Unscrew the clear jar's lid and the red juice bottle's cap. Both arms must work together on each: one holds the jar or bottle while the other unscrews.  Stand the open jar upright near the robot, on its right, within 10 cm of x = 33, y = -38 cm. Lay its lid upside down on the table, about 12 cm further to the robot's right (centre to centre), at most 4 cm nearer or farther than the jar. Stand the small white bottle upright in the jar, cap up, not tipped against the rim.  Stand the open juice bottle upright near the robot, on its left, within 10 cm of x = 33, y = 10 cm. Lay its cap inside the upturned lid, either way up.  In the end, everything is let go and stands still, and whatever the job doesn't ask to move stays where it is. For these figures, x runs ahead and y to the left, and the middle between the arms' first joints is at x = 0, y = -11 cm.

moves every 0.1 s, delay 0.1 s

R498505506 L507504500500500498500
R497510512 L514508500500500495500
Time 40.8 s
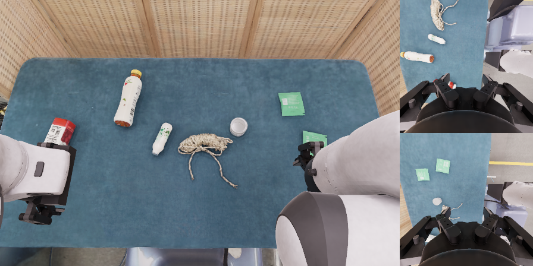C569 R553635273499600504501504400085e553554152 L429637272499600500497500400085e429554153

R494519522 L526515499500500491500
R491528530499499500500 L536522499500500487500
R488534535 L542528498500500485500
R486536538497499500500 L543530498499500484500
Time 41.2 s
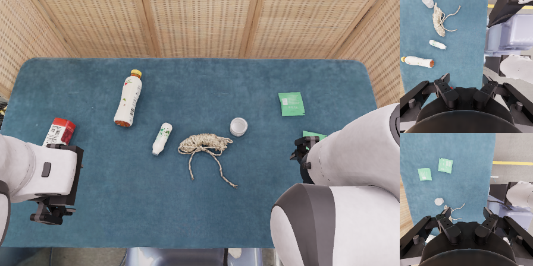C569 R552639278500600505501505400085e553551157 L436639272507600501498501400085e428554153

R484536540497499500500 L543530497499500483500
R483535541 L543530498500500483500
R483535541 L543529498500501483500
R483535541498500501500 L542529498500501484500
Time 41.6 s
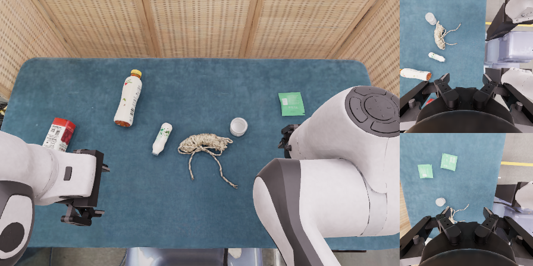C569 R550649288501600504504504400085e553547172 L449646271522597500499500400085e425552156

R483535541 L542529497500501484500
R484535541 L542529498500500484500
R484535541498500501500 L542529497500500484500
R484535541 L541529497500501484500
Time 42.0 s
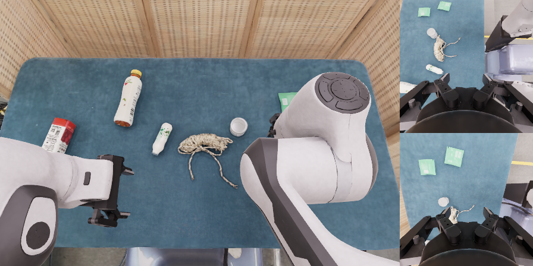C569 R547658298500600503505503400085e553545188 L462653271538593500499501400085e421551161

R484535541 L541529498500501484500
R484536542498500500500 L540529498500501484500
R484536542 L540530499499500485500
R485537542 L539531499499500486500
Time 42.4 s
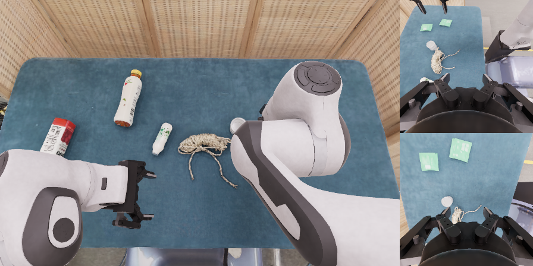C569 R544667308499600502506502400085e552547203 L474660270553585500499501400085e418548169

R486537542 L539531499500500486500
R486537542499500499500 L539531499500500486500
R487537542 L532528500500501489500
R487535541499499499500 L525523503500501492500
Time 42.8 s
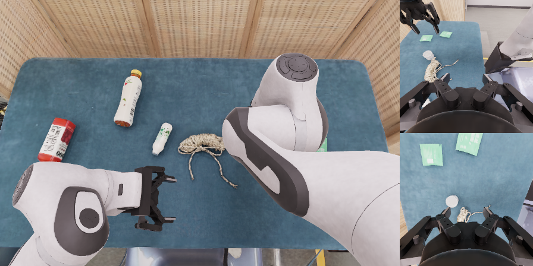C569 R541675317499600502506502400085e552550216 L485666268565576500500500400085e419546180

R490528532 L516516506501500495500
R491525529 L509510507
R492521525 L504506506
R493518523 L502504504
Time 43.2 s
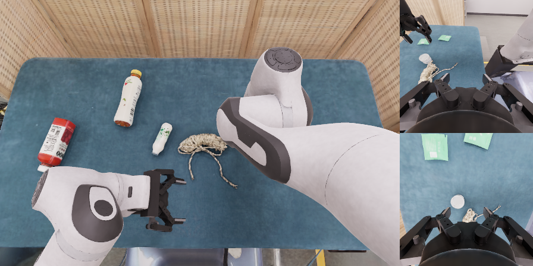C569 R538683327498600500508500400085e551556228 L491671268570571499500499400085e422545189

R494517520 L502503503
R494515517 L502503502
R495514514 L501503501
R495512513 L500502501
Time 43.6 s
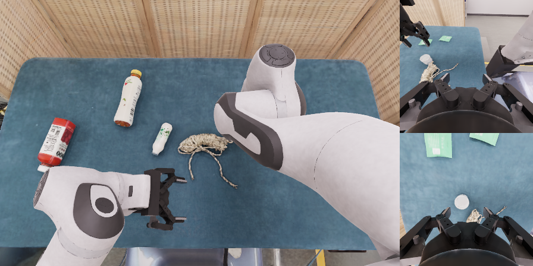C569 R537687332498600500508500400085e550559233 L492672269571571500500500400085e423545190

R496512512
R496511512500500498500
R496511511
R497509509
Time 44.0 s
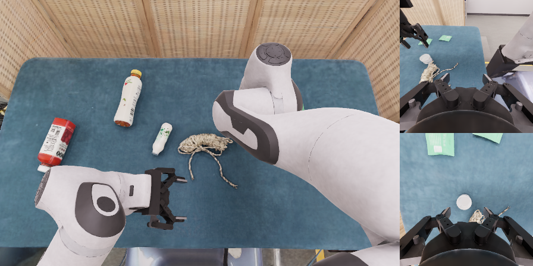C569 R536689334498600500508500400085e550561236 L492672269571571500500500400085e424545191

R498507507
R498506505
R499505504
R499504503
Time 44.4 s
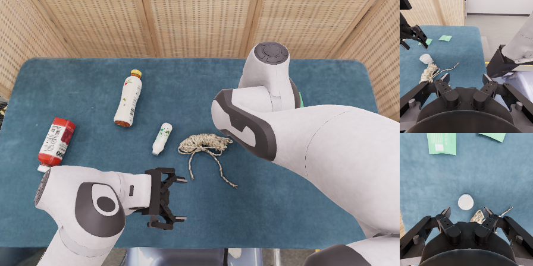C569 R536690335498600500509500400085e550562237 L492672269571571500500500400085e424545191

R499504502
R499504502
R499503501
R500502501
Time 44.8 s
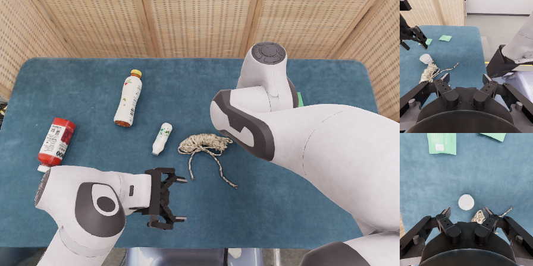C569 R535691336500600500508500400085e550563238 L492672269571571500500500400085e424545191

hold
hold
hold
hold
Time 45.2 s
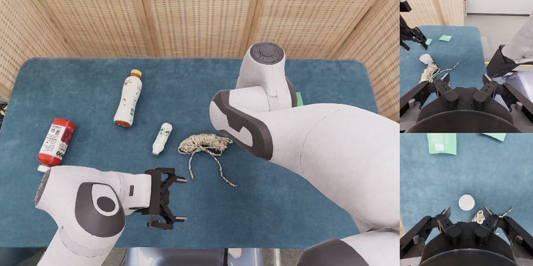C569 R535691336500600500508500400085e549563239 L492672269571571500500500400085e424545191

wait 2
R500505499
R500511499
R500521500
R500528501
R500526501
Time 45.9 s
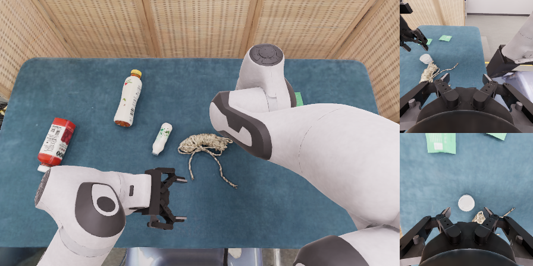C569 R535694336500600500508500400085e549564240 L492672269571571500500500400085e423545191

R500525501
R499521502
R499517503
R499514504
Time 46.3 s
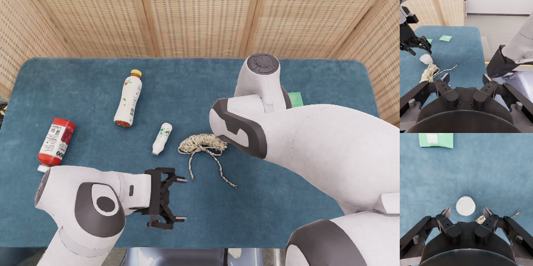C569 R535701335500600499508499400085e549567243 L492672269571571500500500400085e423545191

R499512504
R500511504
R500511503
R500511503
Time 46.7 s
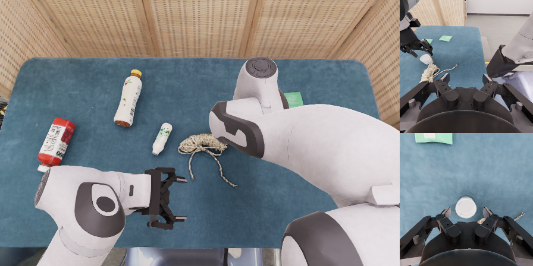C569 R535704336500600499508499400085e549569245 L492672269571571500500500400085e423545191

R500510503
R499507503
R499504503
R499502503
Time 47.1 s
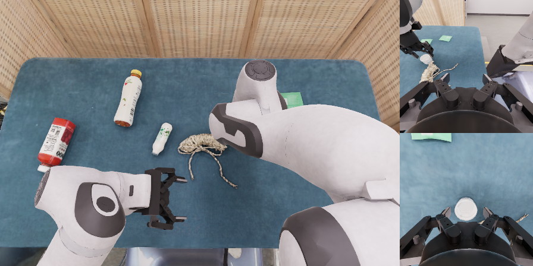C569 R535707336500600499508499400085e549570246 L492672269571571500500500400085e423545191

R500501503
R500501503
R500501502
hold
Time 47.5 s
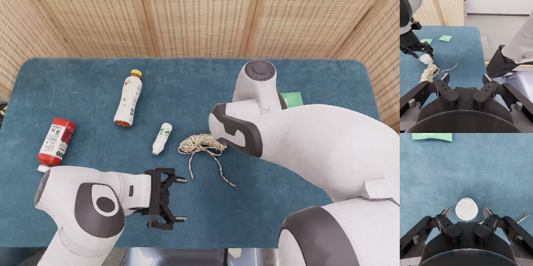C569 R535707336500600500508500400085e549570246 L492672269571571500500500400085e423545191

hold
hold
hold
hold
R500500500500500500460
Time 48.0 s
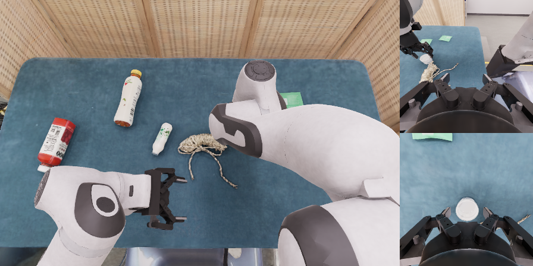C569 R535707336500600500508500400085e549571247 L492672269571571500500500400085e423545190

R500500500500500500460
R500500500500500500460
R500500500500500500460
R500500500500500500460
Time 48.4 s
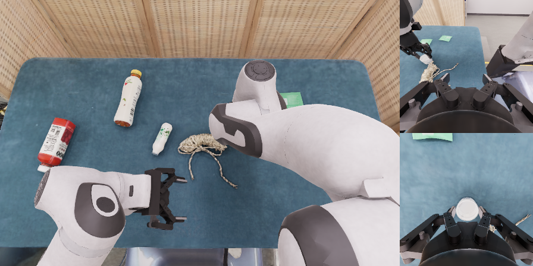C569 R535707336500600500508500400059e549571247 L492672269571571500500500400085e423545190

R500501499500500500460
R500500499500500500460
R500500499500500500460
hold
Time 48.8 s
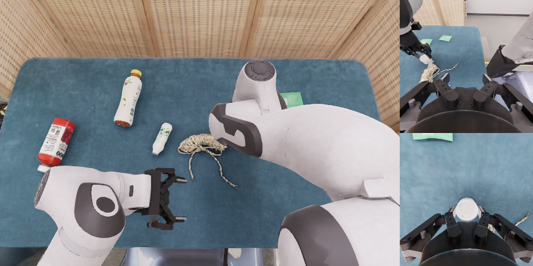C569 R535707337500600500508500400056e549570246 L492672269571571500500500400085e423545191

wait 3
R500493499 L504502500500501499500
R500485499 L508504500500501497500
R500471499 L515508500500501494500
R500458499 L522513500500501492500
R501449491499502500490 L527517499500502491500
R502446482498504500490 L530520501500503491500
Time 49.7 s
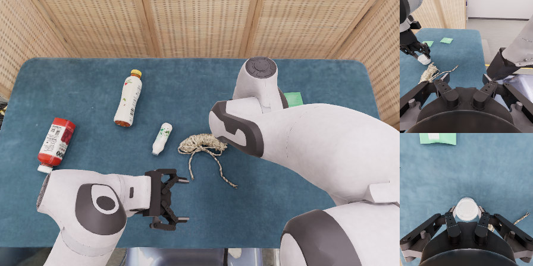C569 R535704338500600502508502400056e549569245 L494672269573568501501500400085e424545192

R504454467497508501490 L531520504500503490500
R505465454497510501490 L531520506500503490500
R506478443497513501490 L531520507501502490500
R507487438497514501490 L531520507501502490500
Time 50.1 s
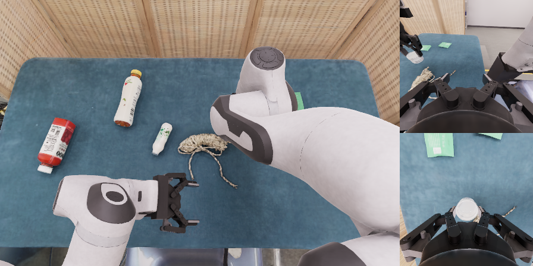C569 R536691334501600502501502400056e549562237 L501677267580560500501499400085e431546200

R507492437498515502490 L532520507502502490500
R507494440499516502490 L532521507502502490500
R506494441500516502490 L532521507502502490500
R506493442501516502490 L532522507502502490500
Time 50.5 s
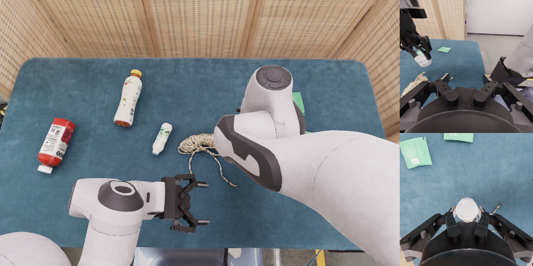C569 R538691319501600499486500401056e550556228 L508680267586552500501499400085e437548208

R505493443501515502490 L532522506502502490500
R505493442501515502490 L532522506502502490500
R505493443501516502490 L532523506502501490500
R505493443501516502490 L531523507502501490500
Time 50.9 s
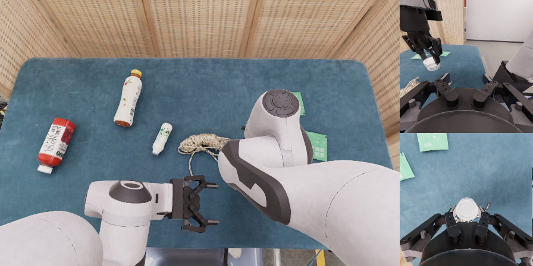C569 R540692305501600499472499404056e550552219 L515684267590543500500498400085e444551216

R505493444501516501490 L531523507502501490500
R505493444501516501490 L531523507502501490500
R505493444502515501490 L530523507502501489500
R506494445502515501490 L530523507502501489500
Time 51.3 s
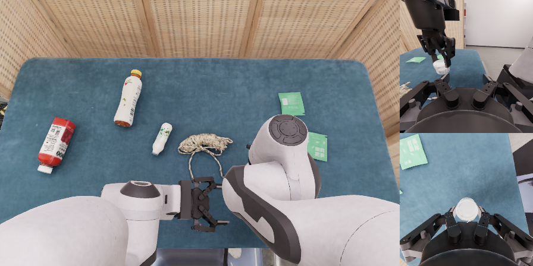C569 R542692291501600499457499410056e551548210 L523688267594535499500498400085e451556223

R506494445502515502490 L530523507503500489500
R506494445502516502490 L529523507503500489500
R505494452502514502490 L529523507503500489500
R505494459502511501490 L528523508503500489500
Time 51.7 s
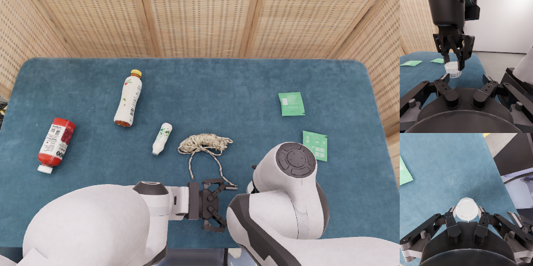C569 R544693277501600499444499417056e552546200 L530692267596526498499498400085e458562230

R503494473502507501490 L530519508503499491500
R502494483502505501490 L531515508502499494500
R501494490501503501490 L526511507502499496500
R500495494 L524508507503499497500
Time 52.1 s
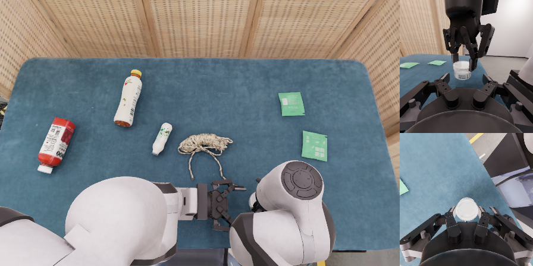C569 R545692270501600499439500421056e553545193 L537696267598520498499498400085e463568235

R500496495 L521507506503499497500
R500497494 L519508505503499498500
R500497494 L518509504
R500497495 L516510504
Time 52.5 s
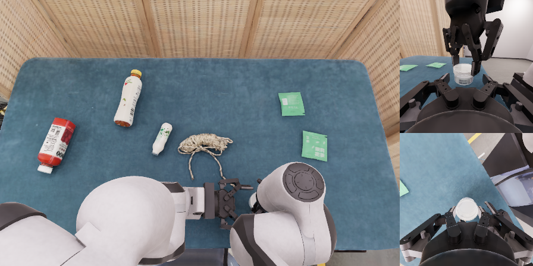C569 R545692270500600500437500422056e553545192 L542695268598518499499498400085e464570236

R500498497 L515510503
R501499499 L515511503
L516511503
L514511503
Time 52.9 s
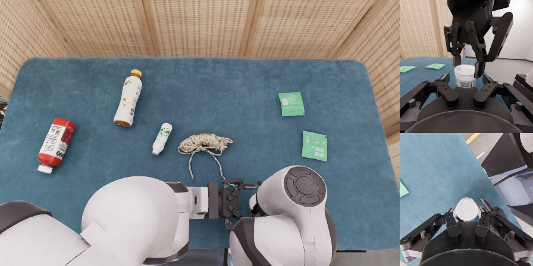C569 R545691269500600501437501422056e553545189 L545695268599517499499498400085e465570236

L512511503
L509511502
L507511502
L507510502
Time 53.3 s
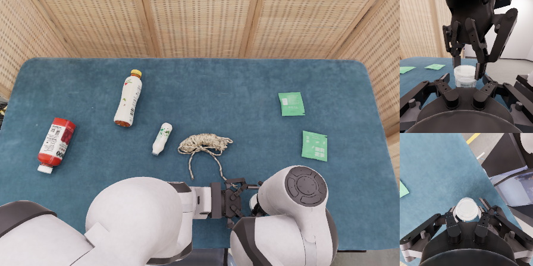C569 R545691269500600501437500422056e553545189 L546695268599517499499498400085e466571236

L507510503
L506509502
L504507501
L502504501
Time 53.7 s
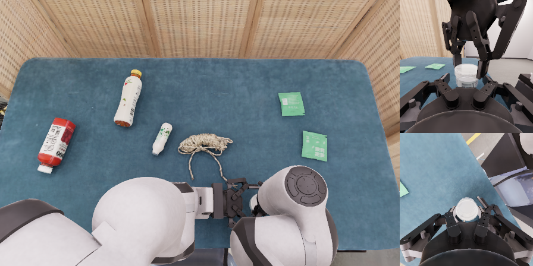C569 R545691269500600500438500422056e553545189 L548697268598517499500500400085e467572236

hold
hold
L499498501
L499498500
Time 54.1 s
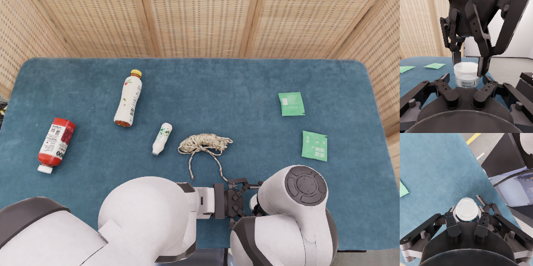C569 R545691269500600500438500422056e553545189 L548698268598517499499500400085e468573237

L498498500
L498498500
L498498500
L498498500
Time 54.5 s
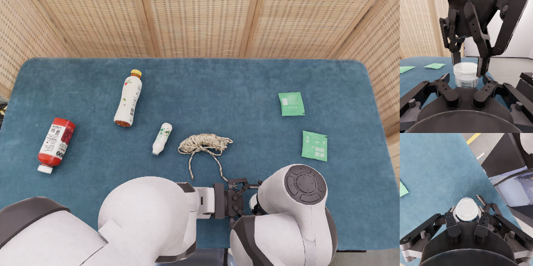C569 R545691269500600500438500422056e553545190 L549698268598517499499500400085e468573237

L498498500
L498498500
L499498500
L499498499
L499498499
L499498499
L499498499
L499498499
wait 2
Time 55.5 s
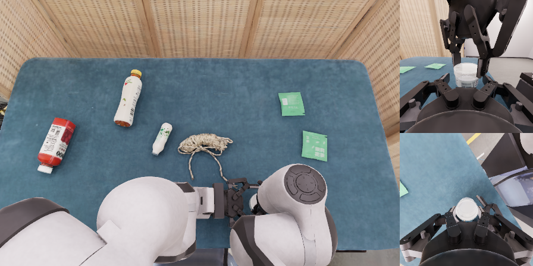C569 R545691269500600500438500422056e553545190 L548698269598517500500500400085e468573237

hold
hold
hold
L500501500499500500460
L500501500499500500460
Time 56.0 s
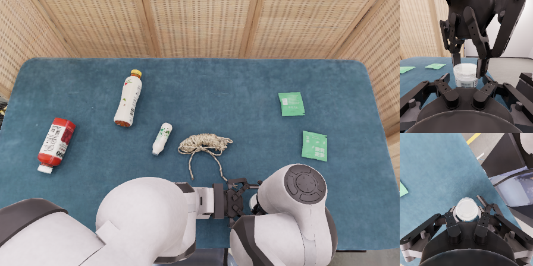C569 R545691269500600500438500422056e553545190 L548697268598517500500500400083e467573236

L500501500499500500460
L500501500499500500460
L500501500499500500460
L500501501499500500460
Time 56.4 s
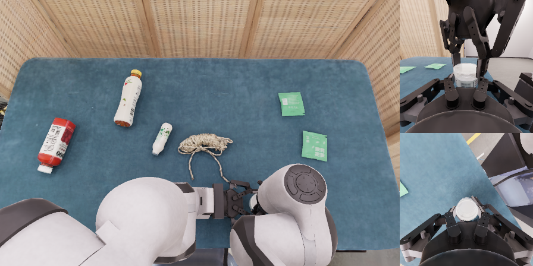C569 R545691269500600500438500422056e553545190 L548697268598518500500500400053e467573236

L501500501500500500460
L501500501500500500460
L501500501500500500460
hold
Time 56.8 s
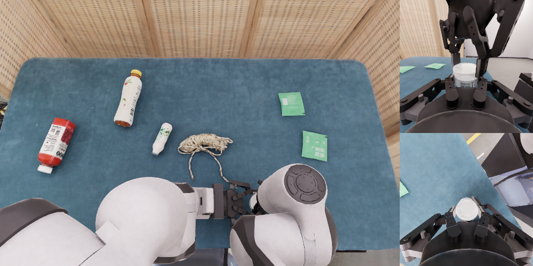C569 R545691269500600500438500422056e553545190 L548697268598518500500500400051e467573236

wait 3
R500500499501489500490
R500500499501479500490
R500500499501463500490
R500500499500451500490
R500499499501441500490
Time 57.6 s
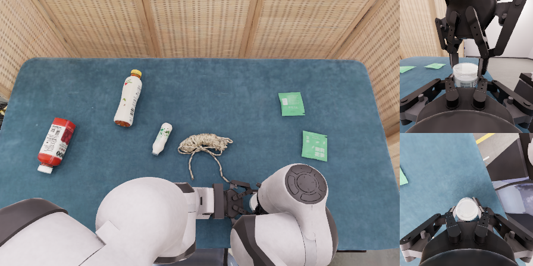C569 R545691269500600500457500410056e553545190 L548697268598518500500500400051e467573236

R499499499501435500490
R499499499501433500490
R499499499501432500490
R499499499501431499490
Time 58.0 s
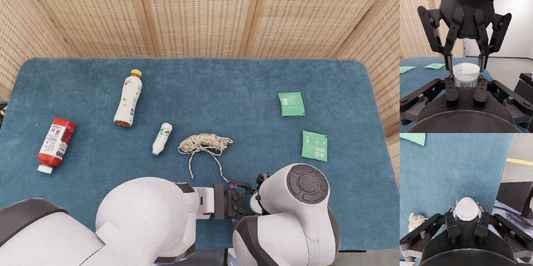C569 R545691269499600500519500402056e555545190 L548697268598518500500500400051e467573236

R499498499501431499490
R499498498501432499490
R499498498500433500490
R499498498500439500490
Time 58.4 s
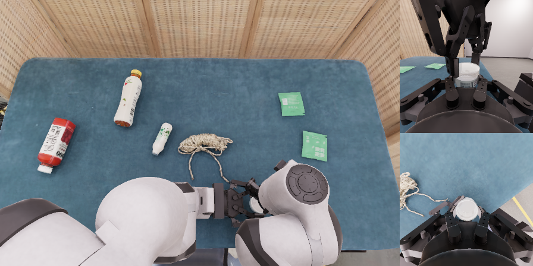C569 R545691269499600500577500436056e557545190 L548697269598518500500500400051e467573236

R499498497500444499490
R499495497500455499490
R500493497500463499490
R500491496499477499490
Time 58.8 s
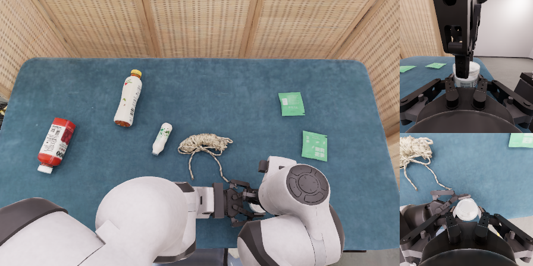C569 R544690269499600500599501485056e560545189 L548698269598518500500500400051e467573237

R500489496499486499490
R500490497499493499490
R500492498500496499490
R500495498
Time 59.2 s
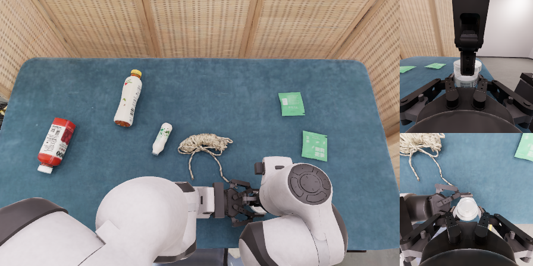C569 R544688269499600500600501498056e561546187 L548698269598518500500500400051e467573237

R500497498
R500498498
R501499497
R500498498
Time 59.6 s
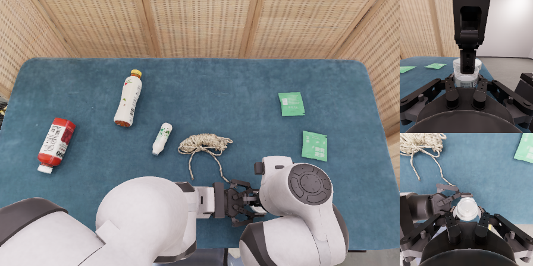C569 R544688269500600500600500500056e561546186 L548697269598518500500500400051e467573237

hold
L499501499
L499501499
L499501499
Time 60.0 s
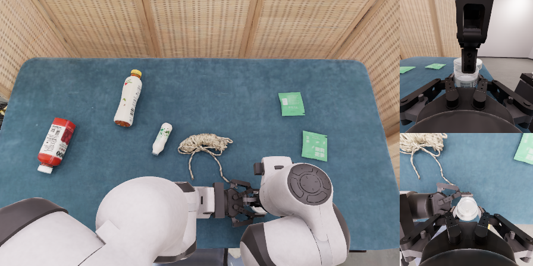C569 R545687269500600500600500501056e562546185 L548697269598517500500500400051e467573237

L499501499
hold
hold
hold
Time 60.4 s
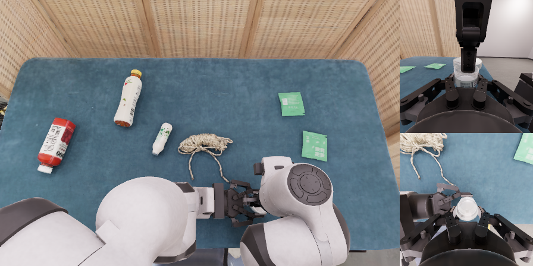C569 R545687268500600500600500501056e562546185 L548697269598518500500500400051e467573237

hold
hold
hold
R500500500500500504490 L499505500500501501490
R500500500500500508490 L499509500500501503490
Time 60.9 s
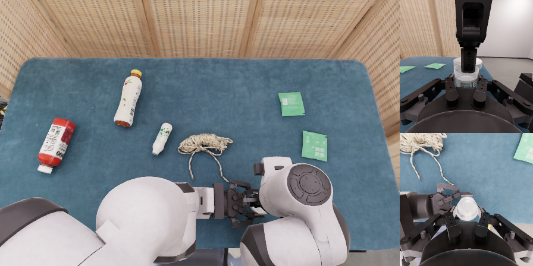C569 R545687268500600500600500500056e563546185 L548698268598518500500500400051e467573237

R500499500500500516490 L499516500500501505490
R499498501500499521490 L499523501500500507490
R499497502501498524490 L499527502501500509490
R499497502502498523490 L501528503501501509490
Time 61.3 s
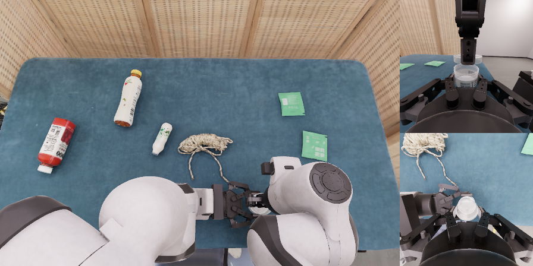C569 R545687268487599498599513499056e566546185 L547701268598520500500499400051e468574237

R498497502502498519490 L503524503502501508490
R497496502502498518490 L504521503502501507490
R497496503501498517490 L504519503502501506490
R498495504502499517490 L504517503502500506490
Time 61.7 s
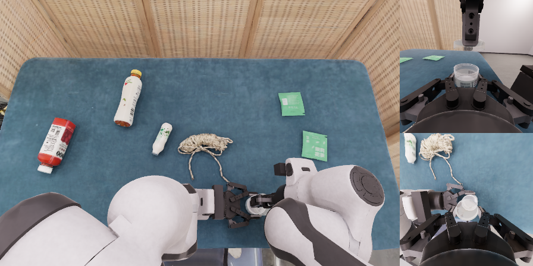C569 R545687267468595499595532499056e573548184 L547706268597525499499498400051e470576238

R500495506502499513490 L503514503502500505490
R501494508502499515490 L503513504502500504490
R502494509502499519490 L504513504502500503490
R503494509502499519490 L504513504502500503490
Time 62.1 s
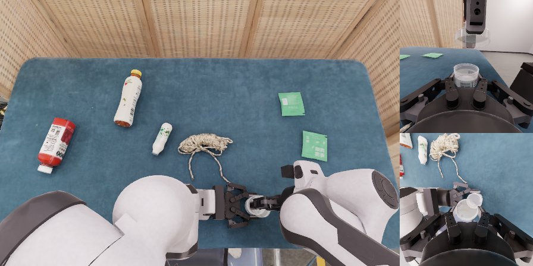C569 R543687266454589498589546499056e578549184 L546709267596527499499498400051e471577239

R505494511503500517490 L504512504502500503490
R505495511503500510490 L503510504503500503490
R504495511503500506490e497499507 L503508504503500503490
R504496511503500502490 L503506504503500503490
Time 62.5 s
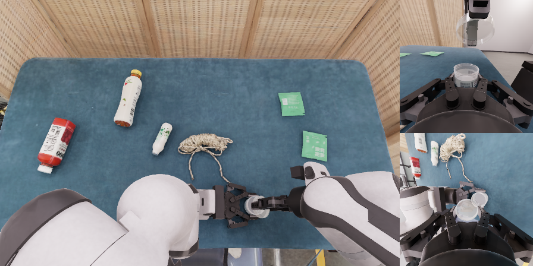C569 R543686266441580498581559498056e583551186 L547711268596527498499498400051e471579240

R505497511503500501490 L503505504503500502490
R507498510503500500490 L503505504503500502490
R507498510503499500490 L503505504503500502490
R507499508 L503505503502500503490
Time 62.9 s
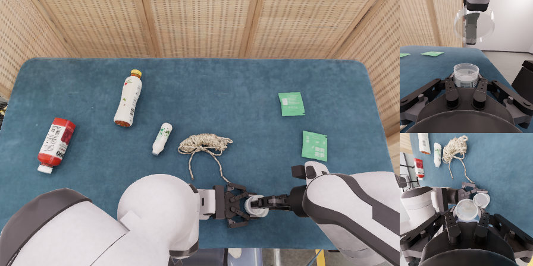C569 R543685267439579499579561499056e583551186 L547711268596528498499499400051e471579240

R506501505 L503504502
R505503502 L502502501
R503503500
R501502499
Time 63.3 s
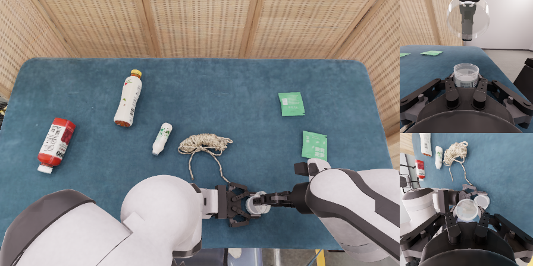C569 R544685269439579500579561501056e582550187 L548712268596530499499500400051e472579239

hold
hold
R498499500
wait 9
R499498500500501504490 L498500501500499500534
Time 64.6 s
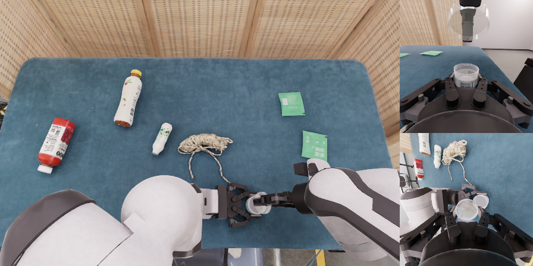C569 R545685268440580499580560501056e581550188 L548712268596530499499500400051e472579239

R499498500500501508490 L498500501500499500534
R500498500500501515490 L498500501500499500534
R502497501501500520490 L499500498500500500526
R505497502501500523490 L497492497500501497518
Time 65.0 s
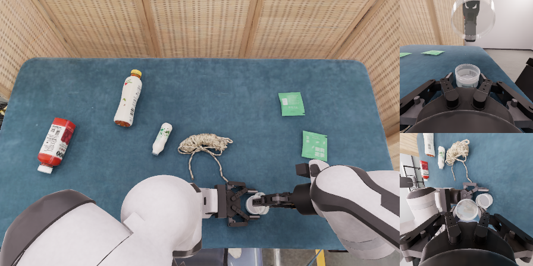C569 R543685268434576499576566499056e582550189 L547712269595530500500500400067e472579239

R506497503501500524490 L494484497500501495510
R506497503501500524490 L489471497500501491500
R504496504501500525490 L483458497500501487500
R502496504502500526490 L481448497500501484500
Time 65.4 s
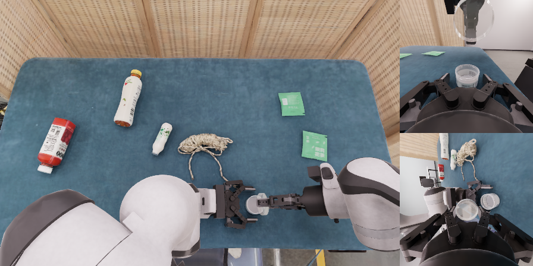C569 R544684268418558499558582498056e590554194 L547712269596529500500500400085e472579239

R502496503502500527490 L480442497500501483500
R502497503502500527490 L486440497500501483500
R502497503502500525490 L492443495500501485500
R502499503502499520490 L496452494500502488500
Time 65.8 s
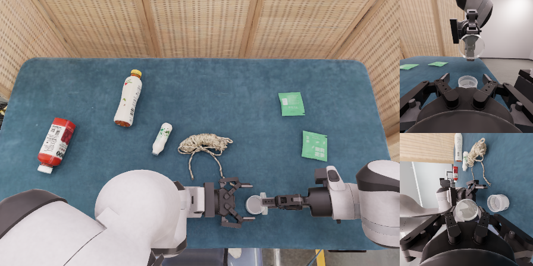C569 R545682268406533501533594498056e606565195 L542699270599514501501500400085e466575240

R503500503502499517490 L501459493500502490500
R503500502502498515490 L504464493499502491500
R504501502502498513490 L505468493499502492500
R504502501502498510490 L505471494498502493500
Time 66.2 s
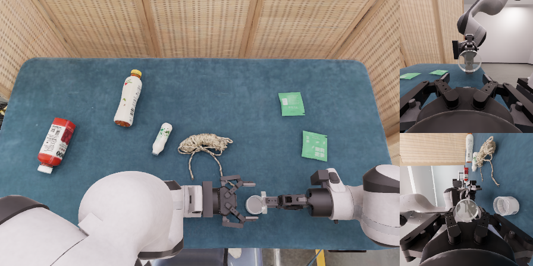C569 R544681268401515501515599498056e617576195 L543690270600506500500502400085e464571238

R504503500502499508490 L503474495498501494500
R504504499502499505490e515521497 L501478496498501495500
R505504498501498505490e513520497 L501481497497500495500
R505504498501498505490 L503482498497500496500
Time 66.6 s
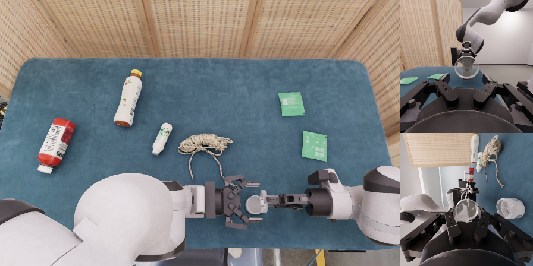C569 R544680269400507502507600499056e621582194 L545686269600504499499503400085e463570237

R506504498501499506490 L505482498497500496500
R506504499501499506490 L506482499497500496500
R505505498501499504490 L504483499497500496500
R504505498501498502490 L502485500497500497500
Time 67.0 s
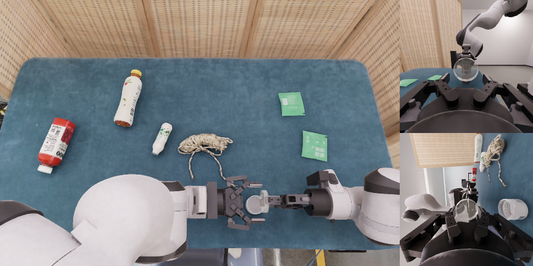C569 R545680269400501502501600499056e624586194 L547685268600503499499502400085e463569236

R504505498 L501487501497500497500
R504505498 L500488501497500497500
R504505497 L500489501497500497500
R504505498 L500489501498500497500
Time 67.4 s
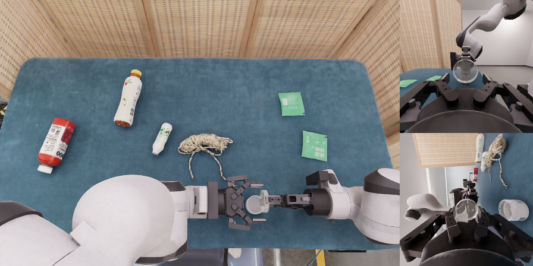C569 R545680269400500501500600500056e625588194 L547684268600502499499502400085e463569236

R503503498 L500489501
R501502499 L499492500
L499495499
L498498497
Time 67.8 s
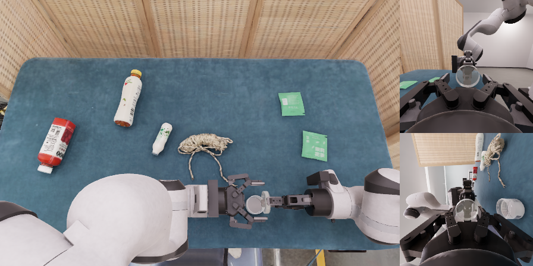C569 R546681268400500500500600500056e625588194 L548682269600500500500501400085e462569236

L498500496
L499501496
L499501498
hold
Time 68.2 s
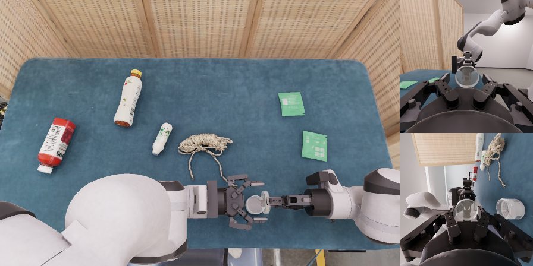C569 R546681268400500500500600500056e625588194 L547681269600500500500500400085e461568236

hold
hold
hold
L500500500500500501460
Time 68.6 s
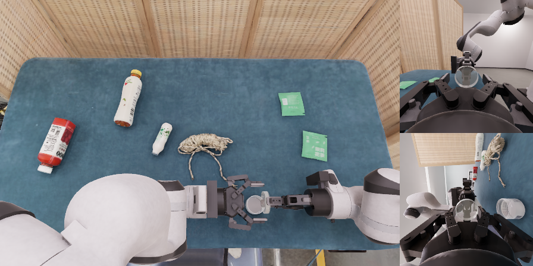C569 R546681268400500500500600500056e625588194 L547681268600500499499500400085e461568236

L500500500500500501460
L500500500500500501460
L500501500500500501460
L500501500500500501460
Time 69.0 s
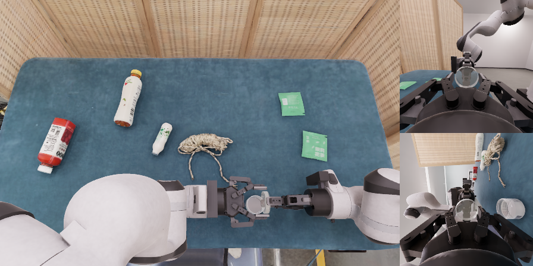C569 R546681269400500500500600500056e625588194 L547681268600500499499500400060e461568236

L500501501500499501460
L500501501500499501460
L500501501500499501460
hold
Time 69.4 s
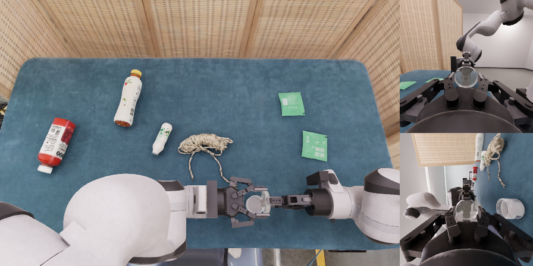C569 R546681269400500500500600500056e625588194 L547681268600500499499500400056e461568236

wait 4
L501502501
L501502501
L501502501
L501502501
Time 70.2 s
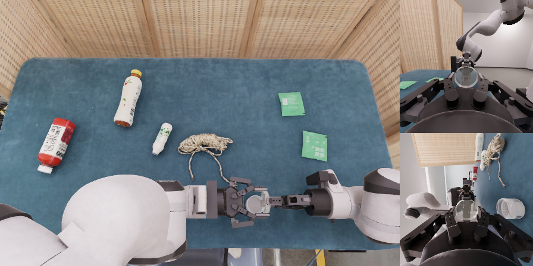C569 R546681268400500500500600500056e625588194 L547681268600500499499500400056e461568236

L501502501
L501502501
L501501501
R500500500500500500517
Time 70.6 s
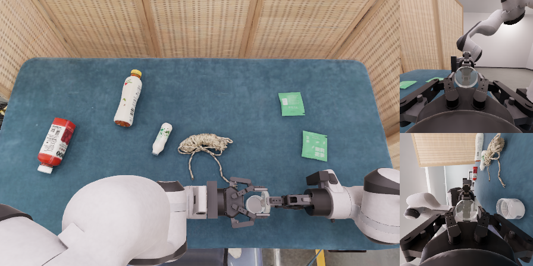C569 R546681269400500500500600500056e625588194 L547681268600500499499500400056e461568235

R500500500500500500517
R500500500500500500517
R500500500500500500510
L501499498
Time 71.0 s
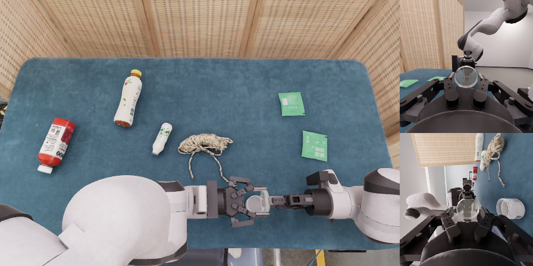C569 R546681269400500500500600500072e625588194 L547682269600502501501500400056e461568235

L501499498
L501499498
L501499498
L501499498
L501499498
L501499498
hold
R508500500
R516500500
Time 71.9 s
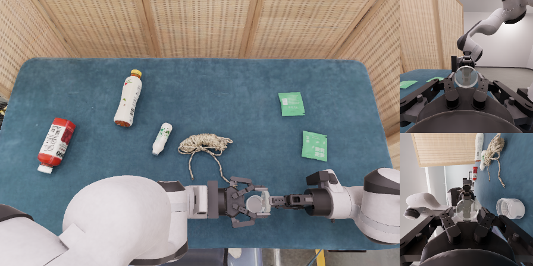C569 R546681269400500500500600500072e625588194 L547681268600501500500500400056e461568235

R531500500
R544499499
R552497500502500496500 L502503501500500504490
R555496501504501492500e496491481 L505505501500500508490
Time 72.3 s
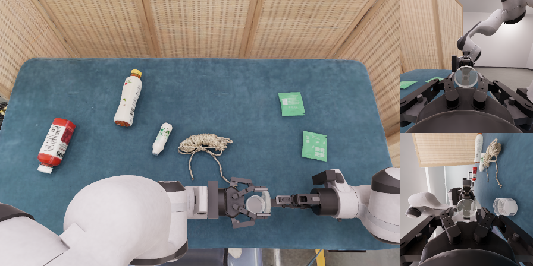C569 R552681269400501500501600501072e625588193 L548681268600501499499500400056e461568235

R553492501507500486500e489479479 L510509501500500516490
R550488502509500482500 L515510501500500522490
R544486502511499478500 L519507501499499526490
R539486502512499476500 L520504501499498527490
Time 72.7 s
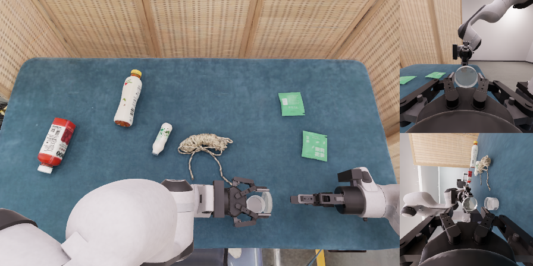C569 R567680271401513503513599508072e623584187 L550686268599515498498501400056e462566233

R536488502513499474500 L519503501498497528490
R534491502513499472500 L517504502498497527490
R532493500513500472500e456455487 L516505502498496527490
R532495498513500472500e455457487 L514507502499497527490
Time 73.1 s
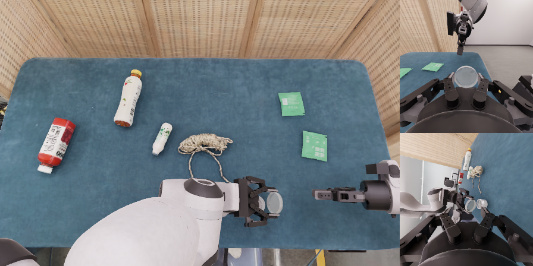C569 R577675273405531506532593518072e616574184 L556689268593538497497501400056e464562225

R532495498514500472500 L514508502499497528490
R533496498514500473500 L514508503499497528490
R534496498514500472500 L515509504499496528490
R534497498513500472500 L516511505500496528490
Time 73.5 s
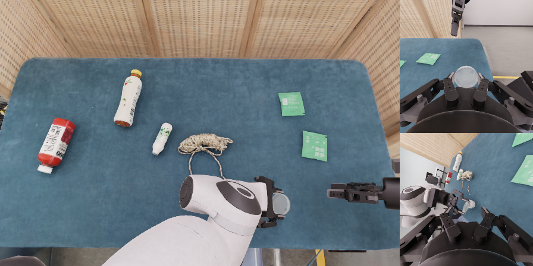C569 R586671275416553512554579529072e604563180 L560692267579561497496500400056e467562220

R534497499513500473500e456476486 L516514506500495527490
R534497500513500473500e463482482 L517515508501495527490
R535496501513500474500 L516513509501494524490
R525497500510500481500 L512509510502494519490
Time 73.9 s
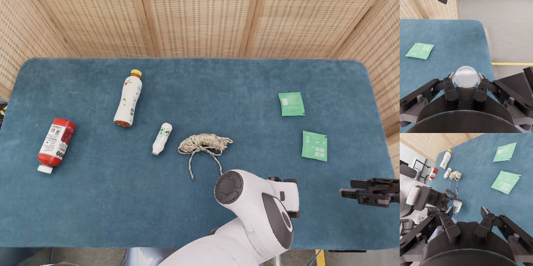C569 R597668276436573522575555538072e591555175 L565696266556583495493498400056e474565217

R525495501511500482500 L512507511503493519490
R527494503512500480500 L513507510503494520490
R531490505514500477500 L517507508503494523490
R532487506516500476500 L520509507502495524490
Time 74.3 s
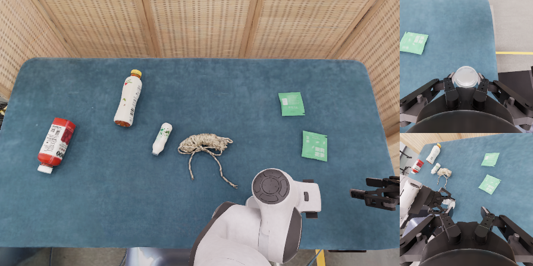C569 R605667277452583528584535541072e585553171 L568700267536593496494498400056e481569213

R532484506517499476500 L522510508502495524490
R525485505515499481500 L520516509503495521490
R518487504512499486500 L518520511503495517490
R512489503510499490500 L515521511503496513490
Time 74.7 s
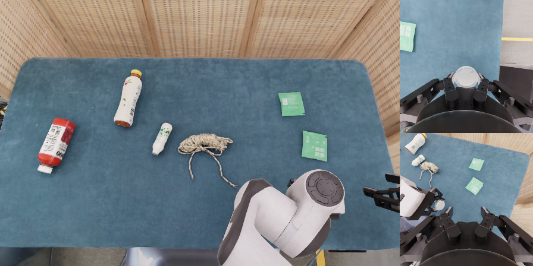C569 R614665278471588538589511544072e581553166 L571704266511599497495498400056e489575207

R509492502507499493500 L513516510502496509490
R505493501506499495500 L511511509502496505490
R504494501505499497500 L511507508502496502490
R503495500504499497500 L510504506502496501490
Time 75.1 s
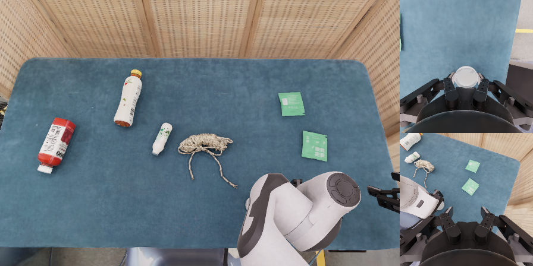C569 R616664279476588542590504544072e580553163 L572712268500600498496498400056e495583207

R502495500504499498500 L509502504502497500490
R502495500504500498500 L508502504502497500490
R502495500503500499500 L508501503502497499490
R501496500 L508501503502497499490
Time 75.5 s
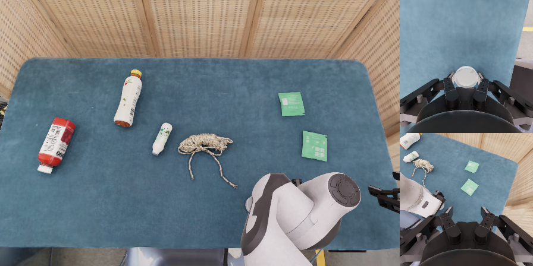C569 R617663279477587543590501545072e580554162 L573714268499600498496498400056e497586207

R500498500 L508501503502497499490
L508501503502497499490
L508501503502497499490
L508501503502497499490
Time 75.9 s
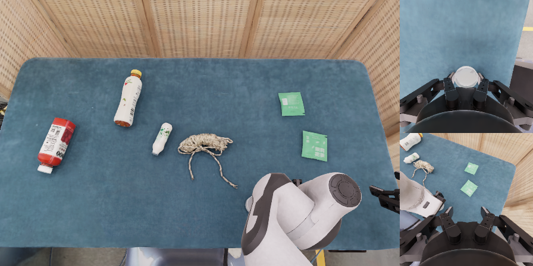C569 R617662279477586545589500545072e580554161 L573714268498600499496498400056e497586207

L508501503502497498490
L508501503501496498490
L508501503501496498490
L508501503501497498490
R501501500499500500490 L508501503501497498529
R501501500499500500490 L508501503501497498529
R501501500499500500493 L508501503501497498529
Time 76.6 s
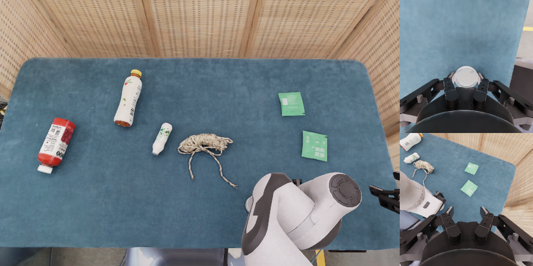C569 R617662279477586545589500545066e580554161 L573715268498600499496499400060e497586207

L508499503501497498522
L508497503501497498513
L507495503501497498505
L505496502
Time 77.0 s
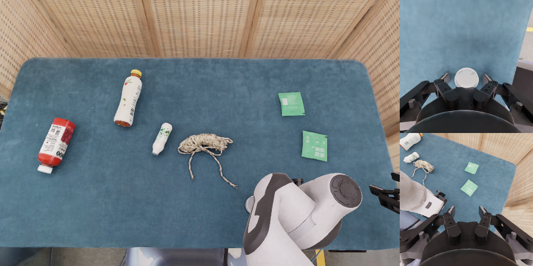C569 R617662279477587544589500545062e580554161 L574716269498600499498499400085e498587207

L502497501
R501499501
R501498501
hold
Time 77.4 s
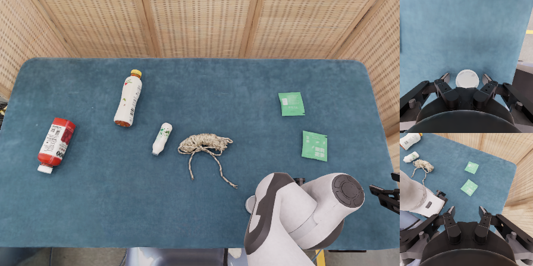C569 R617663279478587544589500545062e580554161 L575715269499600500499500400085e498587207

hold
L498500499
L497488500
L495476502
L492462503
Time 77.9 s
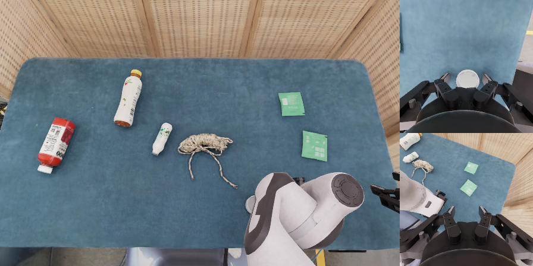C569 R617662279478587544590500545062e580554161 L575714270500600500500500400085e497587207

L489451503
L485446501
L473449501499499502500
L463455503499497503500
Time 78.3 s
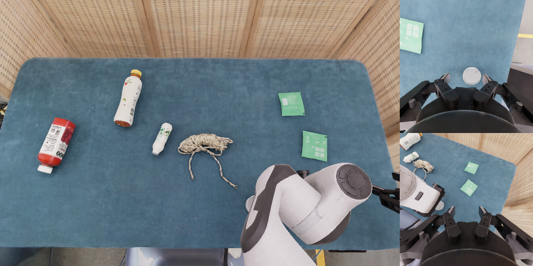C569 R617662279478587544589500545062e580554161 L575703273502600501501501400085e494581207

L457463503499496503500
L450473504498494504500
L447481504498493504500
L445486504498492503500
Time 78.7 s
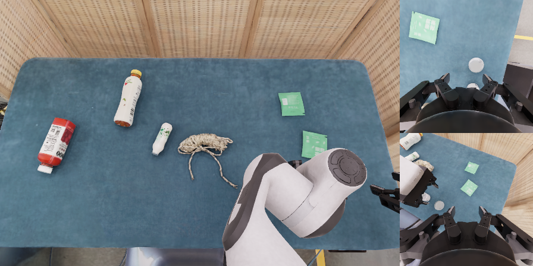C569 R617662279477587544589500545062e580554161 L566693278502600501506501400085e487573207

L445489505499492503500
L445489506499492502500
L447489508500492501500
R492502503499502500500 L448489509500491501500
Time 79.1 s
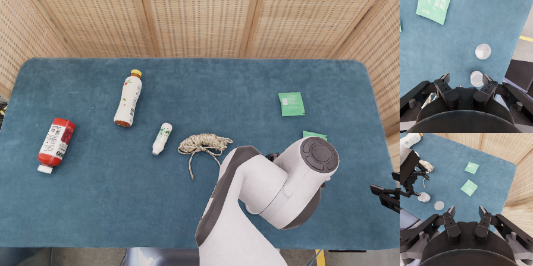C569 R617662279477587544589500545062e580554161 L551691282500600500516500401085e482567208

R485503506498504500500 L448489509500491501500
R479505508497505499500 L449489509500492500500
R469509511496508499500 L450489509500492500500
R463512513496511498500 L450489509500492500500
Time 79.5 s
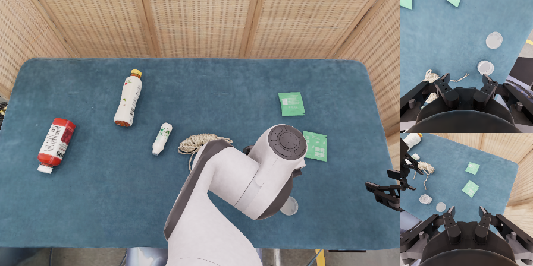C569 R613662281477588542590503543062e579553163 L537689288500600500526500403085e475563209

R460514513495512497500 L450489509500492500500
R459515513495513497500 L451490509500492500500
R461515512495514497500 L451490509500492500500
R463515511495514497500 L452490509500492500500
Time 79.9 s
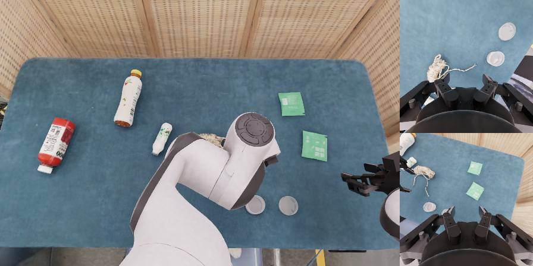C569 R599664287482591538594504534062e575550169 L523687293500600500535500406085e469559210

R464515511495514497500 L452490508500491500500
R465514512495514497500 L452491508500491500500
R465514512495514497500 L452491508500492500500
R466514513495514498500 L452492507500492500500
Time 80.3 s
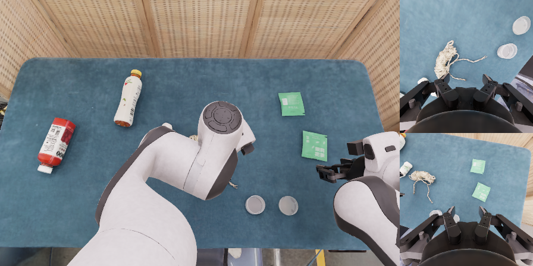C569 R586667291487593533597505523062e569548176 L509685298500600500544500410085e463556212

R466514513496514498500 L452492507501492500500
R467513514496513497500 L452493506501492499500
R467512515496513497500 L452494505501491499500
R467511517497512497500 L452494505501491499500
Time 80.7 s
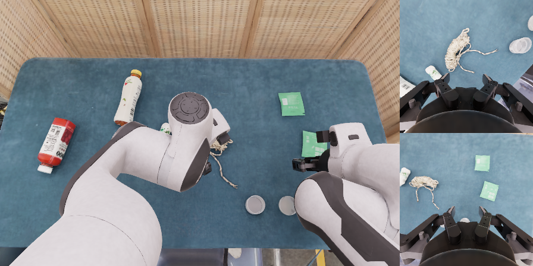C569 R572670295492596528599506511062e564546184 L495684303500600501553501415085e458554213

R468511518497512497500 L453494505501491499500
R468511518498511497500 L453495504502492498500
R468511518498511497500 L453496504502492498500
R468511518498511497500 L453496503502492498500
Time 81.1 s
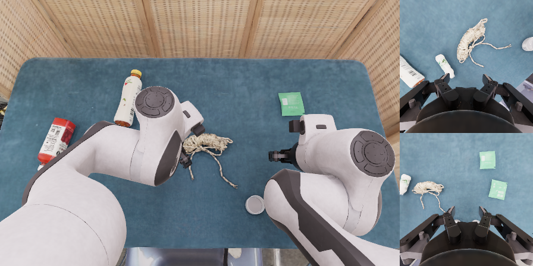C569 R559673299496597524600505500062e559545191 L480684306501600503561501421085e452552213

R467511517499510497500 L453497502502492498500
R466511517499510497500 L453497502502492498500
R465511516499509498500 L454497501502492498500
R464511515499509498500 L453498501503493498500
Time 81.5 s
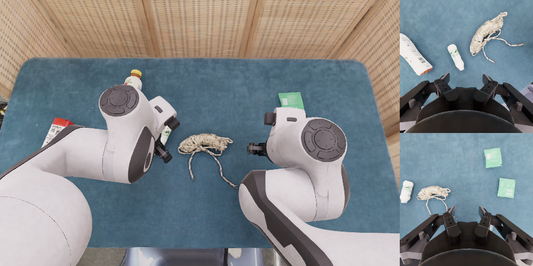C569 R546675303500598522600502490062e555546198 L466684309502600505570502429085e446551214

R463511515500508498500 L453499501503493498500
R462511514500507498500 L454499500503494498500
R459511513500507499500 L454500500503494497500
R458511512501507499500 L454500500504494497500
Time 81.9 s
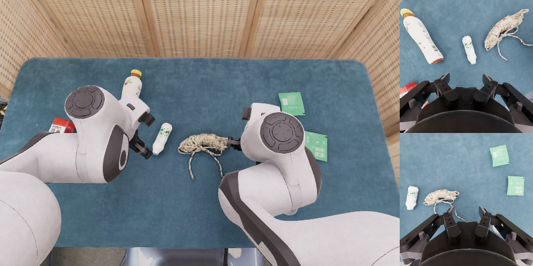C569 R534678307503598522599501483062e551547205 L451684311503600509577503437085e442550214

R458511512501506499500 L455501500504493496500
R458511511502506498500 L456502499504493496500
R458511511502505498500 L456503498504493496500
R459511511502505498500 L456503498504494496500
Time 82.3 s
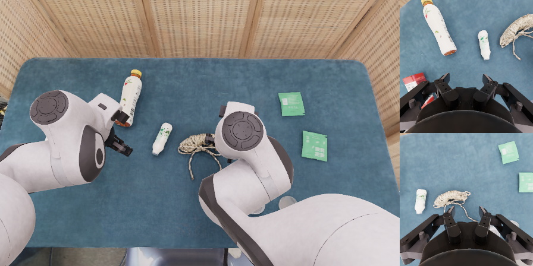C569 R520681309505597523597501477062e547549211 L436685313504599513583504445085e438550215

R458511511503505498500 L456503499504494497500
R458510511504504498500 L455504500504493497500
R458510510504504498500 L456504500504493497500
R458511510505503498500 L455506501504493498500
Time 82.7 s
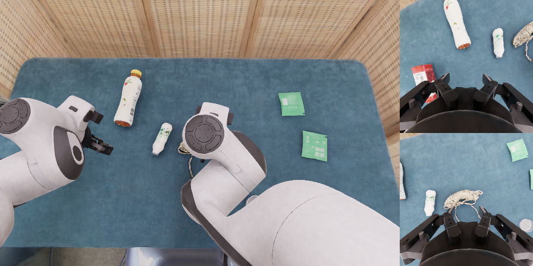C569 R506684311507597525596500473062e542551216 L422685313507598518589503454085e435550216

R458511510505503498500 L455507501504494498500
R459511510505503498500 L456508503504494499500
R459511511505504498500 L455508504504494499500
R459510512506504497500 L455507507504493499500
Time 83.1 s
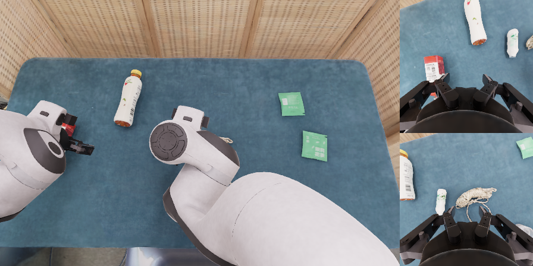C569 R492686312509595529596500471062e536554221 L407686313508597523593501463085e433551219

R459510512506503497500e479516518 L455507508504493499500
R460510512506503497500e479516517 L456507509504494499500
R464510512505503498500 L461506509503495499500
R469509511505503499500 L467506509502496499500
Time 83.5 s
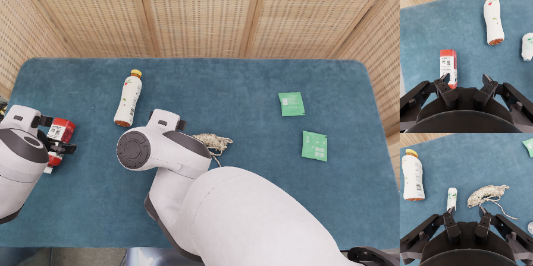C569 R479689314512593534595500468062e530558225 L392688313506596529596502474085e432552223

R474508510504502499500 L475506509502498498500
R479506508504501499500 L482506509501499498500
R484505508503501499500 L487505508501500497500
R488504507503501499500 L490505508
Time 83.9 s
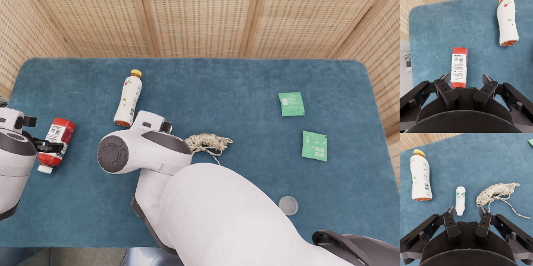C569 R470691315513592537594500467062e525562227 L383688314504595532598502480085e431554226

R491503507 L493504507501501497500
R493502506 L494504507
R493502506502501498500 L495504507
R493502505 L495504507501502498500
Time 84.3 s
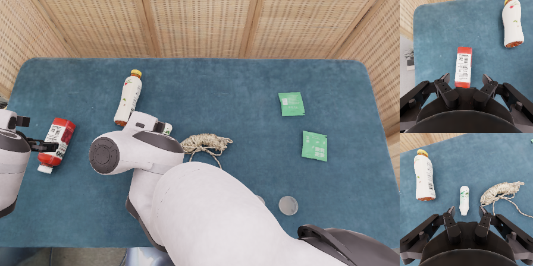C569 R466692316513592538594501466062e523563228 L379689314504594533598502483085e430555228

R493502505 L496503507
R496502504 L499503506500502498500
R499501504 L502503506500503498500
R502501504 L504502506500503498500
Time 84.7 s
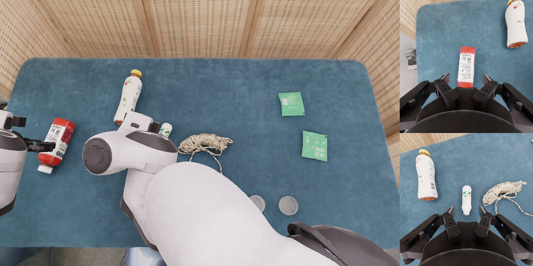C569 R464692316514591538594500466062e521564229 L377689315503594534599502484085e430556229

R503500504 L504502506500503497500
R503500503 L504502506500503497500
R503500503 L503502505500503498500
R503500503 L501502504
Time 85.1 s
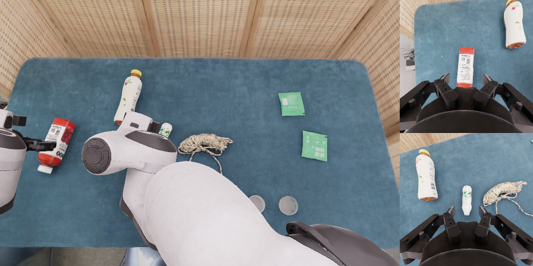C569 R464692317514591538594500465062e521565229 L377689315506594533598500483085e429556230

R502500503 L501501502
R502500502
hold
hold
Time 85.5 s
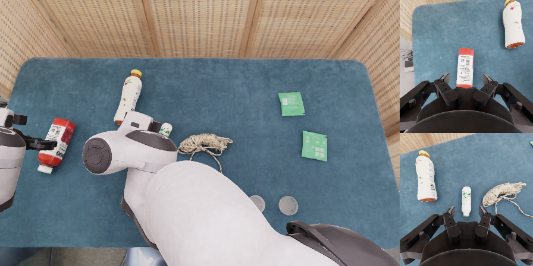C569 R465692317515591539594499465062e521565229 L377690316507594533598500481085e429557231

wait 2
R500507502 L499507500
R501514505 L499514502
R501527509500501501500 L498527504500502500500
R501534511 L497535507
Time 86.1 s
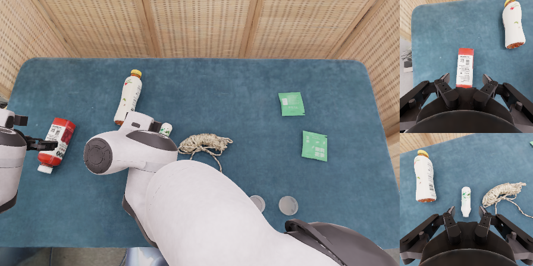C569 R465693318515591539594499465062e521565230 L378691316507594534598499481085e429557231

R499531511 L496532507
R497530510 L496531507
R495525509 L496526508
R495521508 L497522508
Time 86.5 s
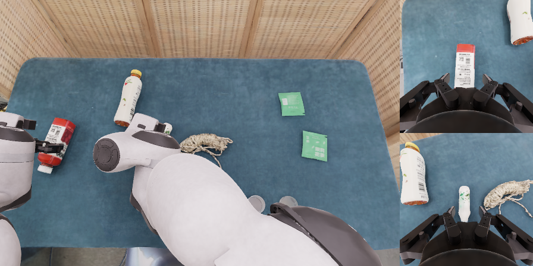C569 R467703320517591538593498464062e517570234 L378701317508594533598499479085e429562239

R495518507 L497519507
R495515506 L497515506
R495512505 L498513505
R495511504 L498511504
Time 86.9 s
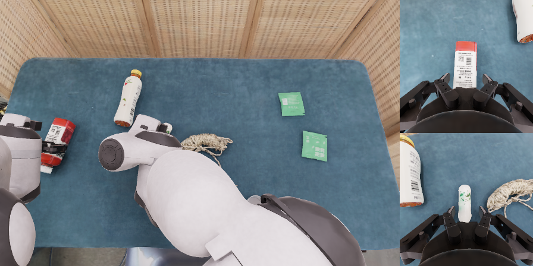C569 R467708322517591538593498464062e516574237 L378706319508594533598499479085e429566244

R495510504 L498510504
R495510504 L498510504
R495509503 L498509503
R495507502 L498506503
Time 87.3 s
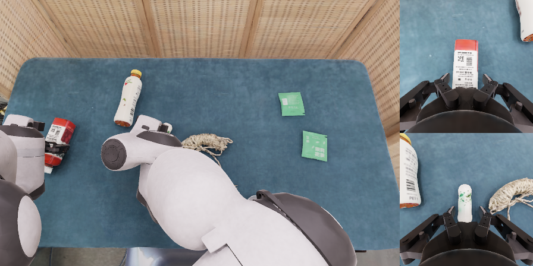C569 R468711323517591538593498464062e515576238 L378709320508594533598499479085e429568246

R494504501 L498503502
R494502501 L498501502
R494500501 L498500501
R495500501
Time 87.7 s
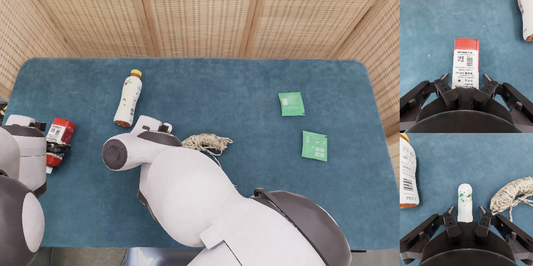C569 R468713323517591538593498464062e514577239 L378711320508594533598499479085e429569247

R495500500
R496501500
R498501499
hold
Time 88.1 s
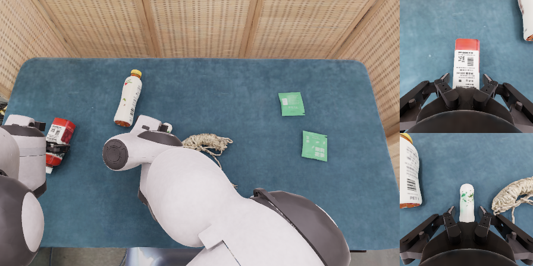C569 R466712323515591539593500464062e514577239 L377711320508594533598499479085e429569247

hold
hold
hold
R501499499500500500460 L500499500500500501460
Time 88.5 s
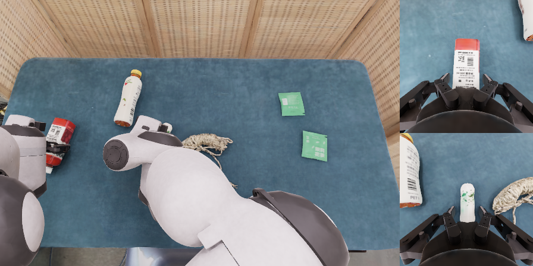C569 R466713323515591539594500465062e514577239 L377711320508594533598499479085e429569247

R501499499500500500460 L500499500500500501460
R501499499500500500460 L500499500500500501460
R501499499500500500460 L500499500500500501460
R500499499500500500461 L499499500500500501460
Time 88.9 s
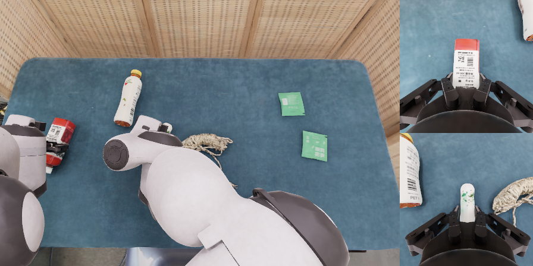C569 R466713324515591539593500465036e514577239 L377711320508594533598499479059e429569247

R501500499500500499467 L500500500500500500460
R501500499500500499467 L500500500500500500460
R501500499500500500467 L500500500500500500460
hold
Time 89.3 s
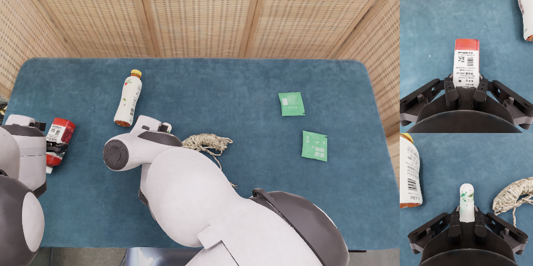C569 R466713324515591539594500465033e514577239 L377711320508594533598500479054e429569247

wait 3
R501493499 L500492500499499499490
R501486499498501501490 L500484500498498498490
R500473498497501501490 L500470499496496497490
R501461498495501502490 L500456499495494495490
R503453497493501502490 L506445498494492492490
R506448496492501502490 L513440495493490490490
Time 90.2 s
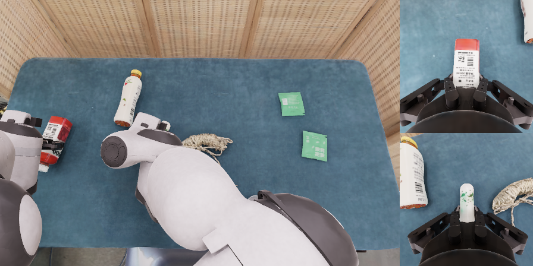C569 R465708324513592538593502463032e516575238 L375706321507595529598498482054e430567245

R512450491490501503490 L525445488491487487490
R516453487488501504490 L535453482488484485490
R524461480484501506490 L544466477486482483490
R530467476482501507490 L548475474485481483490
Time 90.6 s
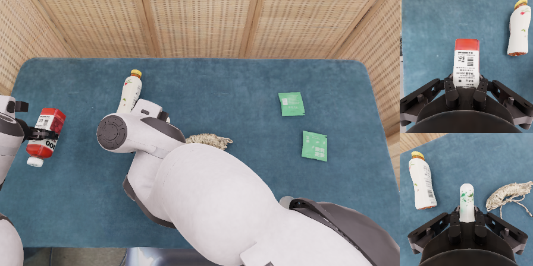C569 R466695323509595531592504460032e524567235 L379692321513597523599488494054e431561237

R536476472481500508490 L550484473484481483490
R538482470482500509490 L551488472483481483490
R539487468482500509490 L550490472483482483490
R538490466482500510490 L549490472483482484490
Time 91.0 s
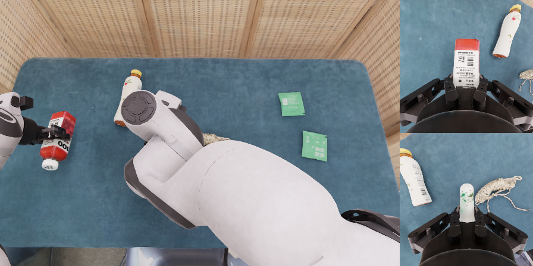C569 R476689318501599514590505456032e533561232 L393689316526596512595473515054e432558232

R536491466482500510490 L548490472483482484490
R535491467482500510490 L549489472483481484490
R534490468483500510490 L549489472483481484490
R533489469483500511490 L550489473483481484490
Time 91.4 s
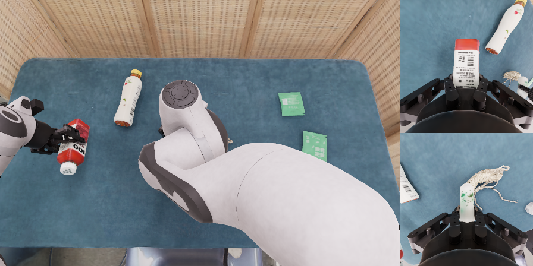C569 R487689310492600497588505452032e540558229 L406689311538592503586463535054e432557231

R532489469483500512490 L551488475484481483490
R531489470483500512490 L553488476484481483490
R530489470483500512490 L553488476484481483490
R529488471484500513490 L554488476484481483490
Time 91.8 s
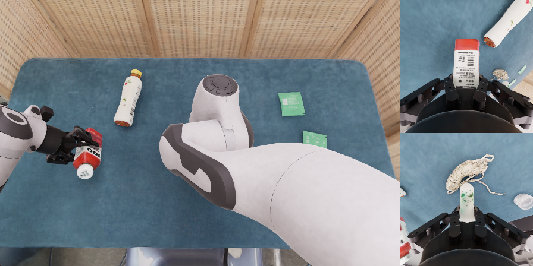C569 R499688301483597481585504448032e546556227 L419689305551586497573459555054e433556230

R528488471484500514490 L554488476483480482490
R527488472484500514490 L553488475483480482490
R527488473485500514490 L552487475483481482490
R527488474485500514490 L552487475483481483490
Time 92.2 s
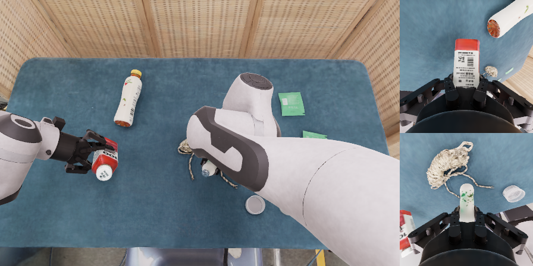C569 R509688293474590465583503444032e550555226 L432689301564577495555459573054e433556229

R527488475485501515490 L552486475483481482490
R527488475485501515490 L553485475483481482490
R527489476485502516490 L553484475483482482490
R526490478485502516490 L552484475482482482490
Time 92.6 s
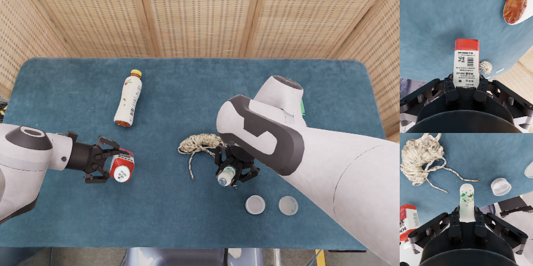C569 R520686285465581452581501442032e555555226 L446689296575566498534464587054e434556229

R525491479485502516490 L552484475482482482490
R524492480485502517490 L552484475482482482490
R524492482485502517490 L552484475483482482490
R522492486486503517490 L549483476484483482490
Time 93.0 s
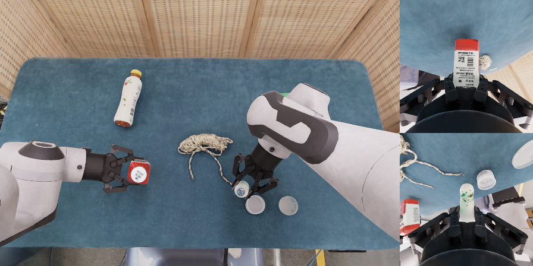C569 R531685276456568442579498439032e560556228 L459689291584555503513475596054e435555228

R515493494489502515490 L538483480487487485490
R512493497491501513490 L533483482488489487490
R509493499493500512490 L529482485489491488490
R508492499494500512490 L528482486490491488490
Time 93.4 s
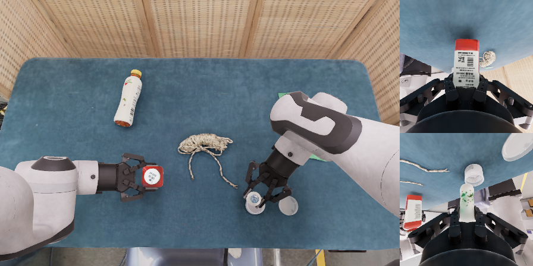C569 R538685270448556436576496435032e565559231 L469689287588546509497485599054e436555228

R509492500495499511490 L526482486491493489490
R509493501496499510490 L523483486492494490490
R508493503497499510490 L520483487493495491490
R507494503497499509490 L519483488494495492490
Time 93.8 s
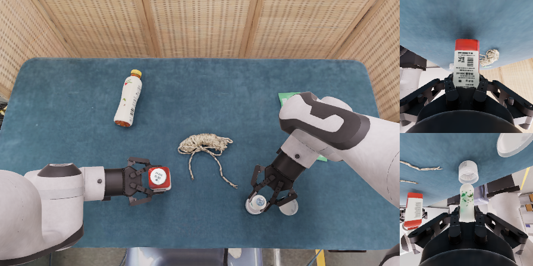C569 R541684267445550433575495434032e567561234 L474689285590541513490492599054e437555228

R506494503498499509490 L518483489494496492490
R506494503498499509490 L519483488494496492490
R506494503498499509490 L518483489494496492490
R504494505499499508490 L515483490495497492490
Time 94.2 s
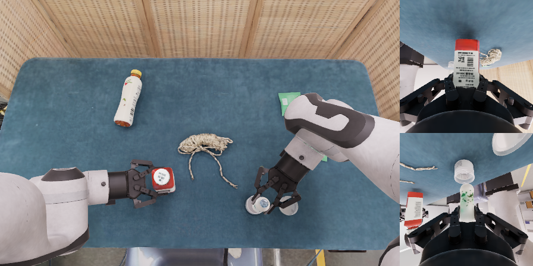C569 R543684266443546432575495434032e569562235 L477689284591539516485495599054e437555227

R502494507500498508490 L512484490496499493490
R500494508501498508490 L510484491497499494490
R500493508502498507490 L509484492497500495490
R499493508502498507490 L509484492497500495490
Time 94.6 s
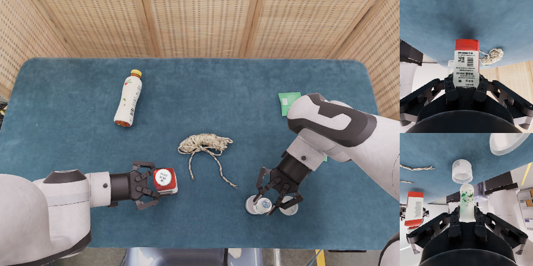C569 R543684265442544431575494434032e569563235 L478689284591538516484497599054e437555227

R499493507502498507490 L509484492497500495490
R499495507501499506490 L507486493498500495490
R499497505501500504490 L504490494499500497490
R498499503 L501494497
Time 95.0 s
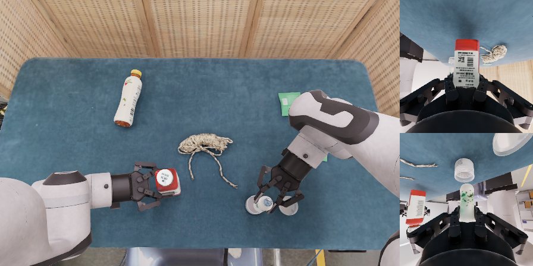C569 R544683267442543431576498435032e570563236 L480686282592535516483499599054e437554226

R498500501 L499498499
R497500500
R497499500 L498502500
R498499500 L499502500
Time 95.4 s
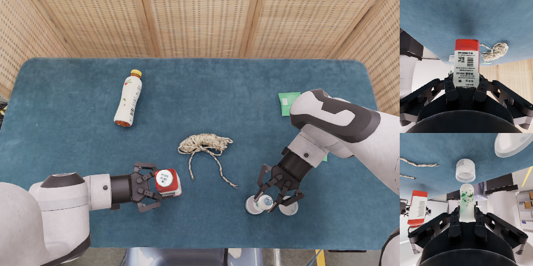C569 R544683267441542431576500435032e571564236 L480684282593534516483500598054e436553224

L499502500
L500502500
L500502500
L500502500
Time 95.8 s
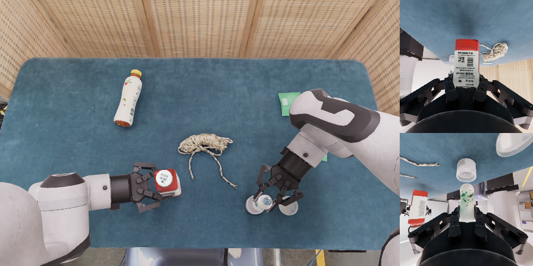C569 R543683267441542431576500435032e571564237 L480684282593534516483500599054e436553224

L500502501
L499502501
L499502501
L499502501
L499502501
L500502501
L500502501
L500501501
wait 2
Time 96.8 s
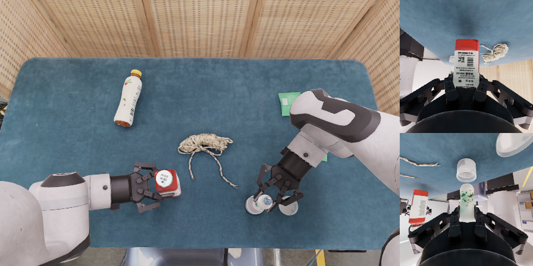C569 R543683267441542431576500435032e571564236 L480685282593534516483500599054e436554224

hold
hold
hold
hold
hold
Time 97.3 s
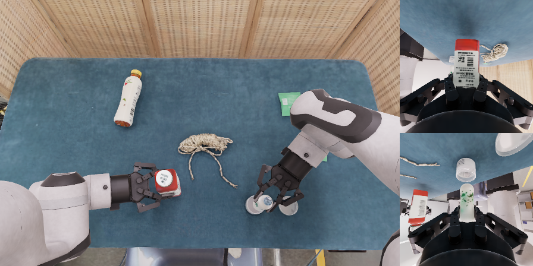C569 R544682267441542431576500435032e571563236 L480685282593534516483500599054e436554225

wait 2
R498507504
R496513507
R497522506
R497530506
R497528505
R498528504
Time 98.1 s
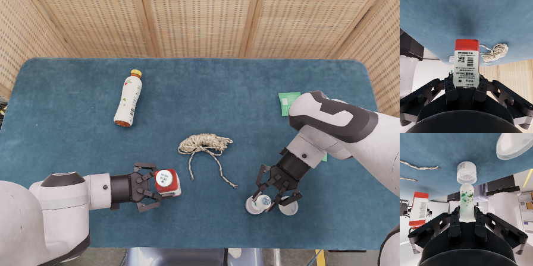C569 R543685268441543432575500434032e571564237 L480685282593534516483500599054e436554225

R499525504
R500523505
R501521506
R501520506
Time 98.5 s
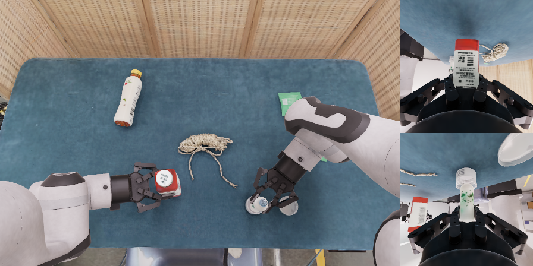C569 R542691267440542432575499433032e572567240 L480685282593534516483500599054e436554225

R502519506
R502519505501497502490
R502518505501497502490
R503517505501497502490
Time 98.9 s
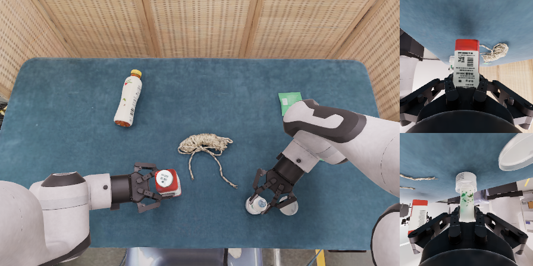C569 R542694267440542432574498433032e573569242 L480685282593534516483500599054e436554225

R503515505501497502490
R503513505501497502490
R503511506502497501490
R503510506502497501490
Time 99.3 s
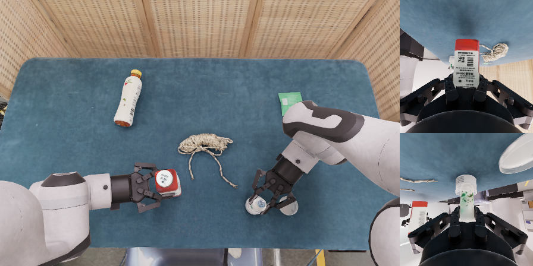C569 R542695267439541432574498433032e573570243 L480685282593534516483500599054e436554225

R503510506502497501490
R503509505502497501490
R502509504501497501490
R502507502501497501490
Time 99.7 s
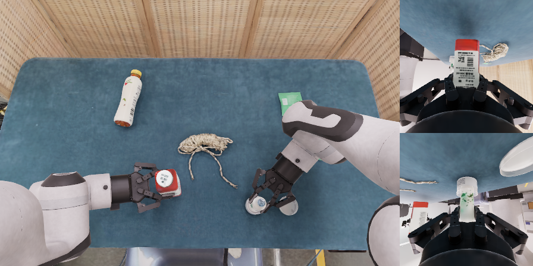C569 R543696268440542432574499433032e573570243 L480685282593534516483500599054e436554225

R502505501
R502502500
hold
hold
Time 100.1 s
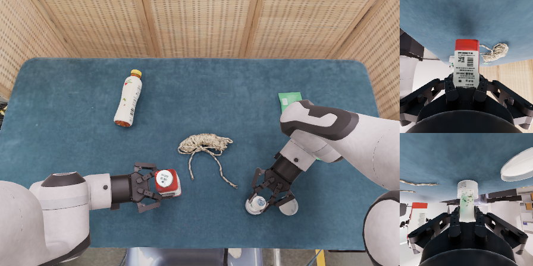C569 R543698268441542431576500435032e573572245 L480685282593534516483500599054e436554225

R501500500500500500533
R501500500500500500533
R501500500500500500533
R500499500500500500526
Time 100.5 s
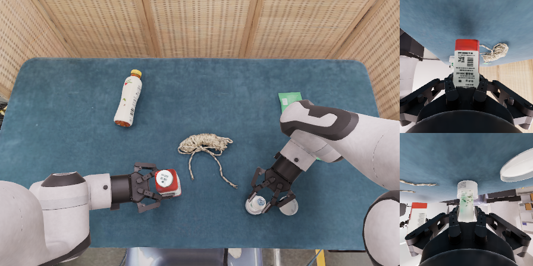C569 R543698268441542431576500435045e573572245 L480685282593534516483500599054e436554225

R499499499500500500516
R499498499500500500507
R499498499
R499498499
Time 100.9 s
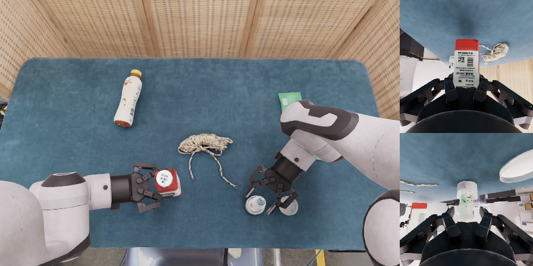C569 R543698268441542431576500435066e573572245 L480685282593534516483500599054e436554225

R499498499
R499498499
R499498499
R499498499
R499498499
R502493503
R506487507
R511475513500501499500
R516465518
R517456517501504495500
R516451514502506492500
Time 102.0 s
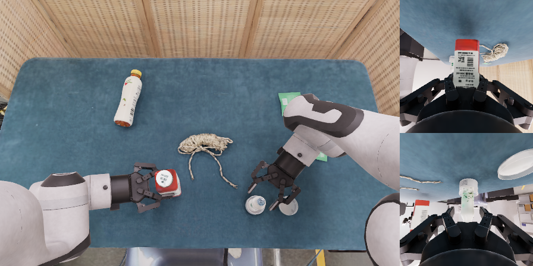C569 R545693272441543432576501435066e573570243 L480685282593534516483500599054e436554225

R512448509504509488500
R507445504505511486500
R496446499506513484500
R487449497507515483500
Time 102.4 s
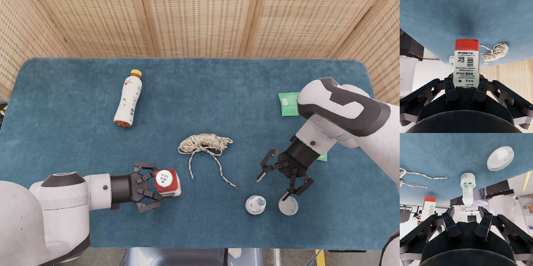C569 R549680277443553437573497431066e569562234 L480685282593534516483500599054e436554225

R475457496508515482500
R465465497509515481500
R457474496509515482500
R454480496509515483500
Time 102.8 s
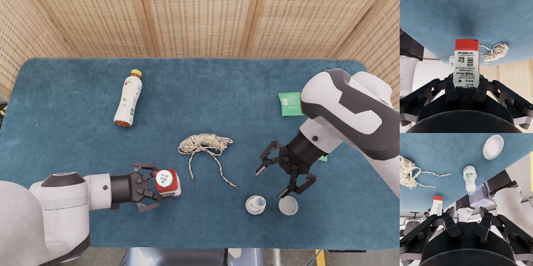C569 R543667278446567448563492423066e562552218 L480685282593534516483500599054e436554225

R454485495508515484500
R455487496508514484500
R456488497508514484500
R456487498508515485500
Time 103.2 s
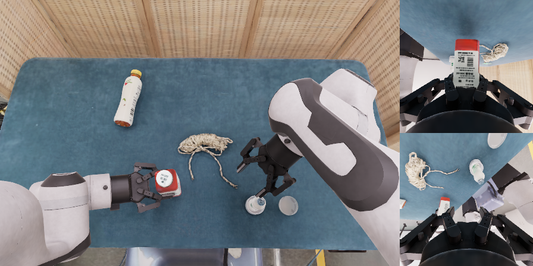C569 R530662279453578459554489416066e553547204 L480685282593534516483500599054e436554225

R456487498508515485500
R457486498508515485500
R458487498508515485500
R458487499509515486500
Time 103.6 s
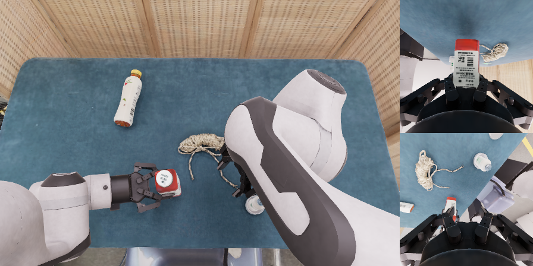C569 R516659280463588470543488411066e548546193 L480685282593534516483500599054e436554225

R458487500509515486500
R459487500509514486500
R460488500508514486500
R461488501508514485500
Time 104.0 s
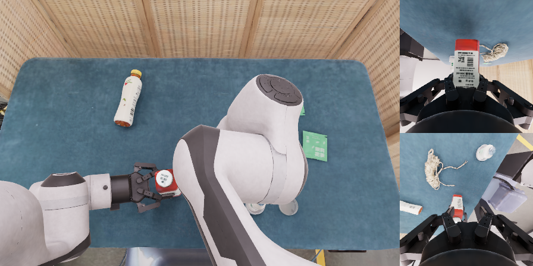C569 R502654280473594481532491406066e544546185 L480685282593534516483500599054e436554225

R461487503508514485500
R462487505508513486500
R471489506506511490500
R476491506505510492500
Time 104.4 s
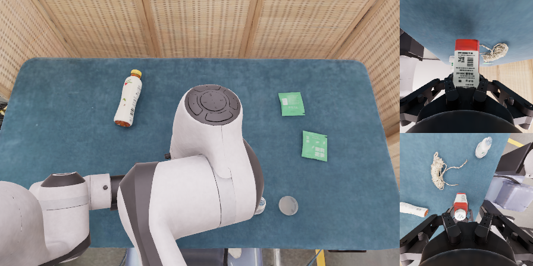C569 R490651280486599491522494403066e542546181 L480685282593534516483500599054e436554225

R480493507504509493500
R481494507503508493500
R481495507503507494500
R483497507502507496500
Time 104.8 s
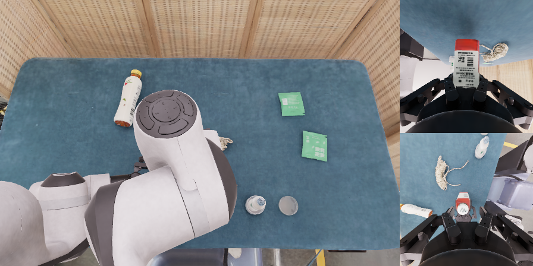C569 R484648280493600497516498401066e540547181 L480685282593534516483500599054e436554225

R486498507501507497500
R488499507501506497500
R489499507500506497500
R488499506500506497500
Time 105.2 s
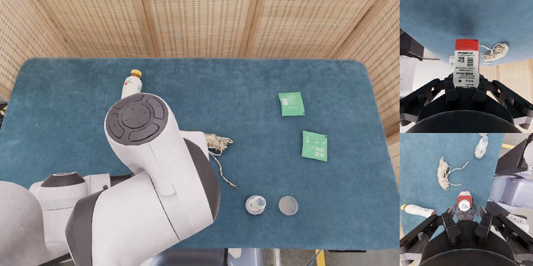C569 R481647280497600500513500401066e540547182 L480685282593534516483500599054e436554225

R489499506500506498500e495500511
R492499505500505499500e495500509
R496500505499504499500
R499500505499504499500
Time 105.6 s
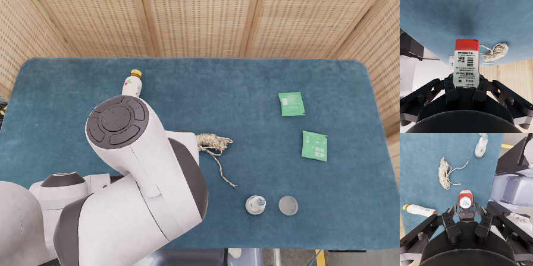C569 R478647281499600501511501401066e539547183 L480685282593534516483500599054e436554225

R500500505499504499500
R500500504499504500500
R500500504498504500500
R500500503498503500500
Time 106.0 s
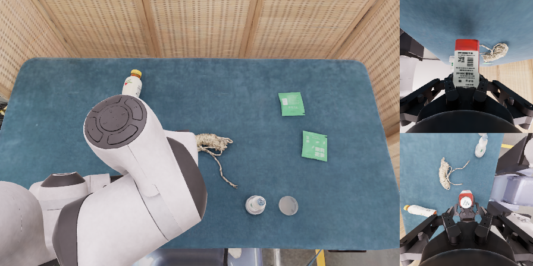C569 R478647281500600501510502400066e539547184 L480685282593534516483500599054e436554225

R499500502
hold
hold
hold
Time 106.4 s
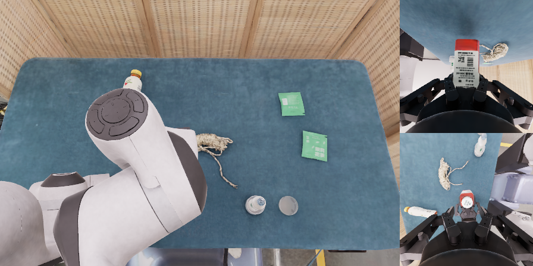C569 R477647282499600500508500400066e539547185 L480685282593534516483500599054e436554225

hold
hold
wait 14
R501501499
R501501499
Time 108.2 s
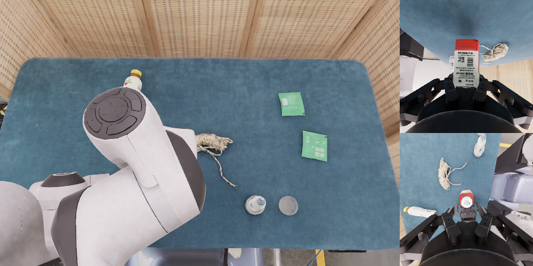C569 R477647282500600500508500400066e539547186 L480685282593534516483500599054e436554225

R501509500
R502517500
R501524501
R499527503
R496528505
R495525506
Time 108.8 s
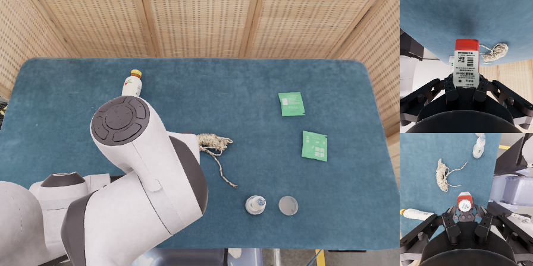C569 R479651281501600499508499400066e539547186 L480685282593534516483500599054e436554225

R494522507
R494518507
R494516507
R494515507
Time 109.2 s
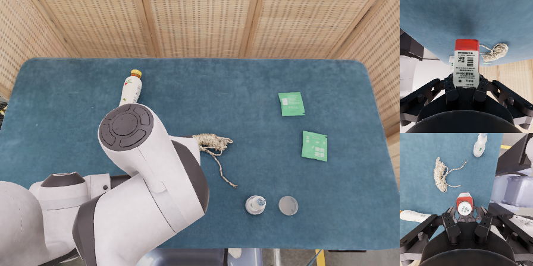C569 R479656281502600499509499400066e539547189 L480685282593534516483500599054e436554225

R494515507
R494514506
R494512506
R494509506
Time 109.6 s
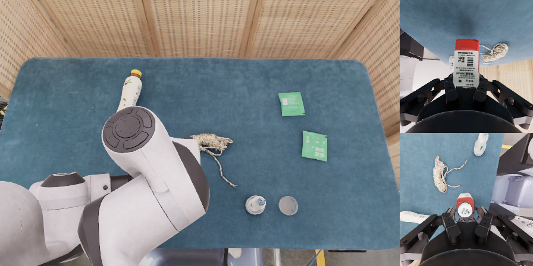C569 R480659281502600499509499400066e539547191 L480685282593534516483500599054e436554225

R494507506
R494506506
R494505506
R495505504
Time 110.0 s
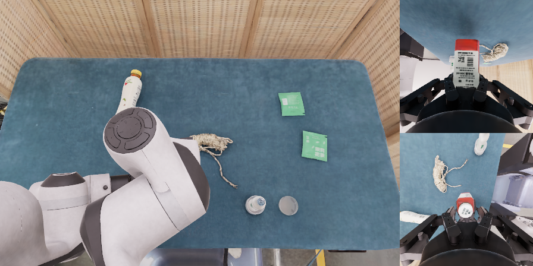C569 R479660282501600499508499400066e539547192 L480685282593534516483500599054e436554225

R496504503
R498502502
hold
hold
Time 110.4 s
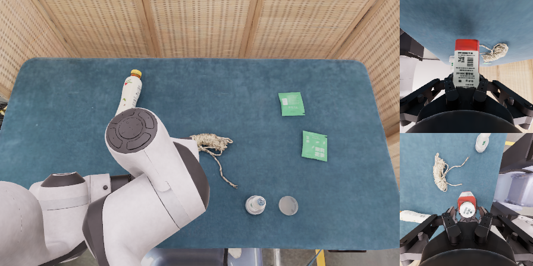C569 R478661282500600500508500400066e539547194 L480685282593534516483500599054e436554225

hold
hold
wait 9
R501500499500500499460
R501500499500500499460
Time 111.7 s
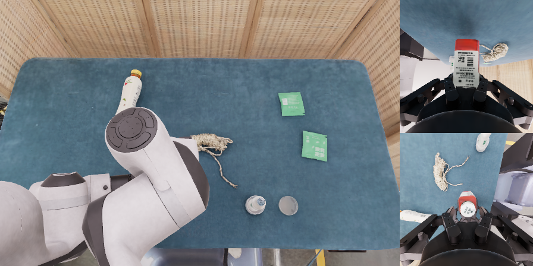C569 R478661283499600500508500400064e539547194 L480685282593534516483500599054e436554225

R501500499500500500460
R500500499500500500460
R500500499500500500460
R501500500500500500463
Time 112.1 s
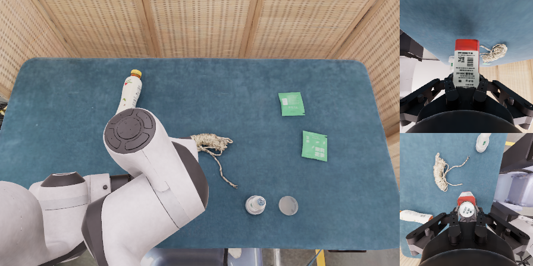C569 R478661283500600500508500400037e539547194 L480685282592535516483499598054e436554225

R501500500500500500463
R501500500500500500463
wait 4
R501500500500490500490
R501500500500479500490
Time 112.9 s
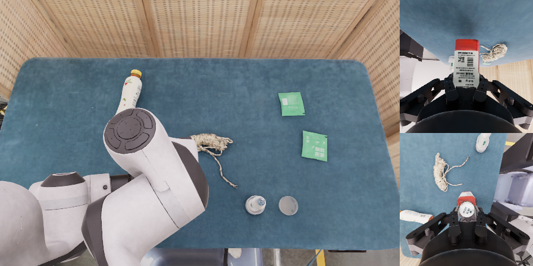C569 R478661283500600500508500400037e539547194 L480685282592535516483499598054e436554224

R501500500500462500490
R501500500500449500490
R500500500500440500490
R500500500500435500490
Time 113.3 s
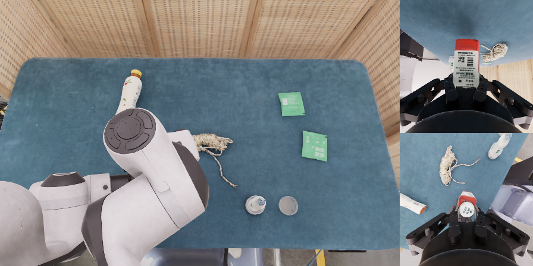C569 R478661282500600500542500409037e539547194 L480685282592534516483499599054e436554224

R500500500500432500490
R500500500500430500490
R500500500500430500490
R499500500500430500490
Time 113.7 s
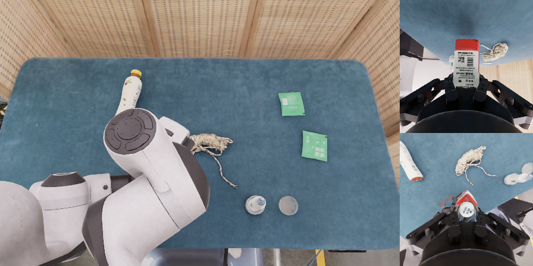C569 R478661282500600500589500455037e540547194 L480684282593534516483500599054e436554224

R499500501500431500490
R499500501500432500490
R499500501500437500490
R499501501499442500490
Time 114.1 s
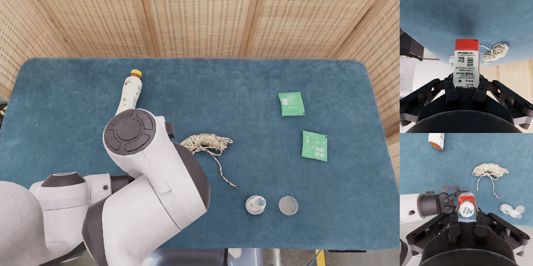C569 R478660282500600500598500520037e540546193 L480685282593534516483500599054e436554225

R500499501499453500490
R500497501499462500490
R500494501499475500490
R500491501499485500490
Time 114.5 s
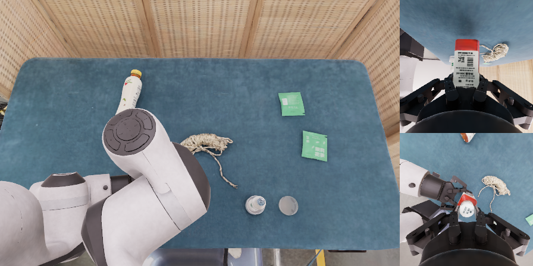C569 R478659281500600500579500561037e541546193 L480685282593534516483500599054e436554225

R499491501499492500490
R499492502499495500490
R499494501499496500490
R499496501499497500490
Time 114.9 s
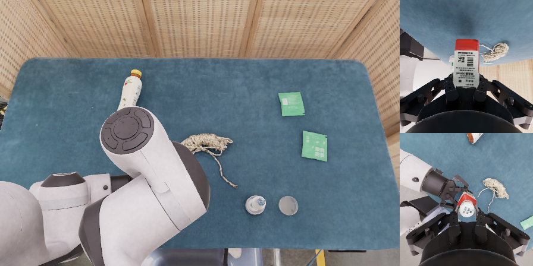C569 R478658281501600500575499567037e541546192 L480684282593534516483500599054e436554224

R499497501499497501490
R499498501499497501490
R499499501
hold
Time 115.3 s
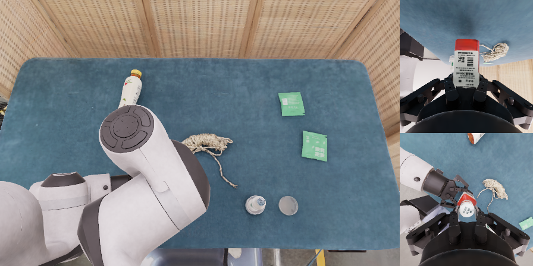C569 R478657282500600500573500568037e541546192 L480684282593534516483500599054e436554224

hold
R499503497 L499500502
R498503497 L499500503
R498503497 L499500503
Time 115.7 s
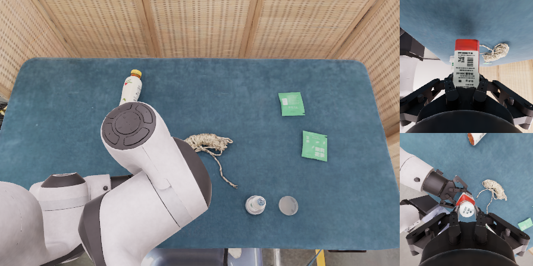C569 R479656282500600500573500569037e541546192 L480685281593534515484500599054e436554224

R498502498 L499500503
R498502498 L499500503
L499500503
L499500503
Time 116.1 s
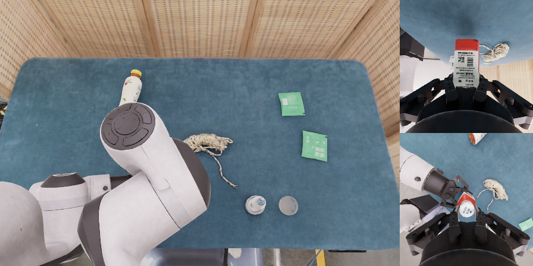C569 R478657282500600499573500569037e541546192 L480685281593534516483500599054e436554224

L500500502
hold
hold
hold
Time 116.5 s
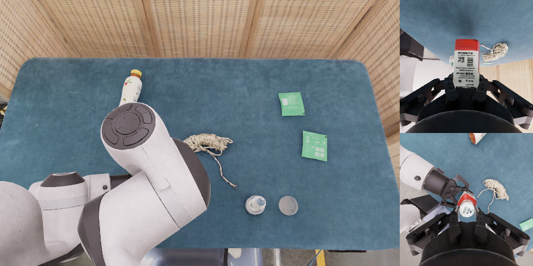C569 R478657282500600499573501569037e541546192 L480684282593534516483500599054e436554224

hold
R502492500
R504485500
R519488498501502499490
R534491497501503499490
R547497495501504499490 L493502499
R555503492501505499490 L486502497
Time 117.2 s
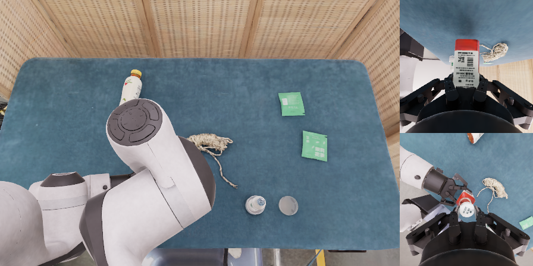C569 R481655282499600498574502567037e542546190 L480684282593534516483500599054e436554224

R557506490501505499490 L473503495
R557507489502505499490 L463504492
R557506490503505499490 L456504491
R556506491503505499490 L455503489
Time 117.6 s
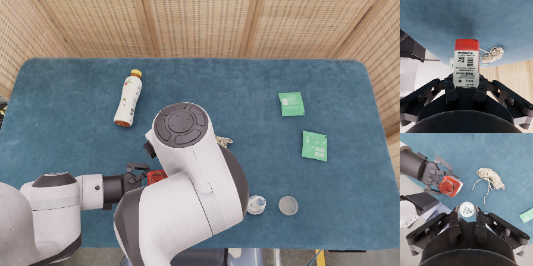C569 R496658279499600496578503563037e543546183 L473685281592536516483500599054e434554225

R556506493504505499490 L456503488
R555507494504505499490 L457504488
R555508494505505500490 L463507490
R554508494505505500490 L468510492
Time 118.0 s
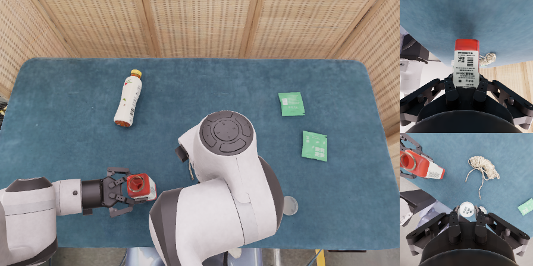C569 R511660277500600496581503559037e545546177 L460686279592536517482499598054e430554227

R554508493504505500490 L479514495
R554508493504504499490 L488517496
R554508494504504499490 L495518497500502498490
R554508494504504499490 L498518497500502498490
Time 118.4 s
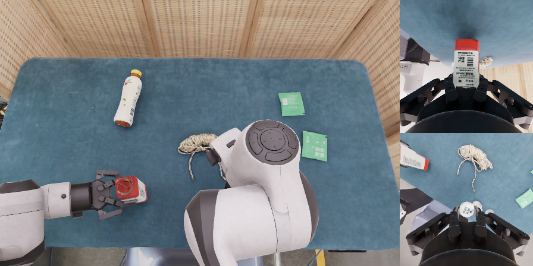C569 R525663275499600496584503554037e546547172 L453689277592536517482499598054e429557231

R555508494504505498490 L500516499
R556508494504504498490 L500513500
R557508494504504497490 L501509502
R557508494504504497490 L501505502
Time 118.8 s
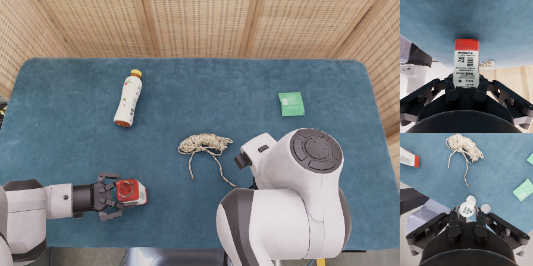C569 R539665273497600496587504550037e546548170 L452693276592536515484500599054e430560236

R556509494504504497490 L501503503
R556509494504504497490 L501501502501499497490
R554514494504504497490 L501501502501499497490
R552518494503504497490 L501501502
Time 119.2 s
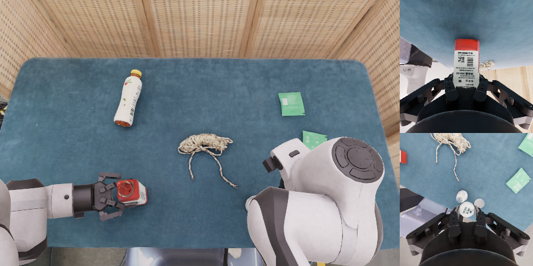C569 R553668271497600497589504545037e546548170 L452694277592536515484500599054e430561237

R547526495503504497490 L500502501
R542533496502504497490 L500502501
R535542498501504497490
R528544500501504497490
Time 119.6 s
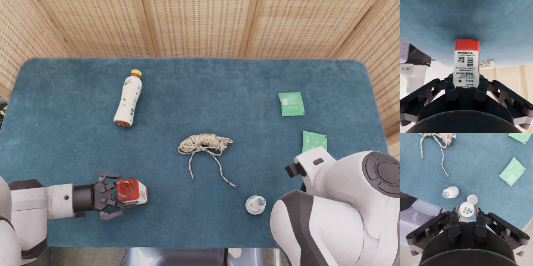C569 R565675269498600499592503540037e547547173 L453694277593534516483500599054e430562238

R520537501500502497490
R516533502500502498490
R514528503
R514525503501502498490
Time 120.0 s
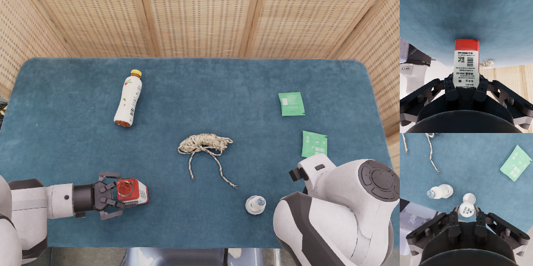C569 R570685268498600498593502536037e550545184 L453694277593533516483499599054e430562239

R513522503501501498490
R512518502
R510515502501501498490
R510513503502501498490
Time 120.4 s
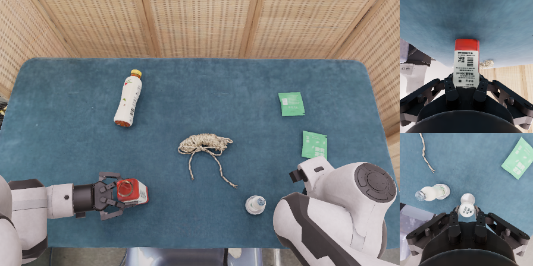C569 R572691268498600498594503535037e553545192 L453694277593533516483499599054e430562239

R510512503502501497490
R510512503502501497490
R509512502
R507509502
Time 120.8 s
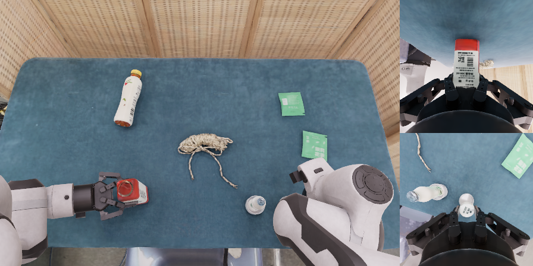C569 R573694268498600499594502534037e554546195 L453694277593533516483499599054e430562239

R506506502
R505503503
R505501503
R504501502
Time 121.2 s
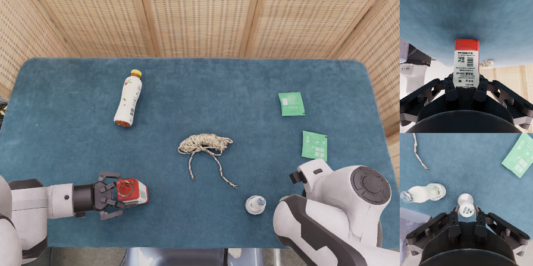C569 R574696268499600499594501534037e555546198 L453694277593533516483499599054e430562239

R502501501
hold
hold
hold
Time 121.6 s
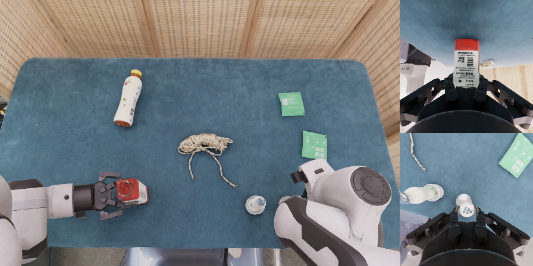C569 R575696269500600500594500533037e555546198 L453694277593533516483499599054e430562239

hold
hold
hold
hold
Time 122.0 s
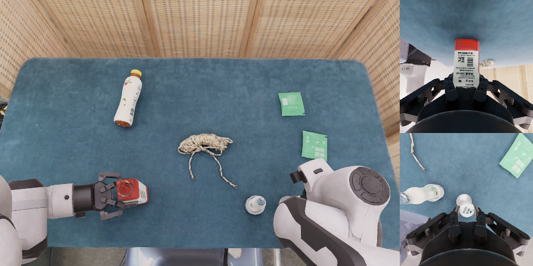C569 R575696269500600500594500533037e555546199 L453694277593533516483499599054e430562239

hold
R499507500
R497514500
R495522499
R494527499
R494528499
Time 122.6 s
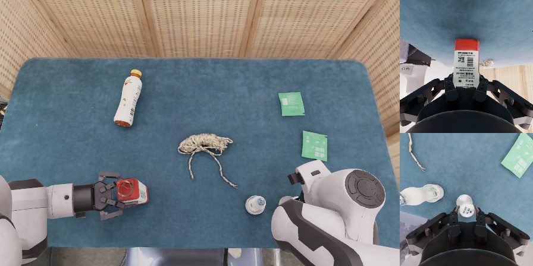C569 R574699269501600501594499534037e556547202 L453694277593533516483499599054e430562239

R495525500
R497521501
R499516502
R500513504
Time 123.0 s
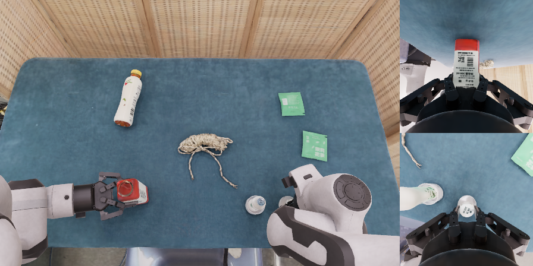C569 R572706268501600500594499534037e559548210 L453694277593533516483499599054e430562239

R501512505
R502511505
R503510505
R504510505
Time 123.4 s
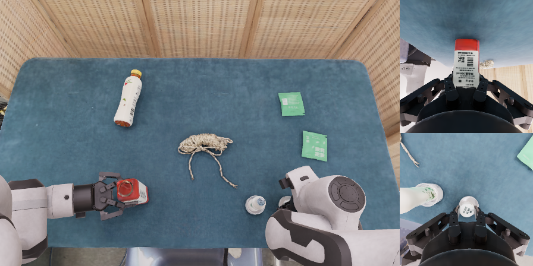C569 R571708267500600500594500534037e561550213 L453694277593533516483499599054e430562239

R504508505
R504506505
R503504505
R503502506
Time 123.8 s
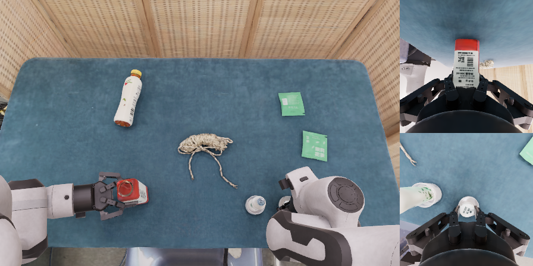C569 R571710267500600500594500534037e562551216 L453694277593533516483499599054e430562239

R503501506
R502501505
R500501503
hold
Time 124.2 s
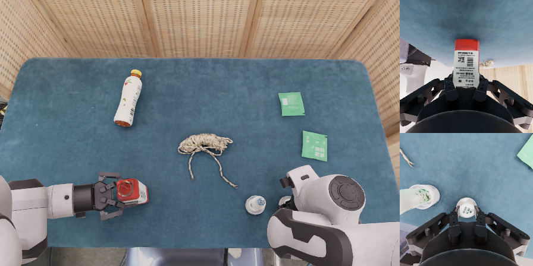C569 R572710269500600501594499533037e562551217 L453694277593533516483499599054e430562239

hold
hold
hold
hold
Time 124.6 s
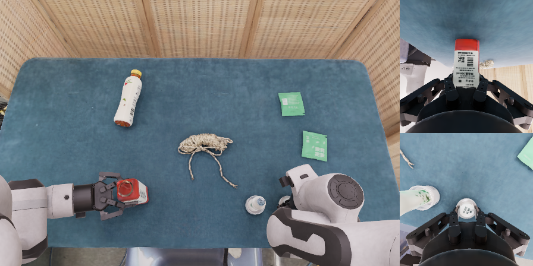C569 R572711269500600500594499534037e562551217 L453694277593533516483499599054e430562239

hold
hold
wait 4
R500500498499500500518 L500501499499500501531
R500500499499500500518 L500501499499500501531
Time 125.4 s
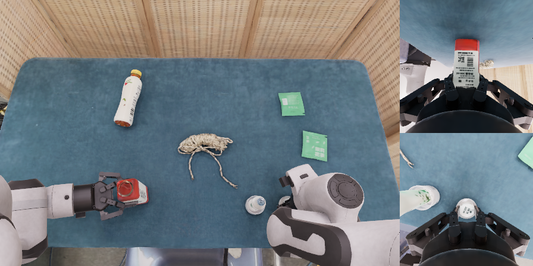C569 R572711269500600500594500533037e562551217 L453694277593533516483499599054e430562239

R500500499500500500518 L500501499499500501531
R500499500500500500510 L501498500500500499524
L501497500500500499516
L501497500500500499507
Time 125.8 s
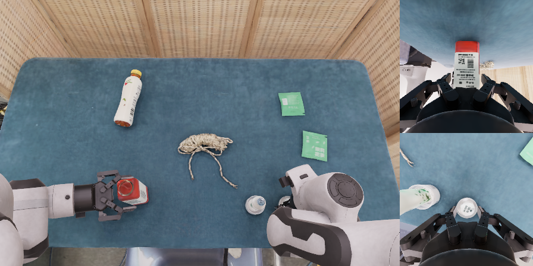C569 R572711268500600499594500533055e562551217 L453695277592535515484499599081e430562239

L500497500
L500497500
L500497500
L500497500
L500497500
L500497500
L500497500
R500492501 L494495499
R500484500 L488494498
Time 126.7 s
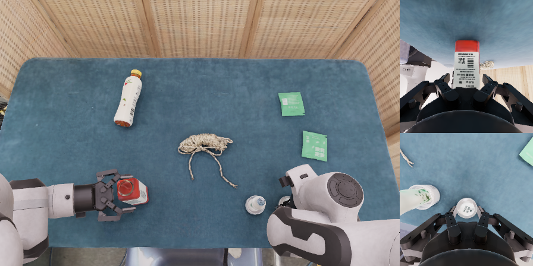C569 R572711269500600499594500534054e562551217 L453695277592535516484499599085e430562239

R500472500 L478490496
R502461498 L470488494
R503453497 L464485493
R504452495 L463485494
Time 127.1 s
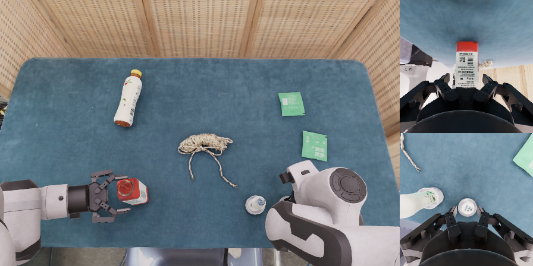C569 R571704270500600498595500532054e559549210 L448693276592535516484499599085e428561237

R504462493 L471488496
R503468492 L476490497
R501475491 L480492497
R500479491 L482493497
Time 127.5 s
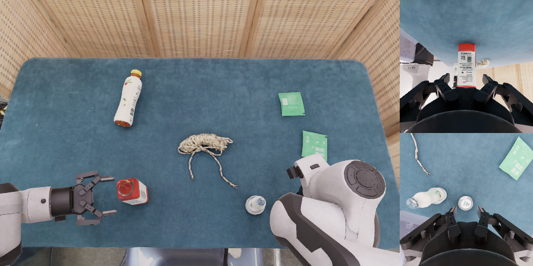C569 R572693271501600499595499532054e553546196 L440690275592534517483499598085e424559235

R499482492 L482494497
R498485493 L484495498
R498488493 L485495498
R498490493 L486495498
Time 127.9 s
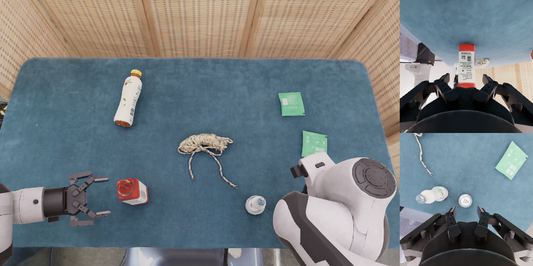C569 R573687270501600499595499532054e551545189 L436688274592534517483499598085e423559235

R497491494 L487496498
R497491494 L487496498
R497492495 L488496498
R497495495 L490497498
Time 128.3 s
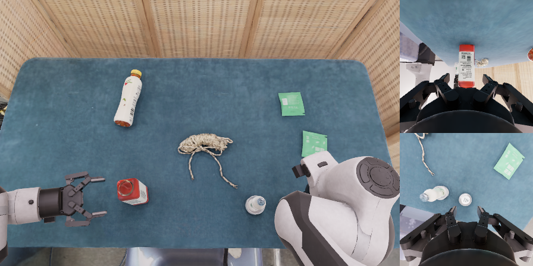C569 R573684270502600499595499532054e550545185 L434687274592534517483499599085e422559234

R497497495 L492497499
R497500495 L493498499
R497501495 L494498499
R497501495 L494498499
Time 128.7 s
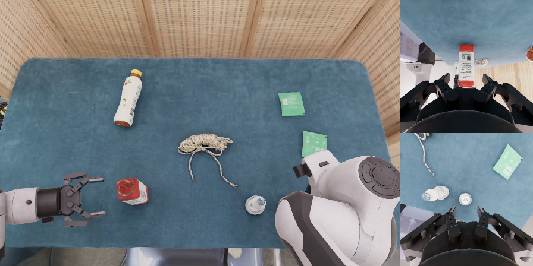C569 R573683270502600499595498532054e549545184 L433687274592534517483499599085e422559234

R497501495 L494499499
R498501496 L496499500
R499500497
hold
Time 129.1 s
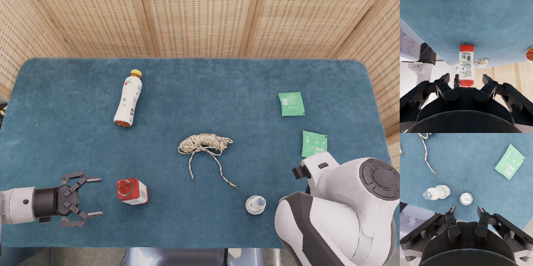C569 R572683269501600499594500533054e549545183 L432687274593534516483499599085e421559234

hold
hold
hold
hold
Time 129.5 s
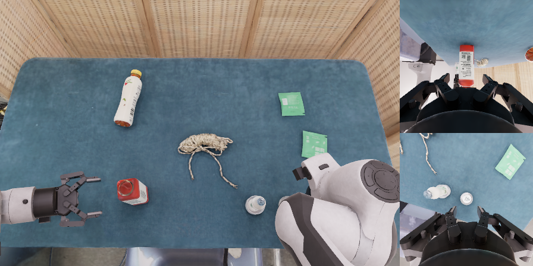C569 R572683269500600499594500534054e549546182 L432686274593534516484499599085e421559234

hold
hold
hold
hold
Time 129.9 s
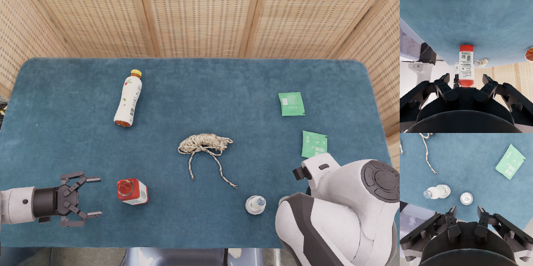C569 R572683269500600499594500534054e549546182 L432686274593534516484499599085e421559234

hold
hold
hold
hold
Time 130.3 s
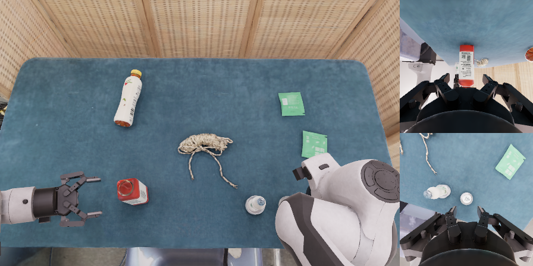C569 R572683269500600499594500534054e549546182 L432686274593534516484499599085e421559234

hold
hold
hold
hold
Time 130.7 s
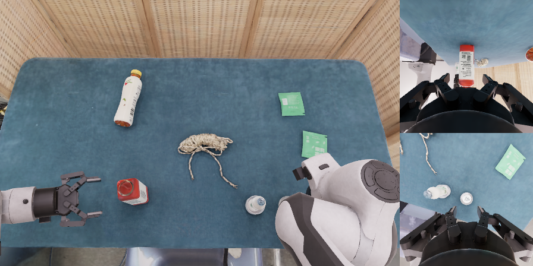C569 R572683269500600499594500534054e549546182 L432686274593534516484499599085e421559234

done
